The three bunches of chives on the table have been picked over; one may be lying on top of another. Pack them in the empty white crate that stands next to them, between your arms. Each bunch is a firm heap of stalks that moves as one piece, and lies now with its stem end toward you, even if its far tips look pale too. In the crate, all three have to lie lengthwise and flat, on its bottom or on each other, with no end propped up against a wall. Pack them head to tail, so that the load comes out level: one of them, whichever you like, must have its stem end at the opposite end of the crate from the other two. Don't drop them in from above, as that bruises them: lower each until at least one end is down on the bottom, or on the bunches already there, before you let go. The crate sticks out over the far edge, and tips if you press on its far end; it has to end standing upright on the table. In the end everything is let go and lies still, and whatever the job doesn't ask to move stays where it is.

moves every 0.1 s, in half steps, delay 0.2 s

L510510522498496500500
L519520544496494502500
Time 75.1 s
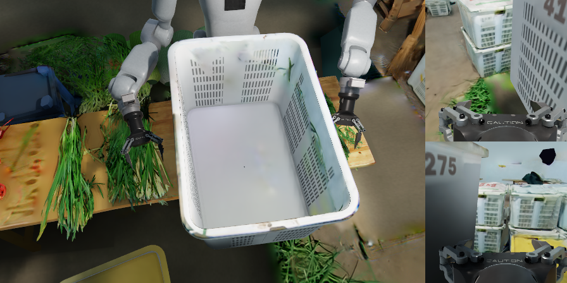C561 R445764369533525409406499466102e444764522 L607772388487559420401502517101e643715536

L515536578498492502500e511440558
L508540596500488500500e505438566
L494544614504490498500
L488536618504492498500
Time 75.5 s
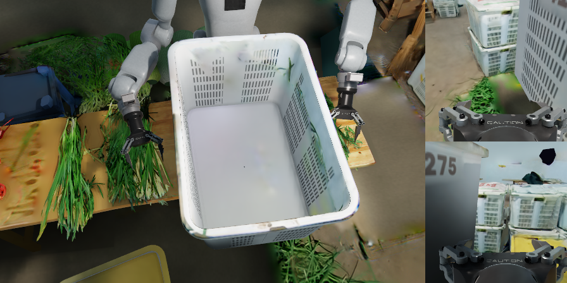C561 R445764369533525409406499466102e444764522 L611779402493557418400501509101e643708546

L486530622504492500500
L486524624504490502500
L486516626504490502500
L486512626506492500500
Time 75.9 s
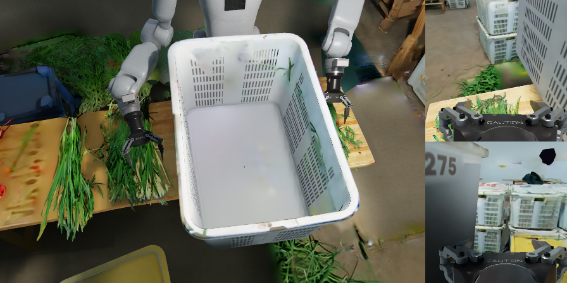C561 R445764369533525409406499466102e444764522 L609787427499560420400502503101e636700565

L486506626506494500500
L488500628506494502500
L490498630508494502500
L492496628510494502500
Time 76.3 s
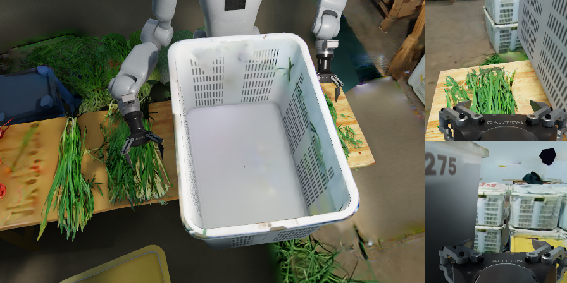C561 R445764369533525409406499466102e444764522 L607789450502563423400502499101e625691582

L492494616510494502500e415416557
L494494606510494502500e411424549
L497492580508494502500
L499494560508494500500
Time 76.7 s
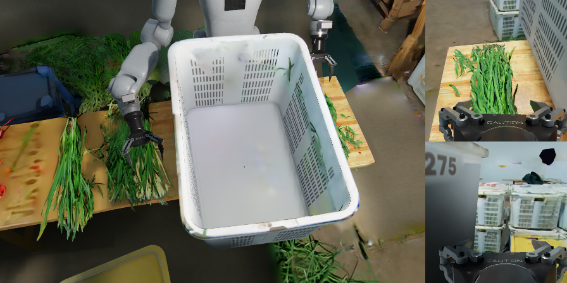C561 R445764369533525409406499466102e444764522 L605789478504569428400500494101e608673596

L498494528e464482513
L498498508e476500512
hold
hold
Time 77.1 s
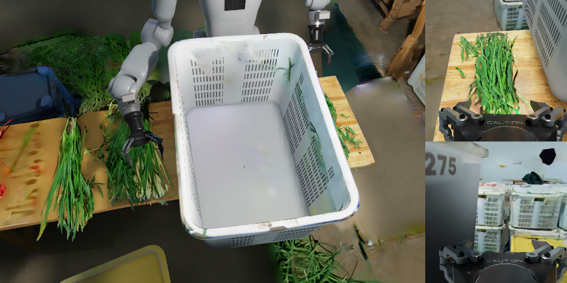C561 R445764369533525409406499466102e444764522 L605788486506572431400501492101e600666599

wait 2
L500516494
L500534490496500500500
L500560486494500500500e510578502
L502576484494500500500e512592500
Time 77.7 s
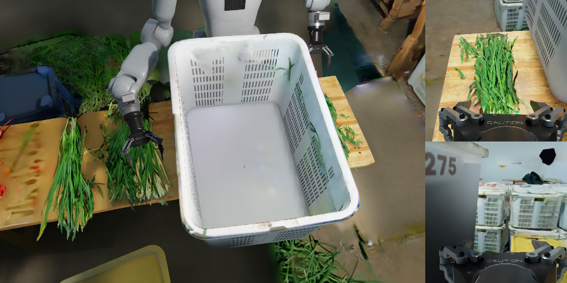C561 R445764369533525409406499466102e444764522 L605791484506570429400501492101e600672600

L502578484494500500500
L502574486
L504562490
L504550492498500500500
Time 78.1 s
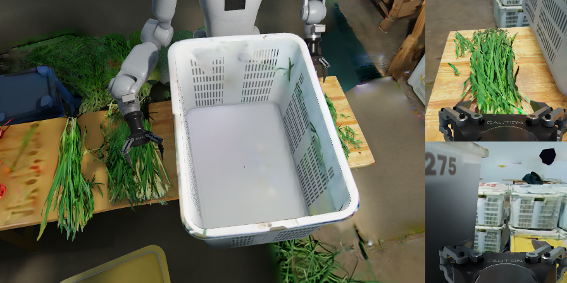C561 R445764369533525409406499466102e444764522 L605805480506567426400500492101e602687599

L502540496
L502534496
L500524496
L502518498
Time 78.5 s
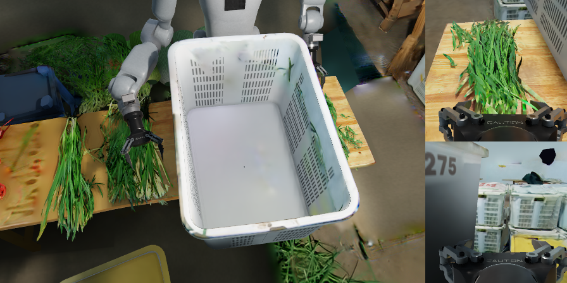C561 R445764369533525409406499466102e444764522 L605813478506567426400500492101e603696597

L502510500
hold
hold
hold
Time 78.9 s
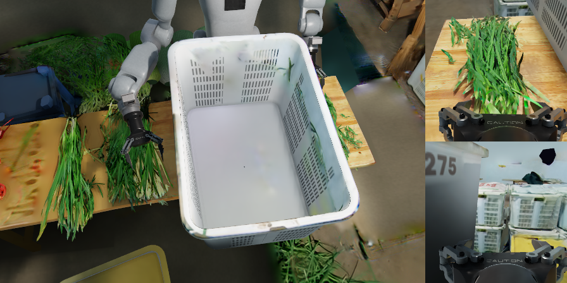C561 R445764369533525409406499466102e444764522 L605815478506567426400500492101e603698597

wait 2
L500502500500500500460
L500504500500500500460
L500502500500500500460
L500502500500500500460
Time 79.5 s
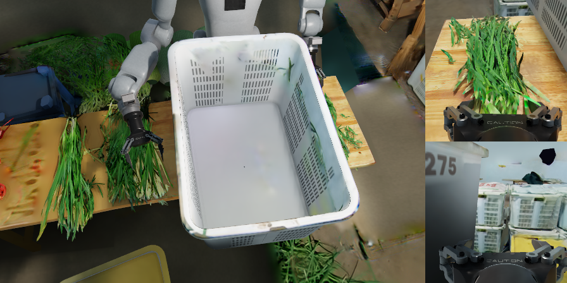C561 R445764369533525409406499466102e444764522 L605816478506567426400500492072e604698596

L498500500500500500460
L496500500500500500460
L496492500500500500460
L496484500498500502460
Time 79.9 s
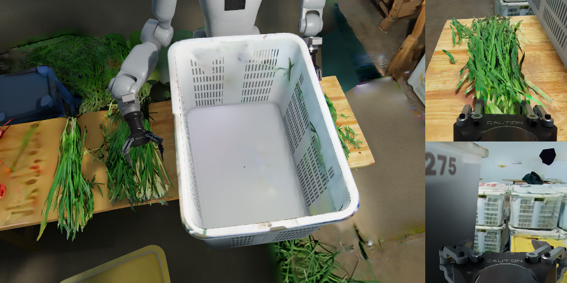C561 R445764369533525409406499466102e444764522 L606816478507567426400501492048e604698597

L498466496496500500460
L502452492494500500490
L506430480490500500490
L510416472486500498490
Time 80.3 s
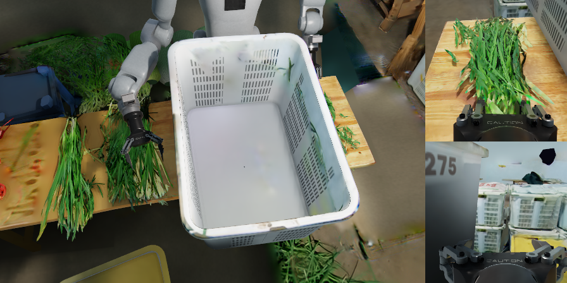C561 R445764369533525409406499466102e444764522 L605812478506566425400500492046e603694597

L511408464484500498490
L511410460484500498490
L511426464486500498490
L509442468488500498490
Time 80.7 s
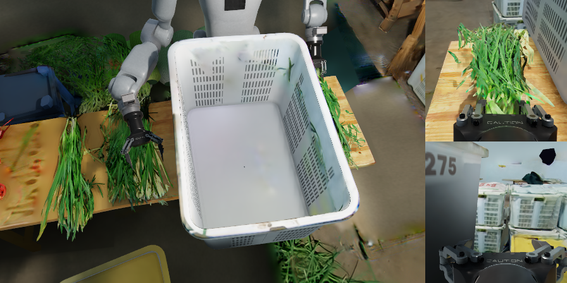C561 R445764369533525409406499466102e444764522 L607796473506560420400500493046e602688599

L506468482494498500490
L504482490
L502492496
L502492496
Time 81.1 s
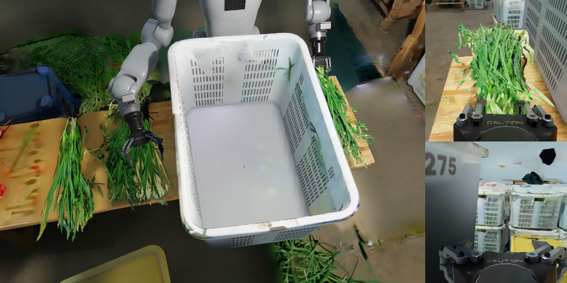C561 R445764369533525409406499466102e444764522 L608790470506557418400500492046e602685599

L502492496
L502492496
L502494498
L502496498
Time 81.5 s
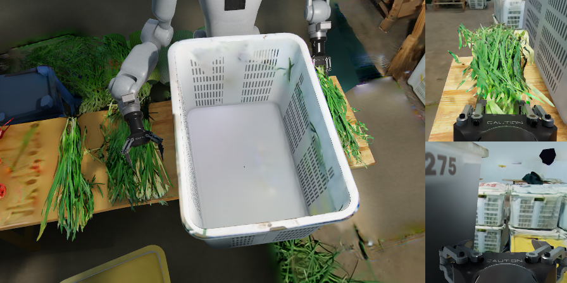C561 R445764369533525409406499466102e444764522 L608790470506557418400500492046e602685599

L502496498
hold
hold
hold
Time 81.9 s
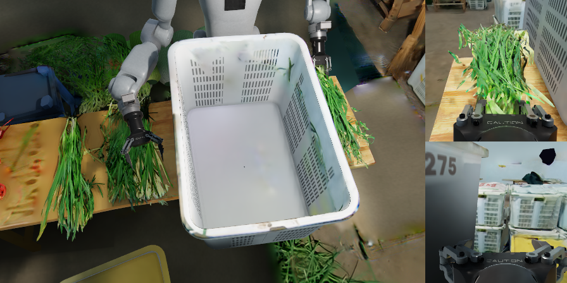C561 R445764369533525409406499466102e444764522 L608789469507556418400500492046e602686599

hold
L506488476496502498490
L513478450492504498490
L521460416488504498490
L530450400488504498490
L536440387486504498490
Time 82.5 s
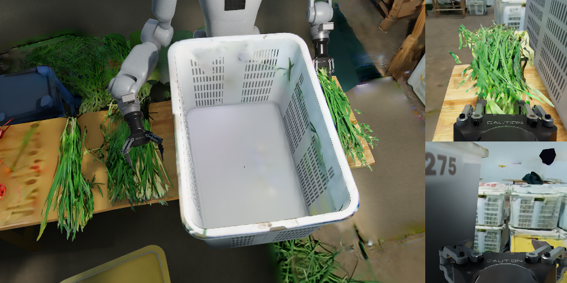C561 R445764369533525409406499466102e444764522 L611785461506553415400500493046e605690597

L536436383486502498490
L540436385486500496490
L540434387488500496490
L538430389490500498490
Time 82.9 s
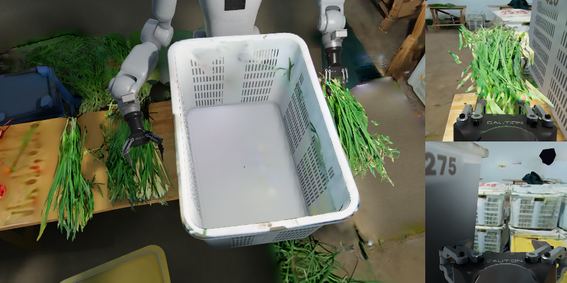C561 R445764369533525409406499466102e444764522 L617774441506545411400500494046e614699590

L536426389490500498490
L534422391490498498490
L532420393490498496490
L522414396492500496490
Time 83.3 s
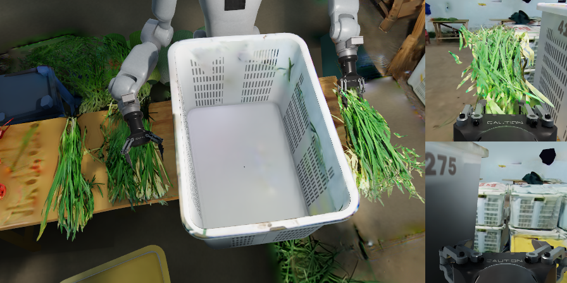C561 R445764369533525409406499466102e444764522 L625758415507538408400500492046e627709574

L516412398494500498490e553510409
L506402406494502498490e549498409
L495396412494502498490
L479390426496504496490
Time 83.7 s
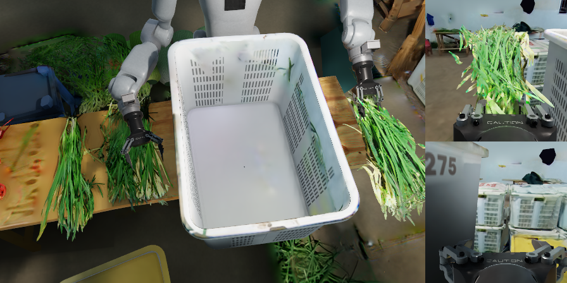C561 R445764369533525409406499466102e444764522 L628740395508533406400500492046e638709556

L467386435500506496490
L449384451502508496490
L439380461502510496490
L424388477504512496490
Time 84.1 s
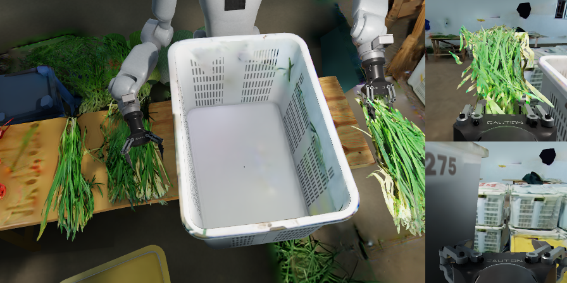C561 R445764369533525409406499466102e444764522 L621717382505532406400501495045e647698540

L420390487504512496490
L410396501506514496490
L406398508508514494490
L398410522510516494490
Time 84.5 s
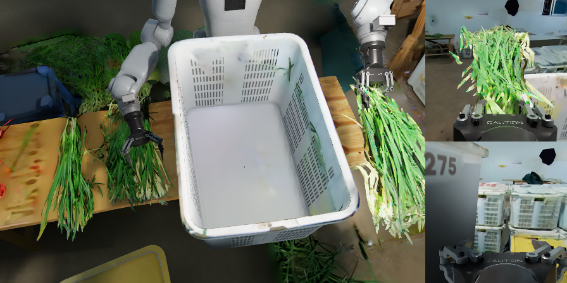C561 R445764369533525409406499466102e444764522 L604697380496537407400500504045e651678530

L395416532510518494490
L391440546514520494490
L391458556516520494490e470396500
L395492566520520496490e466406509
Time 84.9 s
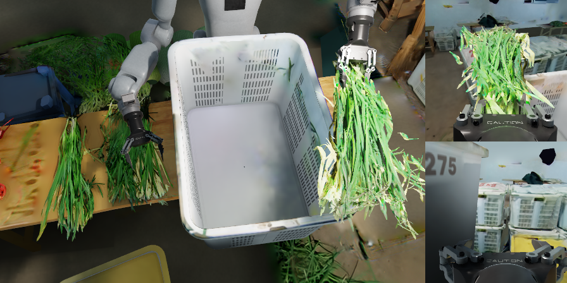C561 R445764369533525409406499466102e444764522 L581683387485546413401500517045e648658525

L401516572522520494490
L413552575524516494490
L417562571522512496490
L431586561522506496490e462430487
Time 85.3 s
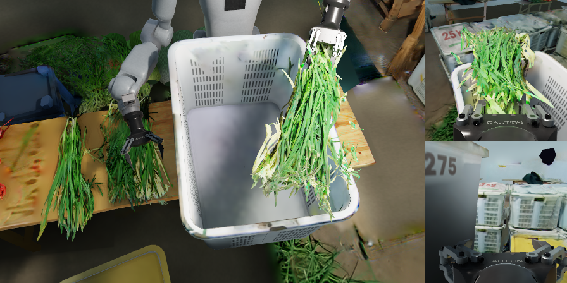C561 R445764369533525409406499466102e444764522 L560687403475560424405498530045e642641524

L439600551520502496490e454424473
L451616539520496498490
L458624527520492498490
L468628511518486498490
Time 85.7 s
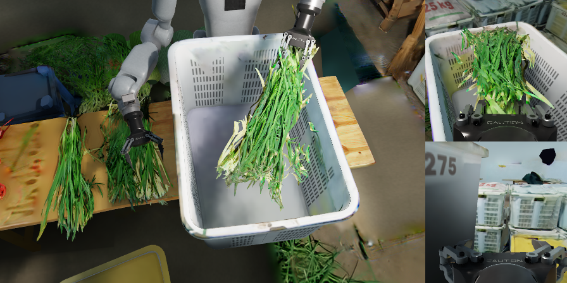C561 R445764369533525409406499466102e444764522 L547707414474571434405493530045e634629516

L472630502514482498490
L480630492514480496490
L480632488514480496490e447538335
L486628480512480494490e457572337
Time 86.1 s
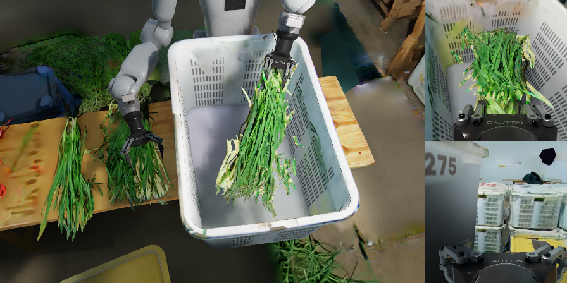C561 R445764369533525409406499466102e444764522 L541730415481577439402491518045e624622495

L484628480512480494490
L488628482514482492490
L492630484516482490490e454608389
L494630486516484488490e468626405
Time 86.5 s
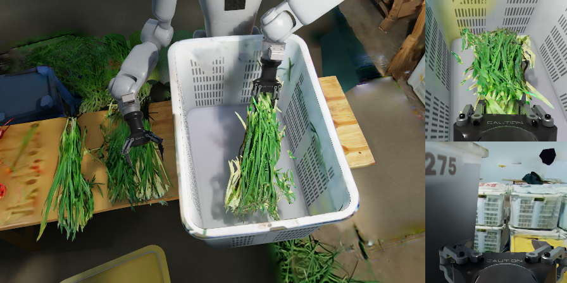C561 R445764369533525409406499466102e444764522 L538761413495585447400494501045e611637462

L490630488516486488490
L496616494516490486490
L500604498516494486490e473600460
L504584500514496488490e492598476
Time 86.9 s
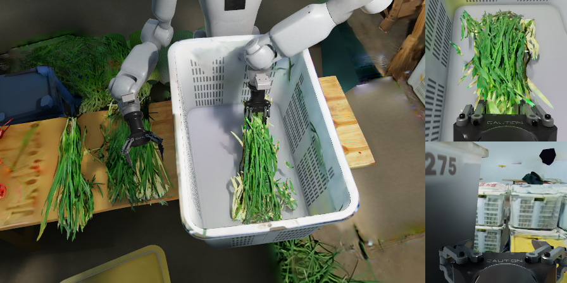C561 R445764369533525409406499466102e444764522 L537788414507591459400503491043e602657445

L500572502514496490490
L500552498510500490490
L500544498508502492490e500562496
L504532498506502494490e516564504
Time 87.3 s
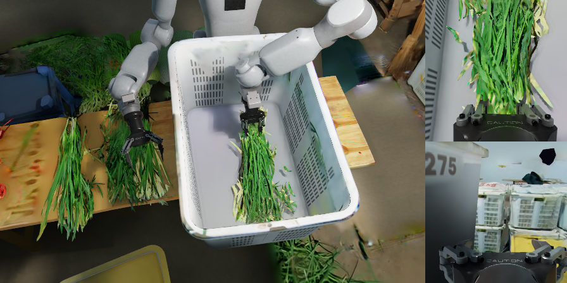C561 R445764369533525409406499466102e444764522 L537803415514594468401511490041e598673440

L502524500
L502510498
L502506496e504516502
L502502496e504514502
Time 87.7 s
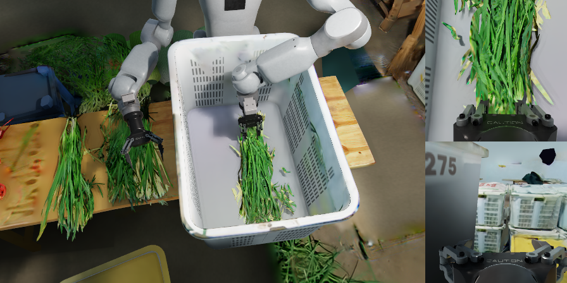C561 R445764369533525409406499466102e444764522 L537807416516594470401514491040e598681440

L502502496
L504500496
L504500496
L504500496
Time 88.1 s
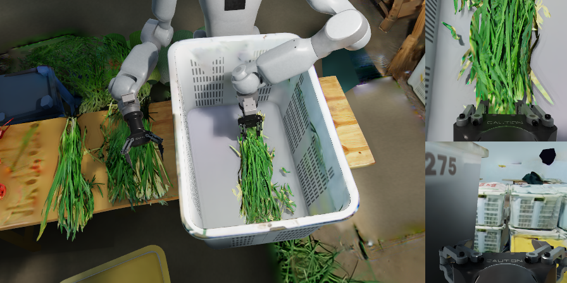C561 R445764369533525409406499466102e444764522 L537807416516594470401514491039e599682440

hold
hold
hold
hold
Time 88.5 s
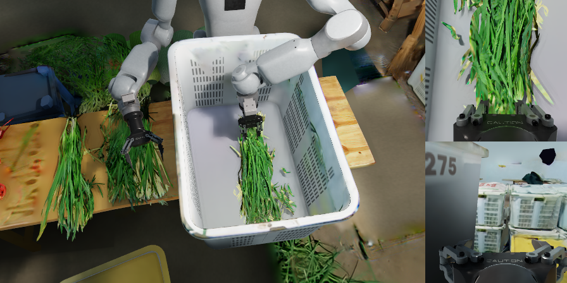C561 R445764369533525409406499466102e444764522 L537808416516594470401514491039e599682440

L498498500500498498540
L496494500502498496540
R490500524494494496500e465486531 L488488500502500496540e498520500
R481500550488488492500e453478551 L486484500502502494537e500522500
R459512581486484492500 L484472502502500494524
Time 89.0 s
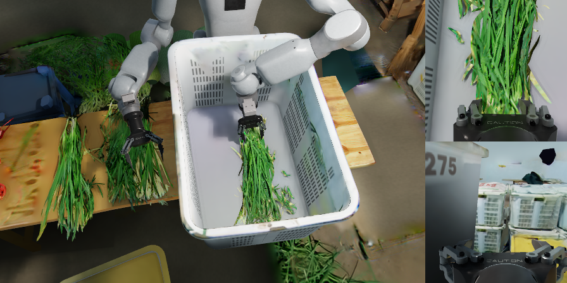C561 R445762370535522409407500464102e442763525 L537806415519594471402517490077e598682440

R448504599484482488500 L482452494500500492514
R430496607488484490500 L488426480496500494500
R426486607490486494500e453460565 L498412472494500498500
R416470597494490498500e447454561 L515394460490500504500e546444523
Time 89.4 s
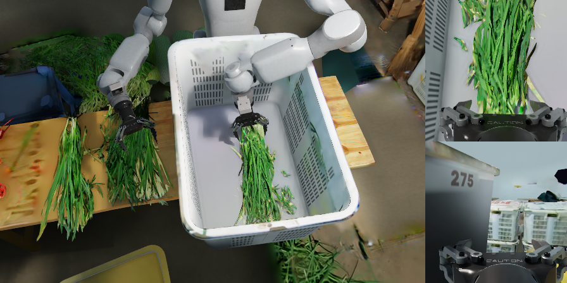C561 R437761389549508413413502451102e434758537 L536797413525592470403522489100e598679440

R415466591502494502500 L525386454488502508500e563436535
R405450574510498506500 L531382450486502512500
R401444564516500510500 L529382450484502514500
R393440538524500518500 L531384452484500512500
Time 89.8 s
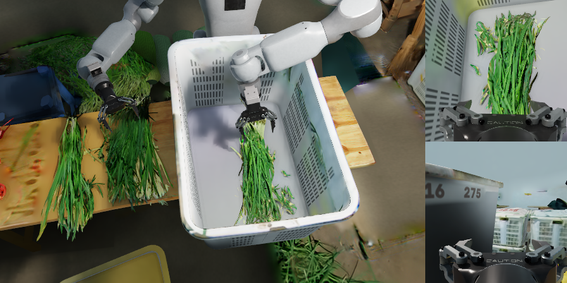C561 R420754407554508416416504447102e424748546 L541773402521590462402517487100e607668446

R386448518534502521500 L529382452484500512500
R386458488538500523500 L527382450482502510500
R388478472540498523500 L527380450480500508500
R391500452542496523500 L529380456480500506500e533450553
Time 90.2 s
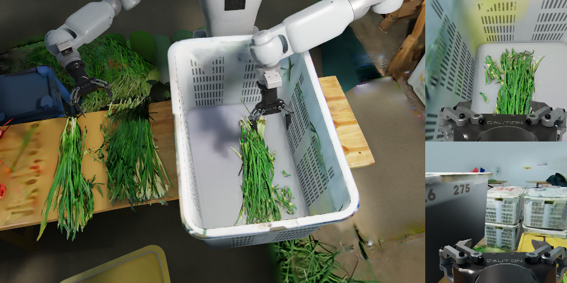C561 R398743411551533420415504447102e405733545 L548749390515586451401508485100e619656457

R393518442544496521500e386366402 L535380461482498506500e529450554
R401538438546496519500e402356388 L550384471482496504500
R403554440546498519500 L564390477482494502500
R407572446546504519500 L582400491486492500500
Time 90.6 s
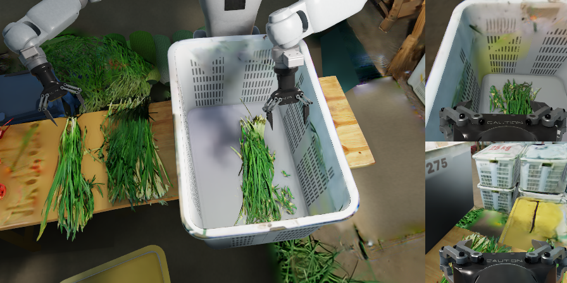C561 R378745399547562437417507445102e384708527 L557724381513578439402503482100e627649469

R411578451546510519500 L596412502488490500500
R420596471544518521500 L608428514490488500500
R420610491542524525500 L614440522490488498500e547502593
R446630527538528523500 L618452528494490498500e542508597
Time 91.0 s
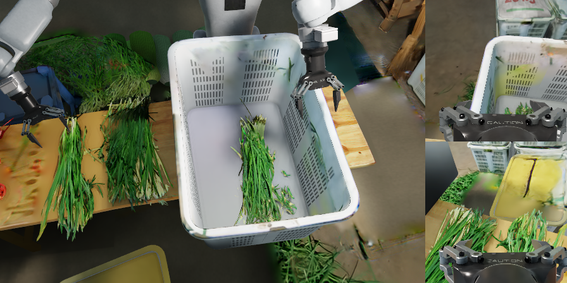C561 R364758386536582455413512453102e376681502 L577704380518572433403501475100e637648485

R463630543534532523500 L620462530496490500500
R495612554524532516500 L612474530496490502500
R509594554518530514500 L604478530498490500500
R519568544510524508500 L578488525500492500500e515520556
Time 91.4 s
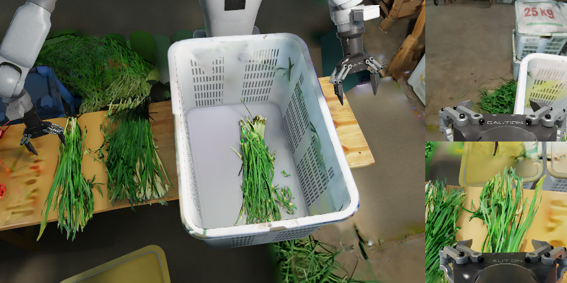C561 R354782392512595470403505477102e378671489 L602695386524569432406501467100e645652502

R519550536506516506500 L558490517e509508544
R516524518502508502500 L526498508
R512508506e500494500 L506504504
R504498496e502490492 L494504502
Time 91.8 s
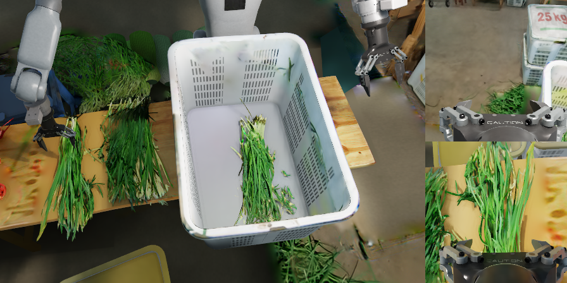C561 R356793400504596474400501491102e377674493 L615692389527568432407501463100e648656511

L494504500
L494502500
L494504500
L496504500
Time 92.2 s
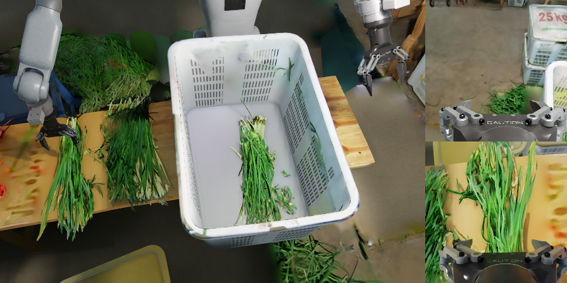C561 R357793399504596473400502491102e377673493 L615692389527568432407501463100e648656512

hold
hold
hold
hold
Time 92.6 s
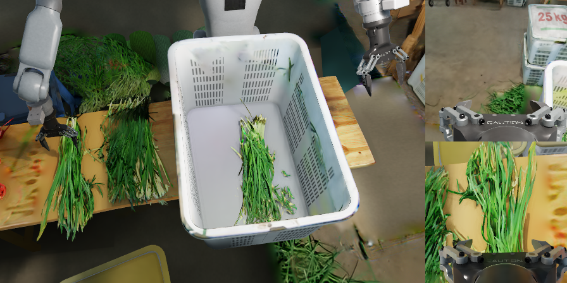C561 R357793399504596473400502491102e377673492 L614693389527569432407500464100e648656512

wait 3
R498516496502500500500
R498532494506500502500
R490556498510498504500
R490570494510498502500
R488572496510500502500e538516405
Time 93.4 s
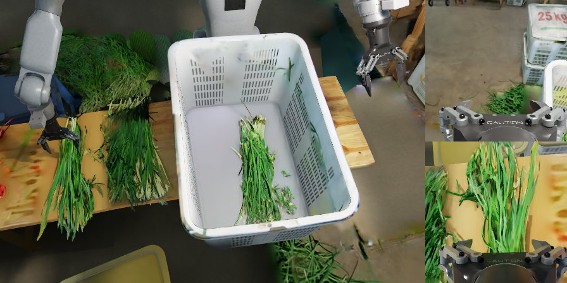C561 R358798397504597475400502491102e380671483 L614693389527569432407501464100e648656512

R488566496506500504500e533528423
R486556498506498504500
R490548502
R492534494
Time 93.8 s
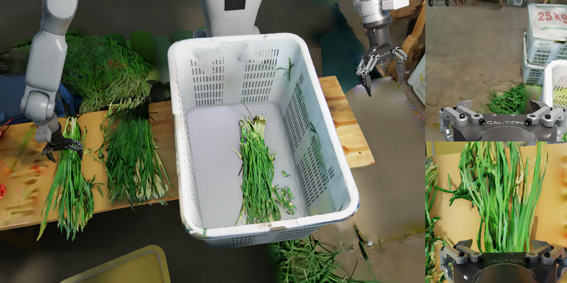C561 R357811395504598479401502490102e386674467 L614693389527569432407501464100e648656512

R496528496
R496520496
R496514498
R498506500
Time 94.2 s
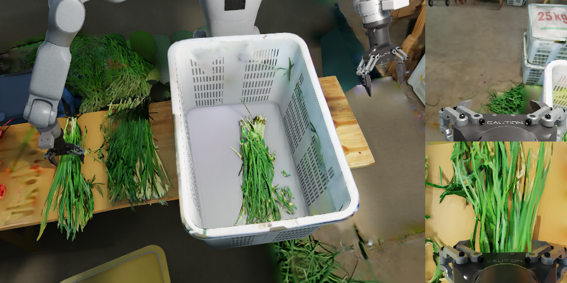C561 R357817393503598480401501490102e389679462 L614693389527569432407501464100e648656512

R498502500
hold
hold
hold
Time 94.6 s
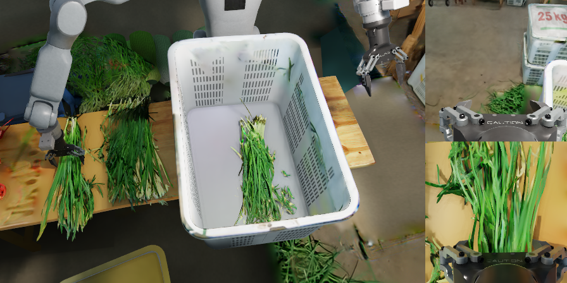C561 R356817393503598480401501490102e390680461 L614693389527569432407501464100e648656512

hold
R500502500500500500460
R500502500500500500460
R498500502500500500460
R498502502500500500460
R498502502500500502460
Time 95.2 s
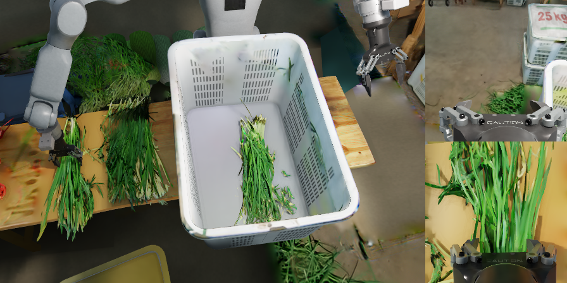C561 R357817393504598480401502490080e390680461 L614693389527569432407501464100e648656512

R498500502500500502460
R498500502500500500460
R502492498500498500490
R504482496500496500490
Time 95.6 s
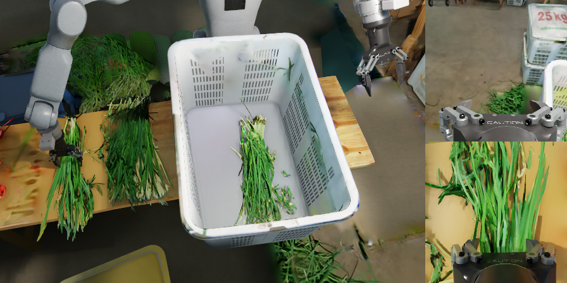C561 R357818393503598480401501490080e390679462 L614693389527569432407501464100e648656512

R514464488502490500490
R518452484502486498490
R526432472500482498490
R530420470502480500490
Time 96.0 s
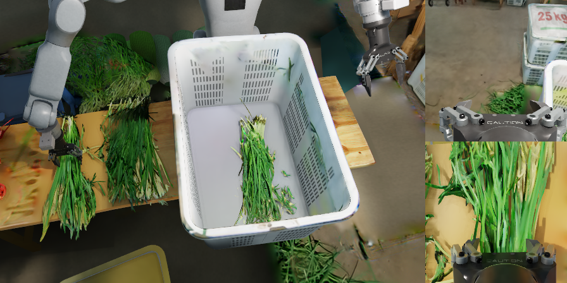C561 R359812392504598482401501483080e390675462 L614693389527569432407501464100e648656512

R539400465502474498490
R541388463500470498490
R541380459498470500490
R541380463500472500490
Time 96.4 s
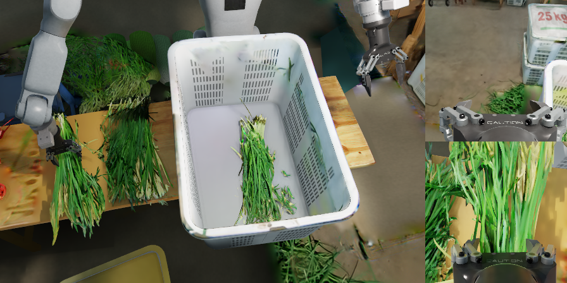C561 R365794386508599485406502465080e390665463 L614693389527569432407501464100e648656512

R539378467498472500490
R533376469496472500490
R532378475496472498490e518438510
R532376477496472500490
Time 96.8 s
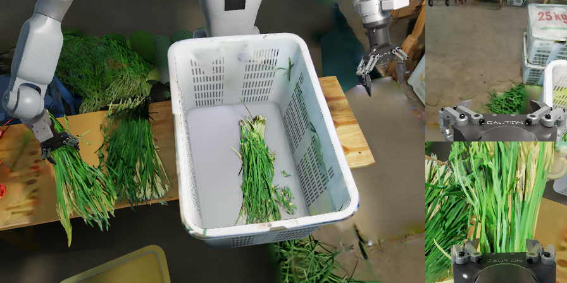C561 R373771381510599487416502446080e393653465 L614693389527569432407501464100e648656512

R530376482494472500490
R534376485494472500490
R536378491492470498490
R540376493492468498490
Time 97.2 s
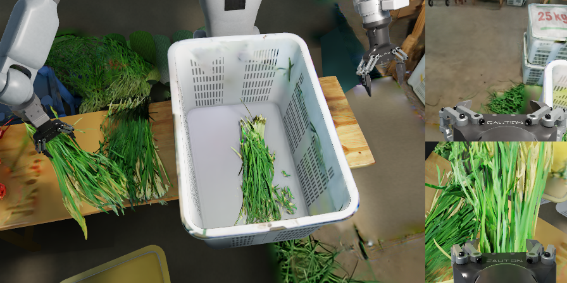C561 R379747378514598487428501430080e396642468 L614693389527569432407501464100e648656512

R542390499492470498490
R546400499492470498490e506468528
R542428505496476498490
R538448501496480498490
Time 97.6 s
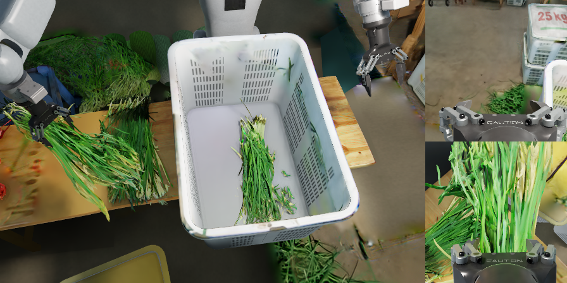C561 R388725378518597486446498416079e398634473 L614693389527569432407501464100e648656512

R522474502498488500490
R508488500
R502494500
R502494498
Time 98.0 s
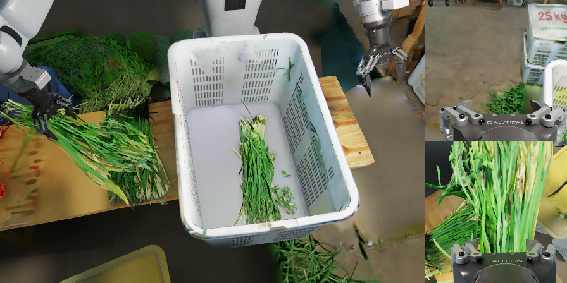C561 R392719378520597486454497411079e399631475 L614693389527569432407501464100e648656512

R502494498
R502494498
R502496498
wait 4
R516478502496492500490
R532456507494482500490
R566442509494468502490
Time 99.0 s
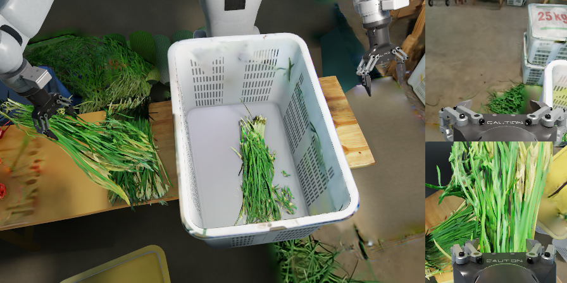C561 R393717378520597486455496411079e399630476 L614693389527569432407501464100e648656512

R588442511494458502490
R612452514496452502490
R620464516498450504490e538460497
R630480518500450506490e546460489
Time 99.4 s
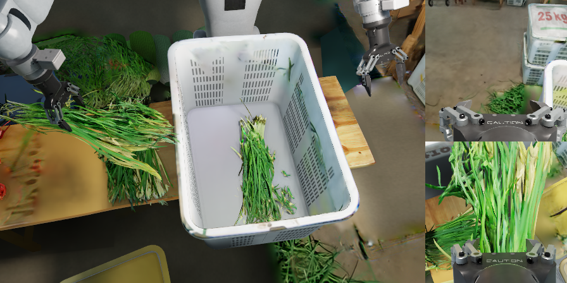C561 R409706380523597487481492402079e403625478 L614693389527569432407501464100e648656512

R632488518502450506490
R634496520502450506490
R636502520502450508490
R636506520502450508490
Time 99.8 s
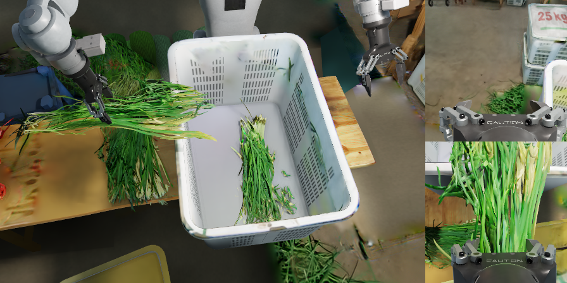C561 R432702383522597494512491401079e410618476 L614693389527569432407501464100e648656512

R636508520502450508490
R632512520500450508490
R630514520500450508490e579476467
R624520518500452510490e583478467
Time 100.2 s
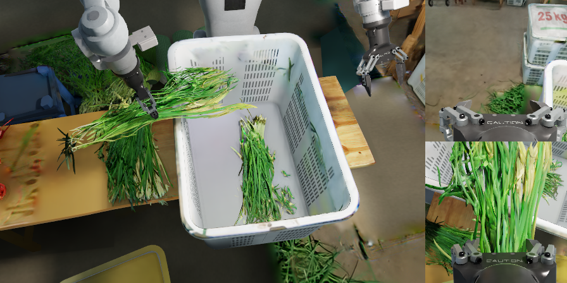C561 R463702387516599501550493414079e423613470 L614693389527569432407501464100e648656512

R620526516498452512490
R608538512496452510490
R600546508496452510490
R584562503496452510490
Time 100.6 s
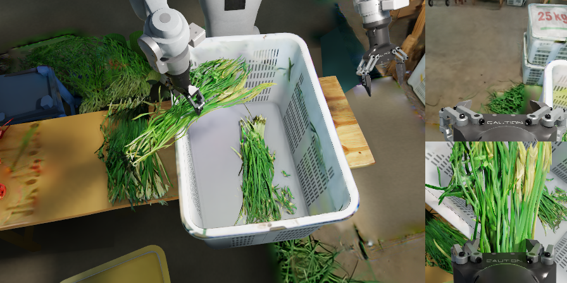C561 R487706390508600503577496437079e439610463 L614693389527569432407501464100e648656512

R578574501494452510490
R560600499494452508490e513546440
R550618499496452504490e493566428
R538636507502458498490
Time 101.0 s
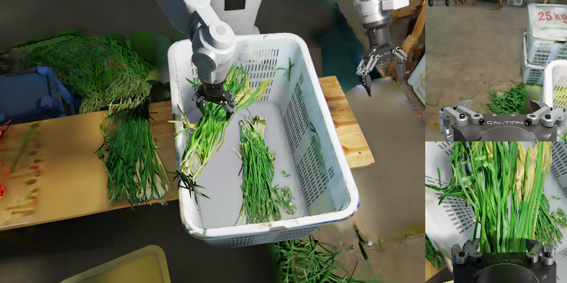C561 R502719388499600497595500468079e448614454 L614693389527569432407501464100e648656512

R526638508502462498490
R512642512506468496490e477592432
R508642516510472496490e469608429
R506644516512478494490
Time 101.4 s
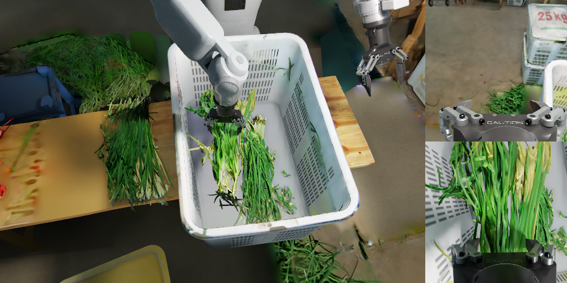C561 R508745387501600496600499496079e448628441 L614693389527569432407501464100e648656512

R506642512512480496490
R498640508512486502490
R494642506512490506490e523614454
R492628502510494510490e525612462
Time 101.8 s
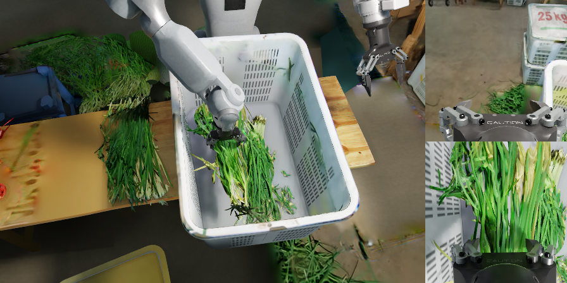C561 R509773389503600503599497510079e448648430 L614693389527569432407501464100e648656512

R494616502508500512490
R500592496506502514490
R494578494504504514490
R490560492502506514490e522570492
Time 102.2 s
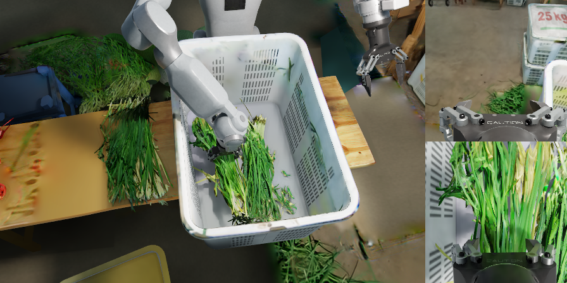C561 R508796389494599509599505513079e454666424 L614693389527569432407501464100e648656512

R490550494502506514490e514570494
R498538498502506508490
R500528498502504506490
R498516500
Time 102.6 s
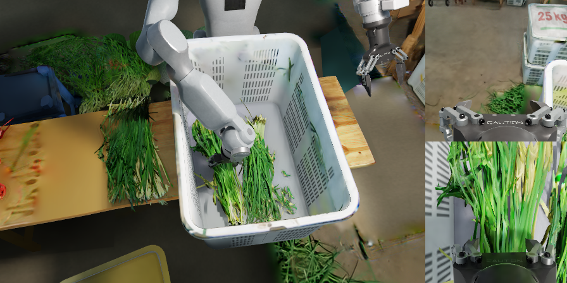C561 R507805387486598510599513510078e460677423 L614693389527569432407501464100e648656512

R496510502e494518500
R496506502e488514500
R496506504
R496504504
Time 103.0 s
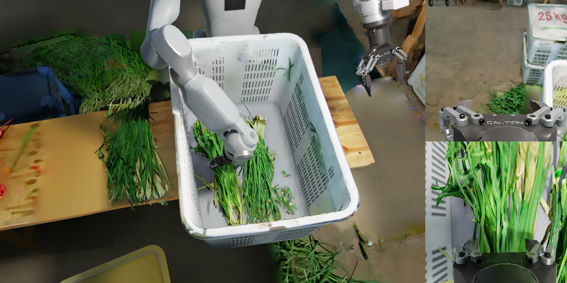C561 R508807387484598510599515509078e462681423 L614693389527569432407501464100e648656512

R494504502
R494504502
R496504502
R496502502
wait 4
R500498502500500500524
R500496502500500500524
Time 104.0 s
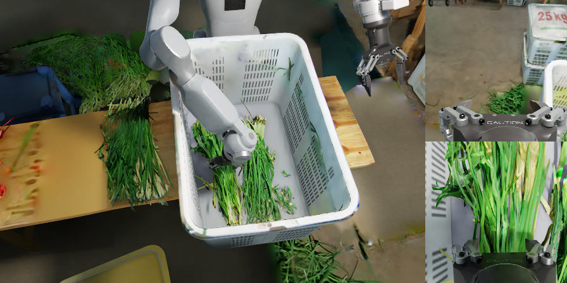C561 R507807387485598511599515508078e461681423 L614693389527569432407501464100e648656512

R502488502500500500521
R502478500500502500507e482506502
R502456500502502502500e476496502
R506444506
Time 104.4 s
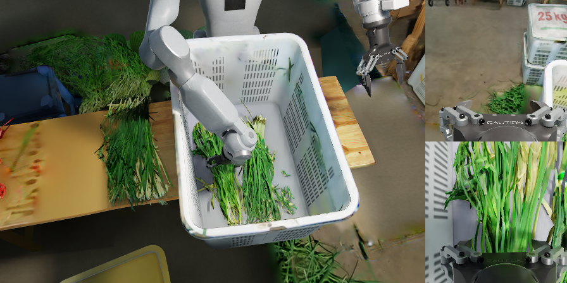C561 R506805388483598511598516509101e460680423 L614693389527569432407501464100e648656512

R506420510504504500500
R500398508504508502500
R498376506500514502500
R498364508500518500500
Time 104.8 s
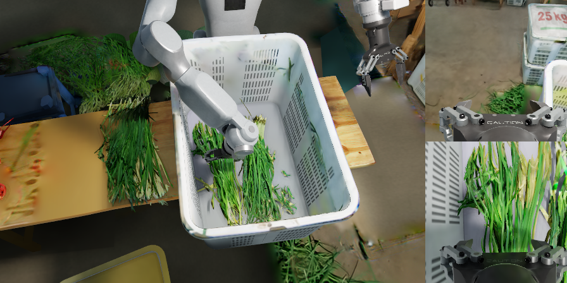C561 R505791390481597515598518506101e455674423 L614693389527569432407501464100e648656512

R496358510498526498500
R496360510494532498500
R492362512490538498500e467384541
R490366512490544496500e471376552
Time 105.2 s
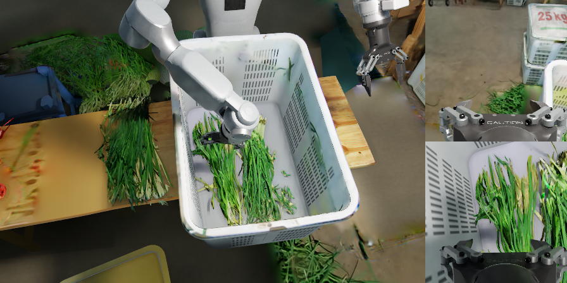C561 R503764393484597518597519487101e448657427 L614693389527569432407501464100e648656512

R480378506486548498500
R480392504486548500500
R482406508488546500500e479418556
R484414506488548500500e489416560
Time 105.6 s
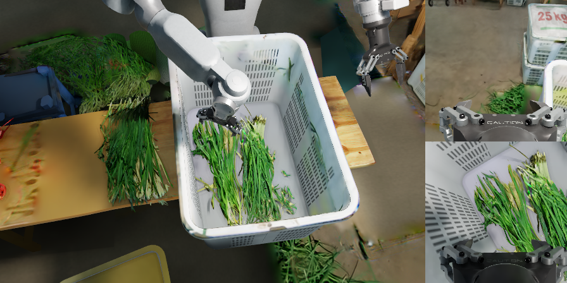C561 R501740395491599515588515454101e442637437 L614693389527569432407501464100e648656512

R476422502486548504500
R478428502486548504500
R476434504488548502500
R474436502490548502500e501444556
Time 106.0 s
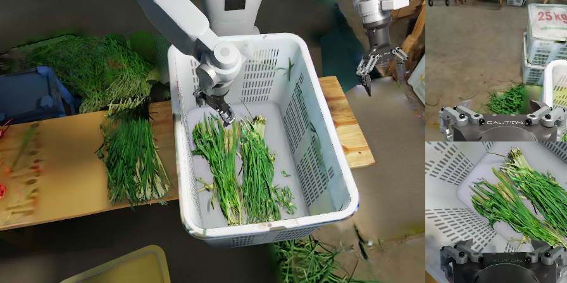C561 R497726396494599510569511429101e438625446 L614693389527569432407501464100e648656512

R470442502492550504500e511444554
R464446495492550506500
R462454495496550504500
R458458495498550502500e507466540
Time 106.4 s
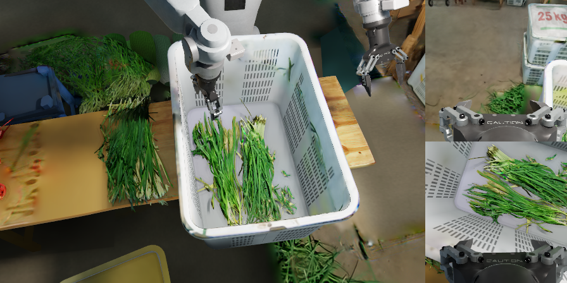C561 R491713396494600506535508407101e437615457 L614693389527569432407501464100e648656512

R450462491500550498500e505468540
R442466485500550498500
R434480483502550492500
R432488483504550488500e476494524
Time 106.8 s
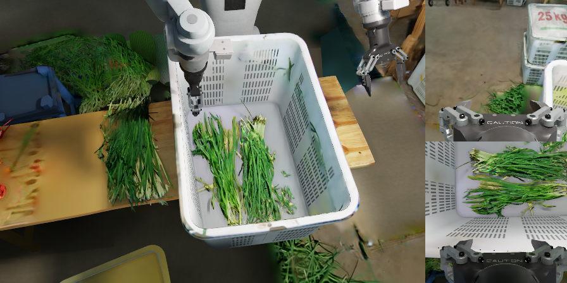C561 R481707396496600509501509400101e436611463 L614693389527569432407501464100e648656512

R424502479504550484500e474498520
R416512473502548484500
R410534471504548478500
R413548467504546476500
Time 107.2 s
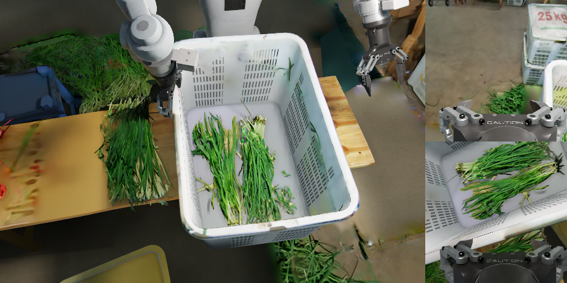C561 R467707392511599512468515406101e429612466 L614693389527569432407501464100e648656512

R415576461502546478500e450540489
R419590455500544478500e460542483
R425608455502544486500
R437618453502544490500
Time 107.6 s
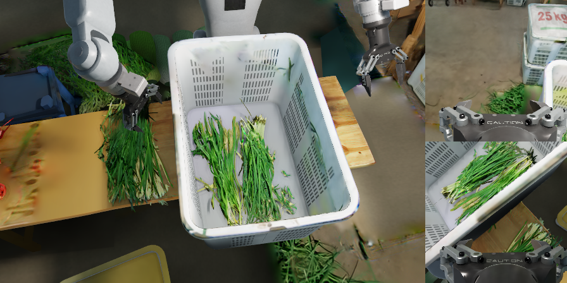C561 R451721384531595507444524421101e416622464 L614693389527569432407501464101e648656512

R459622453502540496500
R469624451504538500500e505552446
R481624452504536502500e527548434
R477630452504534508500
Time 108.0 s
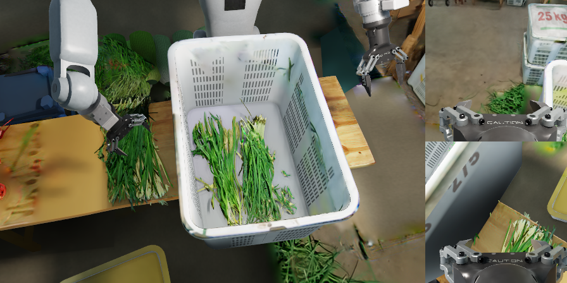C561 R441745374537593498424529441101e411634456 L614693389527569432407501464100e648656512

R481630452504532510500
R489628448504530512500
R493624442500526514500e555572429
R493624440498522516500e565578429
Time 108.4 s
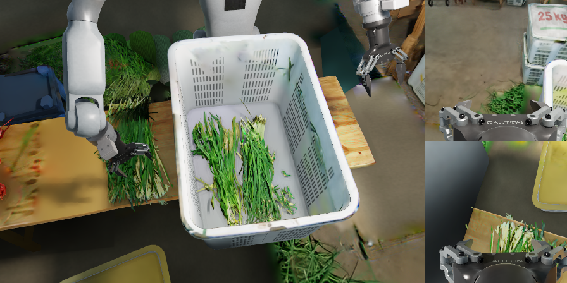C561 R437771364530595492411525462101e417646444 L614693389527569432407501464100e648656512

R483614442494514518500
R481602444490510518500
R487572450486506516500
R493550458486500512500
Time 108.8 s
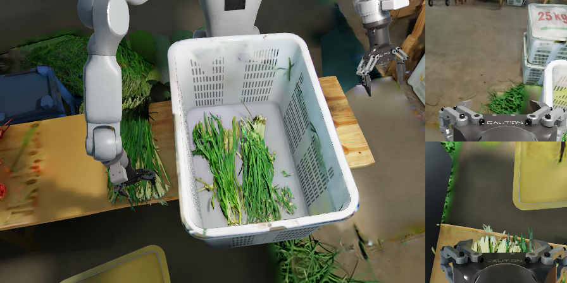C561 R435794353517597485405513472101e426660433 L614693389527569432407501464101e648656512

R494522476492500506500e522516488
R500506490e516502492
R498496494
R498494494
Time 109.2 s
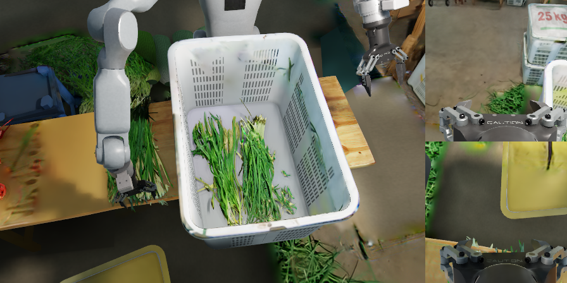C561 R434801348513597479404506472101e429666430 L614693389527569432407501464100e648656512

R500494494
R500494494
R500496496
hold
hold
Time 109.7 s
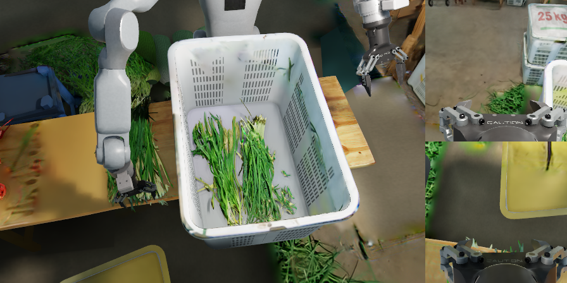C561 R434801348512597479404506472101e430667430 L614693389527569432407501464100e648656512

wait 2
R500530502506498502460
R500560506514498504460
R498570510516498506460
R496556504512500504468
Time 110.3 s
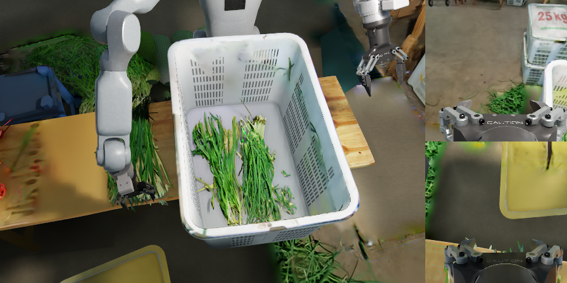C561 R434806348511598484404506472072e432671429 L614693389527569432407501464100e648656512

R496534502508500504480
R494524508508500504489
R494514520510500502500e526516492
R488510530512500504500e526508492
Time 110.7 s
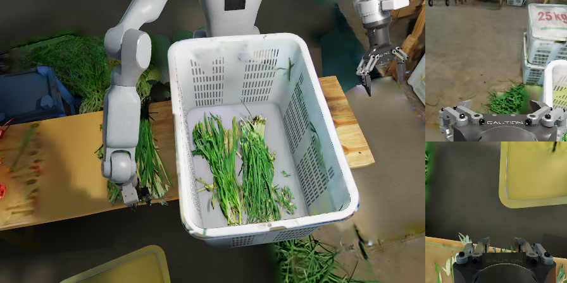C561 R434814350508599491404506472041e438681426 L614693389527569432407501464101e648656512

R479508544516498508500
R481508552520500506500
R479510562518500506500
R475510564516498506500
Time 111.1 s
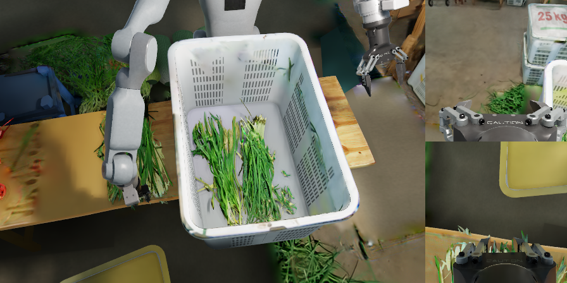C561 R432814357506600501404506473041e441682425 L614693389527569432407501464101e648656512

R477508570510500502500
R477508570
R479508570
R481508568e500468502
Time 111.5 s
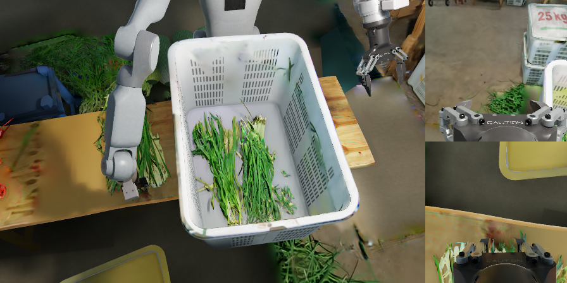C561 R428815366503600505404505472041e443677425 L614693389527569432407501464101e648656512

R485508554e508478500
R485506546
R494498528
R496490516500500500500
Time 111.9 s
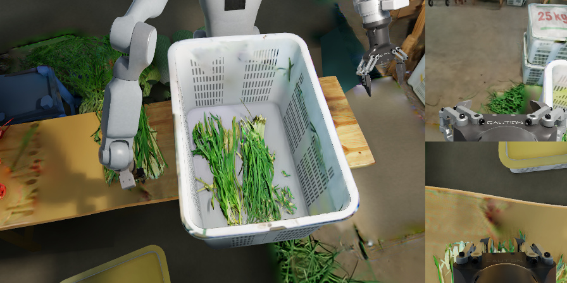C561 R426815374504600506404505472041e442671425 L614693389527569432407501464101e648656512

R496468506492500498500
R498448502484502494500
R500464504490502496500
R500490510e506486502
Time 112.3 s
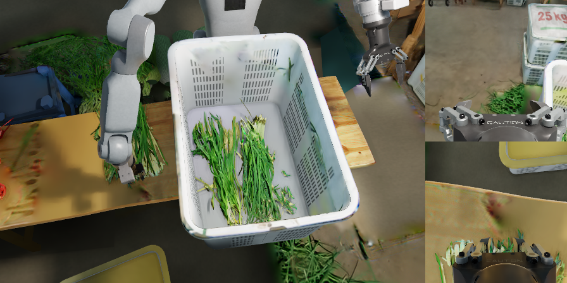C561 R425809375505600500404505472041e441665426 L614693389527569432407501464101e648656512

R502504508e510502496
R500504504
R500504506
R500504506
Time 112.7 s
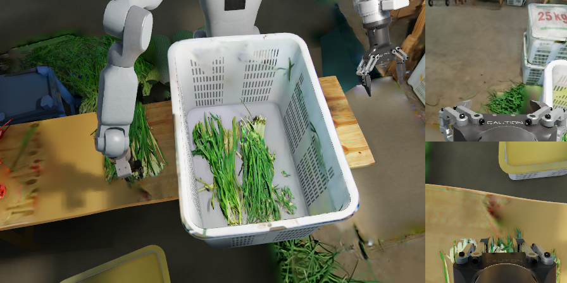C561 R425807375506600499404505472041e441660427 L614693389527569432407501464101e648656512

R500502504
hold
hold
R500492504500498502540
R498480506500494504540
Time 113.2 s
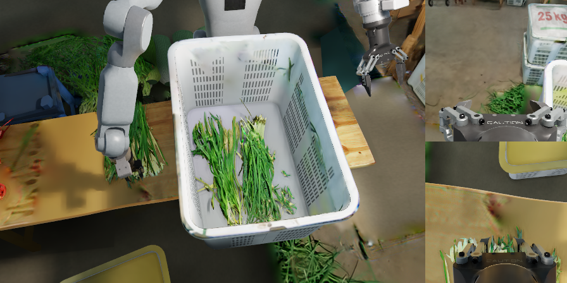C561 R425808376506600500404505472041e441660428 L614693389527569432407501464101e648656512

R494468518500488508540
R492464530498482510532
R483470562500474508520
R475474584500470508510
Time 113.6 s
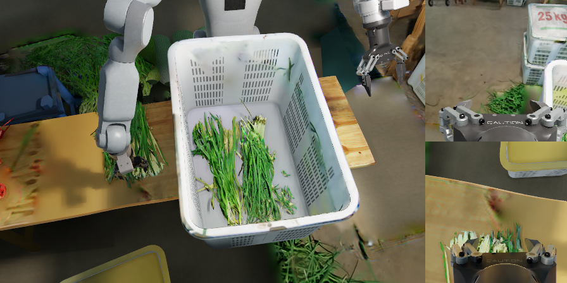C561 R424804379502600500406502466086e442655429 L614693389527569432407501464101e648656512

R464482607500466508500
R462486621500460506500e463442535
R460492631500460506500e451450539
R464494629498464502500
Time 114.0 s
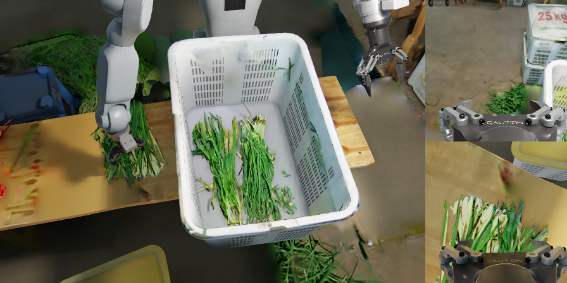C561 R417800398495600498420495440100e441644433 L614693389527569432407501464101e648656512

R464496631500464502500
R456496631500464504500
R458498631498464504500e462486523
R458498631498466504500e450494525
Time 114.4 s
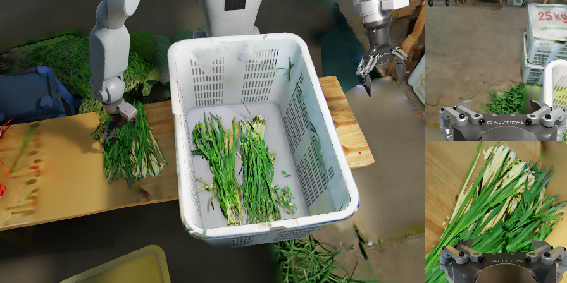C561 R409799423494600494441491420100e434638438 L614693389527569432407501464101e648656512

R460498629496468502500
R458496625494468502500
R456500633496470502500
R456504635494470502500e424536525
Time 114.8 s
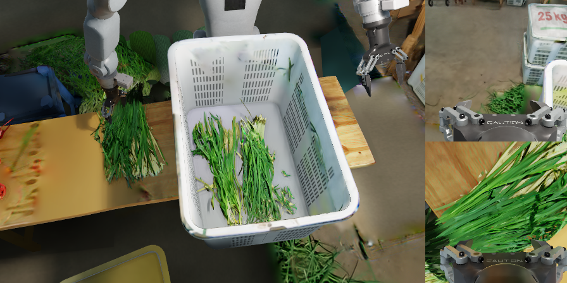C561 R400798447494599487465486407100e425640442 L614693389527569432407501464101e648656512

R456510633490470502500e399546542
R458514629488472502500
R462524625482472500500
R462532621476472500500e372590598
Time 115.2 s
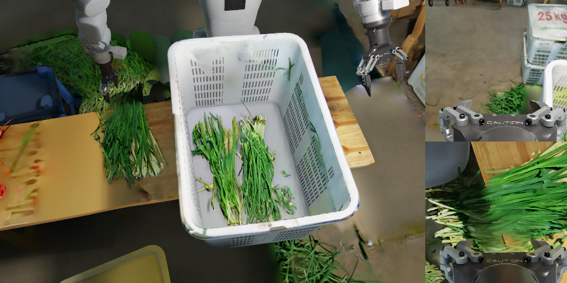C561 R393800473498598478489478403100e408650450 L614693389527569432407501464101e648656512

R470536600470476500500e376586626
R479536570462478497500
R487532544460480497500
R490530530458482497500
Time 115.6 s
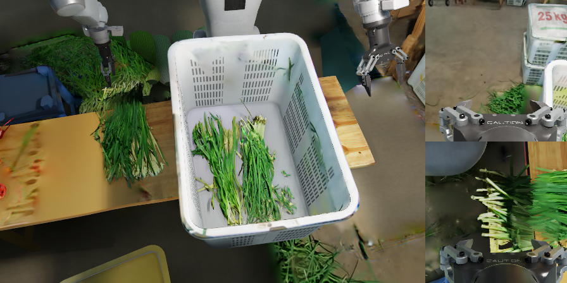C561 R390807493507590457507457410100e387666471 L614693389527569432407501464101e648656512

R498526510456482495500
R496524506456484495500
R496520496458486495500
R494518492460490495500
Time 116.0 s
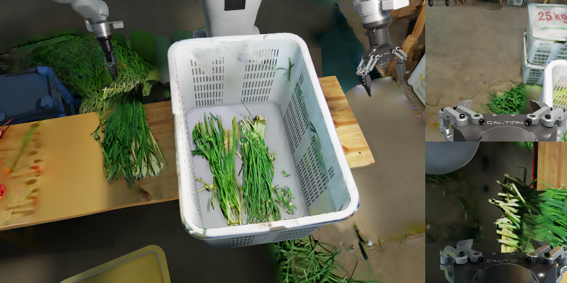C561 R392812498518573434514432428100e376679500 L614693389527569432407501464101e648656512

R492512488470492498500
R492510488478494498500
R492504486488496500500
R492502492
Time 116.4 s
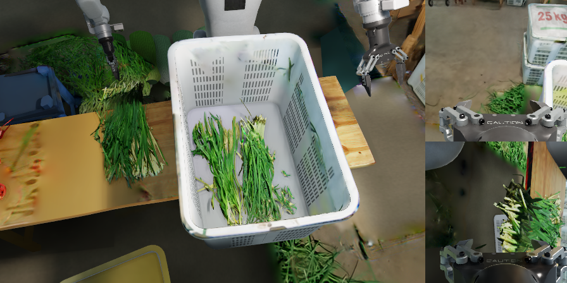C561 R393815498526557422515418445100e376688521 L614693389527569432407501464101e648656512

R496500494
R496500494
R496498494
R496498494
R496500494
R498500496
hold
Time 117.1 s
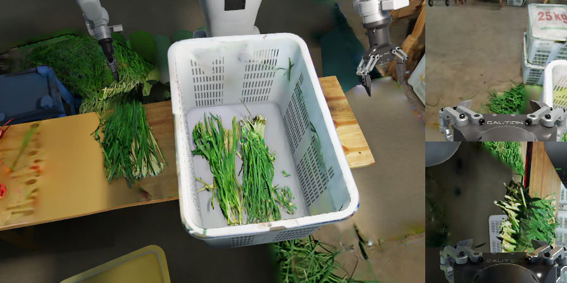C561 R392815498526556421515417447100e377690523 L614693389527569432407501464101e648656512

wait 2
R504500484496500498500
R508500470494500498500
R517500452492500498500
R523502442490500496500
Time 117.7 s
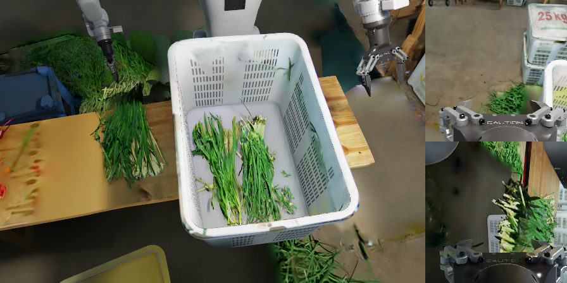C561 R392815494526554420515416449100e377690523 L614693389527569432407501464101e648656512

R523500438488500496500e504510516
R521502444490500496500e504510520
R517502458492500496500
R515502464494500496500
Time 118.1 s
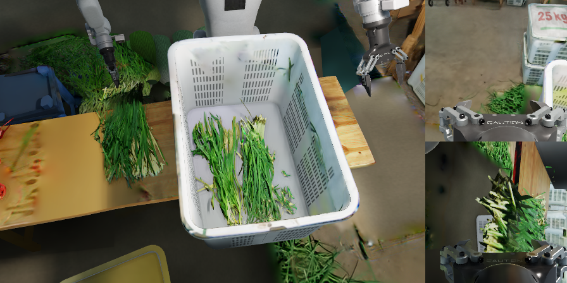C561 R396815483527547416514412455100e377692524 L614693389527569432407501464101e648656512

R510502470
R508500476496500500500
R508500482e504504514
R508500486498500498500e504504518
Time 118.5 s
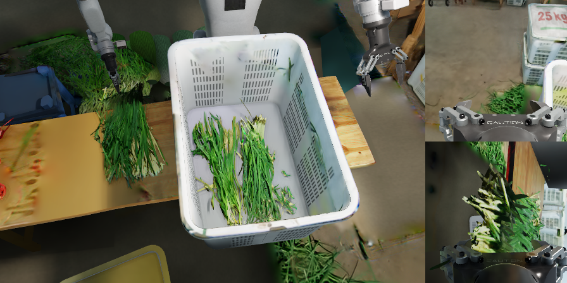C561 R398815477528544415512410458100e378693526 L614693389527569432407501464101e648656512

R504500496
R504500498
hold
hold
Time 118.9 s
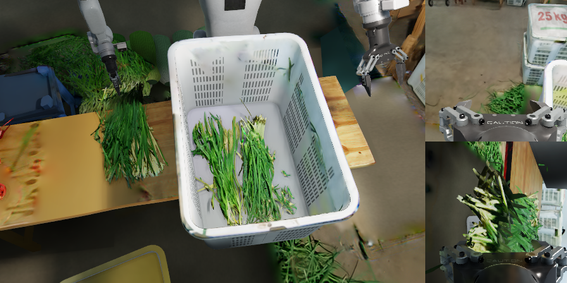C561 R398815475528543414512410459101e378694527 L614693389527569432407501464101e648656512

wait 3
R502494502500500500460
R502488502500500500460
R500484498498500500460
R498484496498500500460
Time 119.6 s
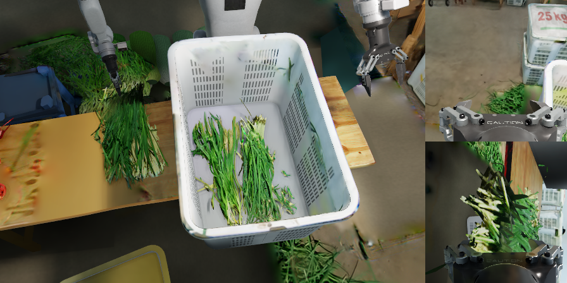C561 R399815476528543414512410458073e378693527 L614693389527569432407501464101e648656512

R498484498500500500460
R500482498500500500460
R498488500502500502461e498484502
R498490502502500502463e500484506
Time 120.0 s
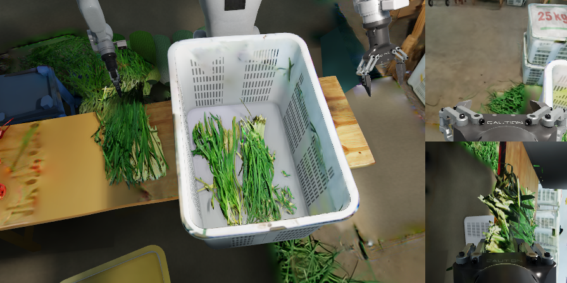C561 R399811475528542414511409459038e377691526 L614693389527569432407501464101e648656512

R502490496500500502464
R506492490500498500464
R512484472
R519476460500496502490
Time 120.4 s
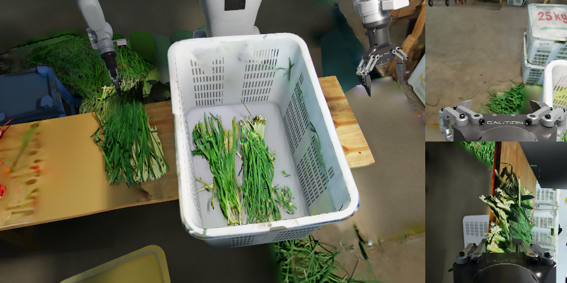C561 R400809473528542414511409460036e377688524 L614693389527569432407501464101e648656512

R529466442496496502490
R533462433494496500467
R539450415492498496469
R542442405488498494471
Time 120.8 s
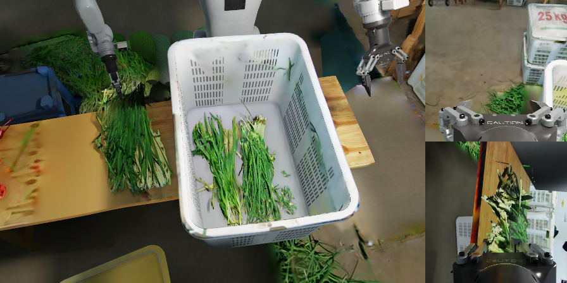C561 R404802462529539413513408463030e375684515 L614693389527569432407501464101e648656512

R544436401486500494474e501476430
R538434401484504494478
R538430401484506494481
R536424403484506494484e515474416
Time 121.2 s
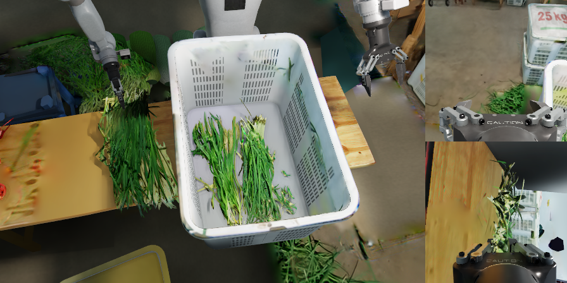C561 R411790442530530409509405472017e376679500 L614693389527569432407501464101e648656512

R536414399484506494485e519464410
R540412401484504494485
R534410407486506494486
R534406407486508496490e514450474
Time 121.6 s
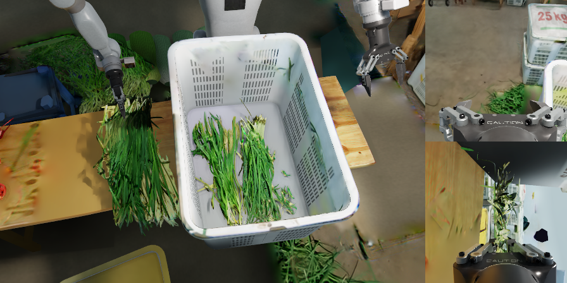C561 R416776423525521405504402480015e379672487 L614693389527569432407501464101e648656512

R531408416488506496490e510448496
R525412422488506496490
R519428440490504498490
R517444456494504498490
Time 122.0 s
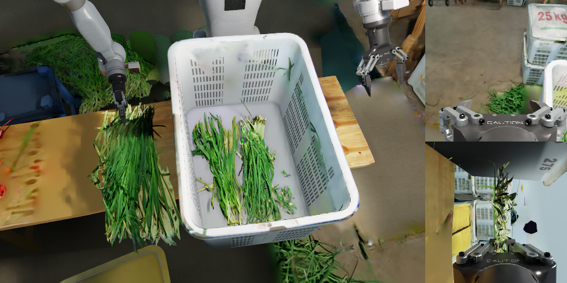C561 R421760406520514403500401486014e381663482 L614693389527569432407501464101e648656512

R510468476e498486516
R506484490e492498522
R500490498
R500490496
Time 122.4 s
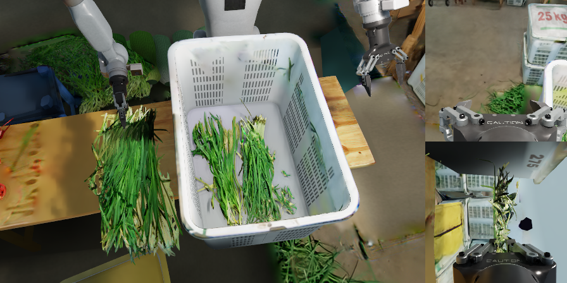C561 R423754402518512402499401487014e382659481 L614693389527569432407501464101e648656512

R500492496
R500492496
R500492498
R500494498
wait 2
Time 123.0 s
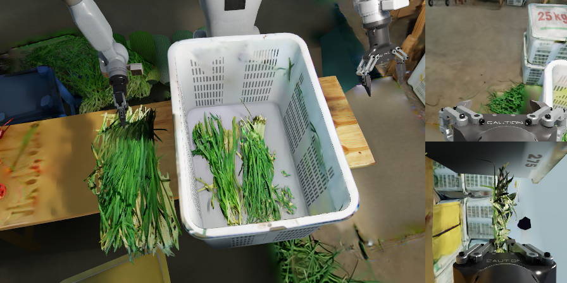C561 R423753401518511402499401488014e383658482 L614693389527569432407501464101e648656512

hold
R506478484502504502490
R510456470506510502490
R527422454508512500490
R535406447508512500490e534406515
R543386443506510500490e535402533
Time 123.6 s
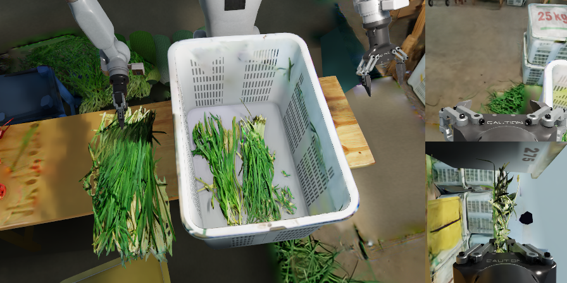C561 R424746395511516402499401484014e386649481 L614693389527569432407501464101e648656512

R539378443504510498490
R545370447502506498490
R549370453502506498490
R553368465502504500490
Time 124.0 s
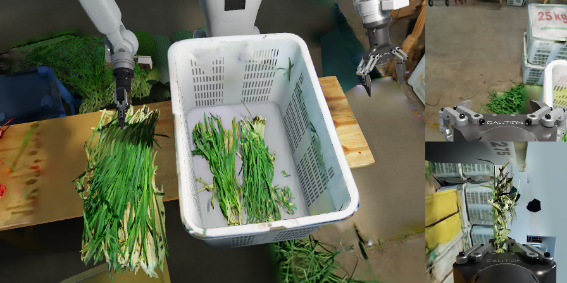C561 R430724384503521402497402479014e396629487 L614693389527569432407501464101e648656512

R554366473502500500490
R558364485502498502490e544442597
R558364495e538456603
R564368509500496502490
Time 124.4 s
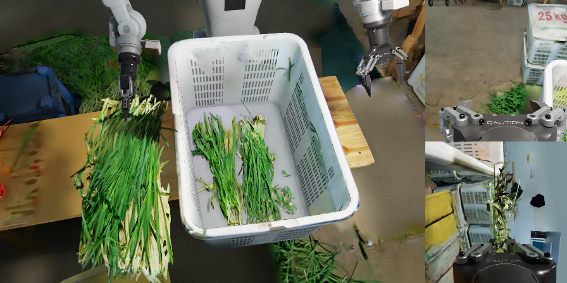C561 R440700379500526403497403474014e407614502 L614693389527569432407501464101e648656512

R568372519502494502490
R575382535504492502490
R579386545502490502490
R585404559504486500490e516520606
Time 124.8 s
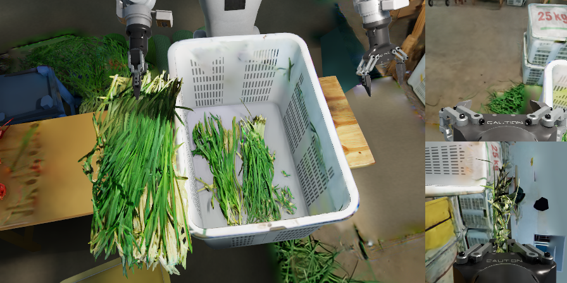C561 R453677383503530405498405470014e415608523 L614693389527569432407501464101e648656512

R589416569506484500490e504532598
R595436578508482500490
R599448578508480500490
R603480574512482500490
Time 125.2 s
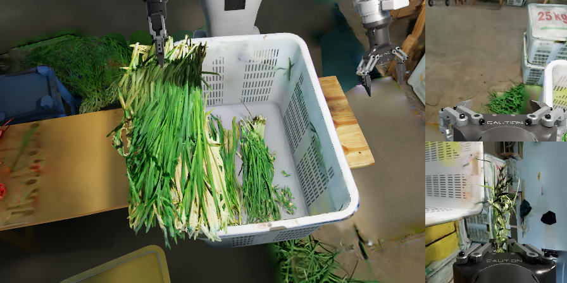C561 R472663398513537408501407463014e419610541 L614693389527569432407501464101e648656512

R605504568514482502490
R599548540518486504490e519470464
R592580515520492506490e537444427
R574612491522498506490
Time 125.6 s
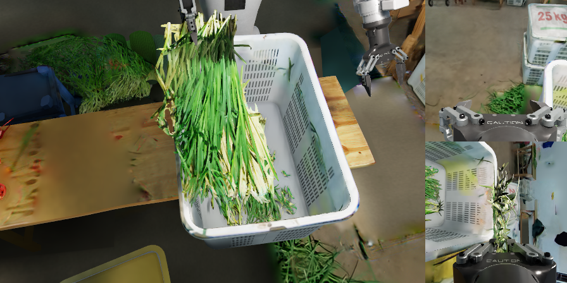C561 R493664411524546414507411454014e424609543 L614693389527569432407501464101e648656512

R562620479520502506490
R550626471520506504490
R548628471518508502490
R547626469516510500490e573476329
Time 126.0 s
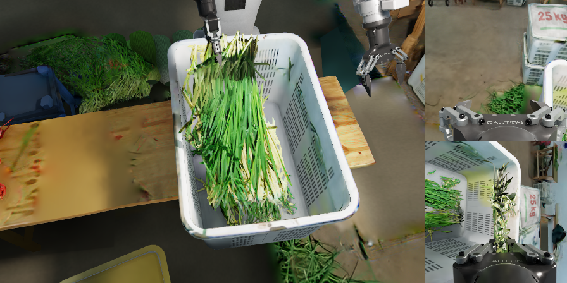C561 R506688408521558421509419442014e436598522 L614693389527569432407501464101e648656512

R544630471516510498490e561500315
R540620475514508496490
R536608479512508498490
R530588482508508498490e534538373
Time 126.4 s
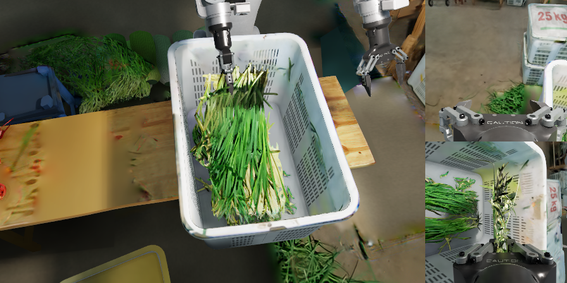C561 R514712402516565426503424435014e451596492 L614693389527569432407501464101e648656512

R526574484506506498490e510548378
R522560490506506496490
R516550492506506496490
R512534490e499532444
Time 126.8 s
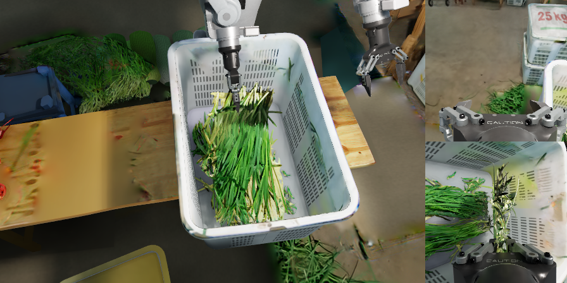C561 R519727399512568428499427431014e458602470 L614693389527569432407501464101e648656512

R510528492e487534446
R504520498
R502510500
hold
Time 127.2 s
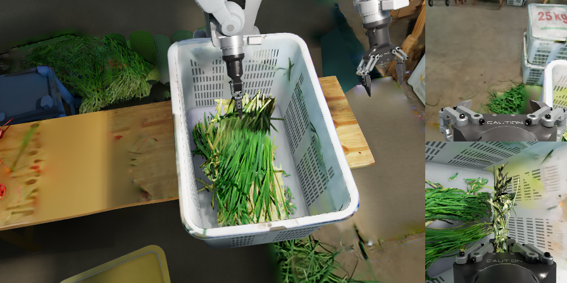C561 R521732398512568428498428431014e459607462 L614693389527569432407501464101e648656512

hold
hold
hold
hold
hold
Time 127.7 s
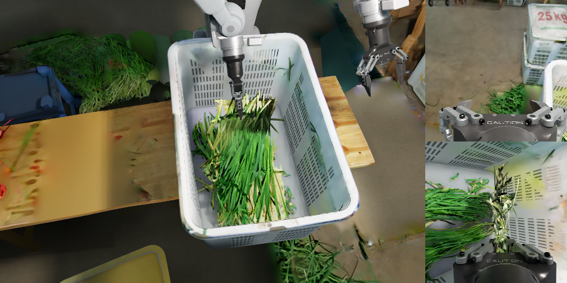C561 R521732398512569428498428431014e459607461 L614693389527569432407501464101e648656512

hold
R498506504502502500540
R498512510502502500540
R498524520506500500540
R497534532508498502540e488518476
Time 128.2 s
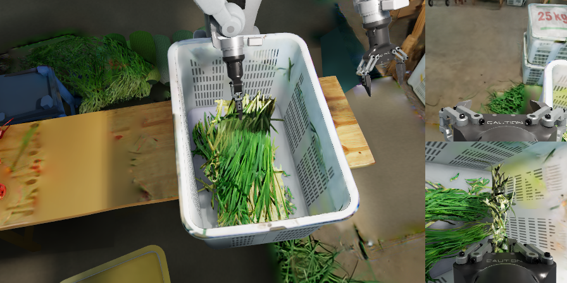C561 R521733398512569429497428430028e459608460 L614693389527569432407501464101e648656512

R493548542512498502540e487526466
R493560550518498500538
R493572554522498502523
R491580558524498502510
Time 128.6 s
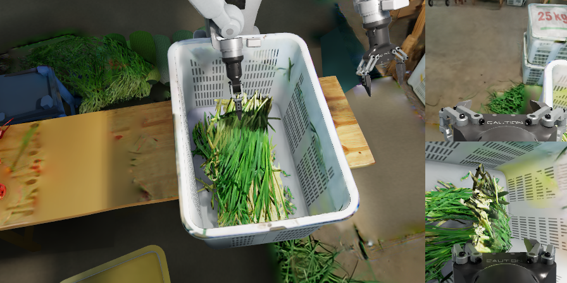C561 R520741405512574434498434425091e458612455 L614693389527569432407501464101e648656512

R489588558526498504500
R489590558526498504500e495554448
R491590552528498502500e491562444
R493592550530498502500
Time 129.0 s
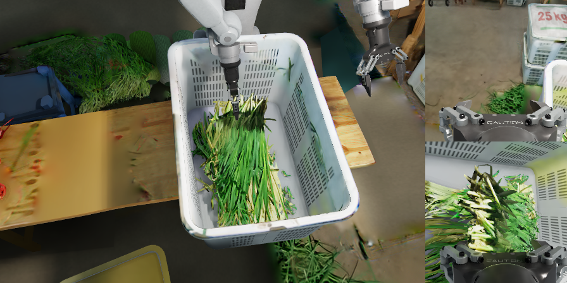C561 R519757415512584448500447415101e458619447 L614693389527569432407501464101e648656512

R491584540526498502500
R493578534524498502500
R494562526520498502500
R496546518514500502500e494540474
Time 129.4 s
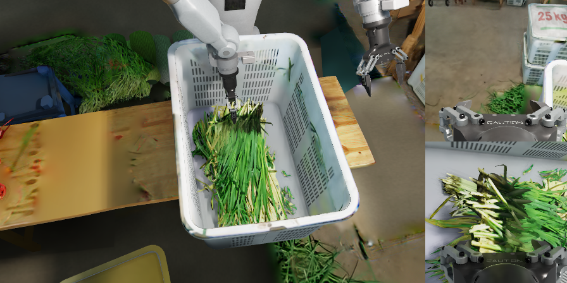C561 R518774424512593465503465407101e458629439 L614693389527569432407501464101e648656512

R496526526510500502500e490528484
R495512536510500502500
R497500542510498500500
R495494542512498500500
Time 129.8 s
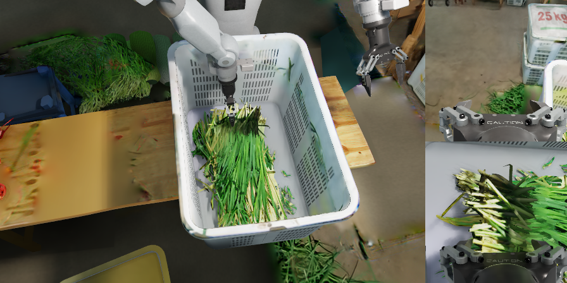C561 R517780428511596472503472404101e457634435 L614693389527569432407501464101e648656512

R496474530508500500500
R498456516
R496422488498496500500
R493394462494494498500e459410579
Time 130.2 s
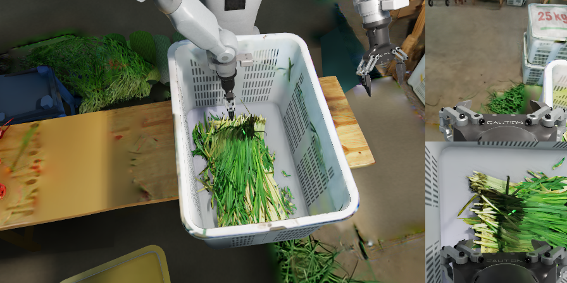C561 R517776433511597477503476403101e453629440 L614693389527569432407501464101e648656512

R495378444488496496500e460400599
R493378446488496496500
R497378450488498498500
R503378448488500498500e486432602
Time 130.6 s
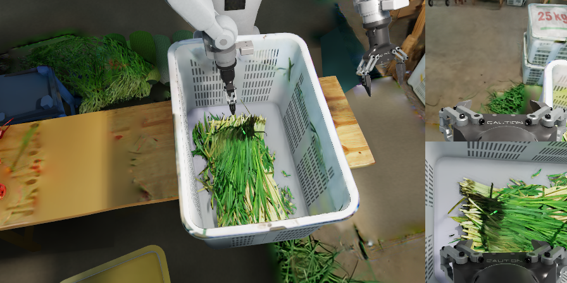C561 R516753424514595473507471404101e446615455 L614693389527569432407501464101e648656512

R511376450486500498500e508432604
R507374446484502502500
R511386454484502504500
R517396460484502506500e535460579
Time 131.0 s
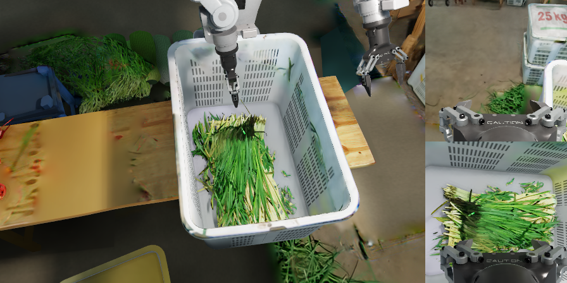C561 R517729414515592465506463407101e444603473 L614693389527569432407501464101e648656512

R514422472486502508500e557462573
R510440474488504508500
R504474490494504504500
R502492500e516494514
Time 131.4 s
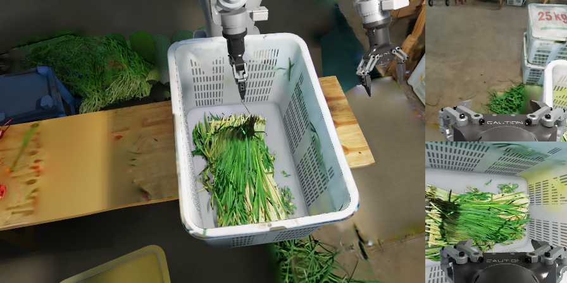C561 R520712407510589455507454411101e449597485 L614693389527569432407501464101e648656512

R498504506e512496508
R496506506
R496506506
R496506506
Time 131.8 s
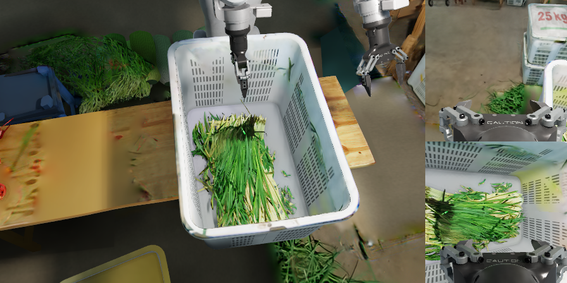C561 R520710406510588453506453412101e451596488 L614693389527569432407501464101e648656512

R496506504
R498504502
hold
hold
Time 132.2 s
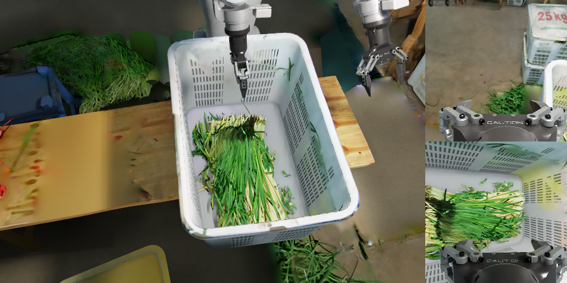C561 R520711407510588454506453412101e451596488 L614693389527569432407501464101e648656512

hold
hold
hold
hold
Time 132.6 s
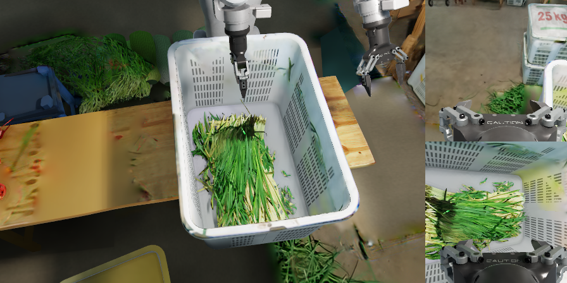C561 R520711407510588454506453412101e452596488 L614693389527569432407501464101e648656512

hold
hold
hold
hold
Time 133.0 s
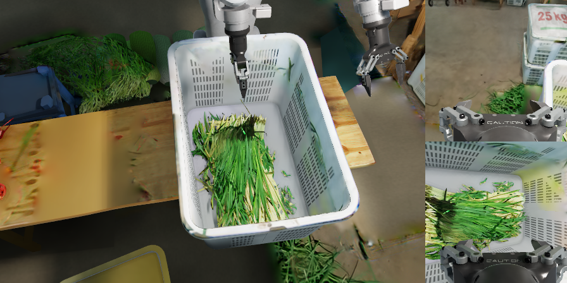C561 R520711407510588454506453412101e452596488 L614693389527569432407501464101e648656512

hold
hold
hold
hold
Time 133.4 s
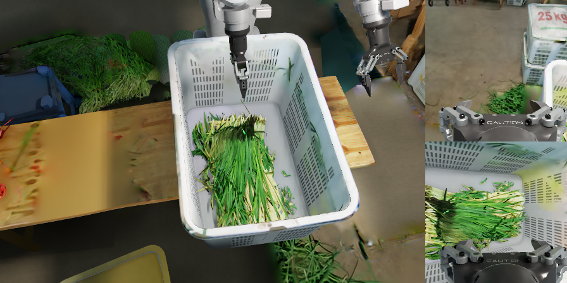C561 R520711407510588454506453412101e452596488 L614693389527569432407501464101e648656512

done
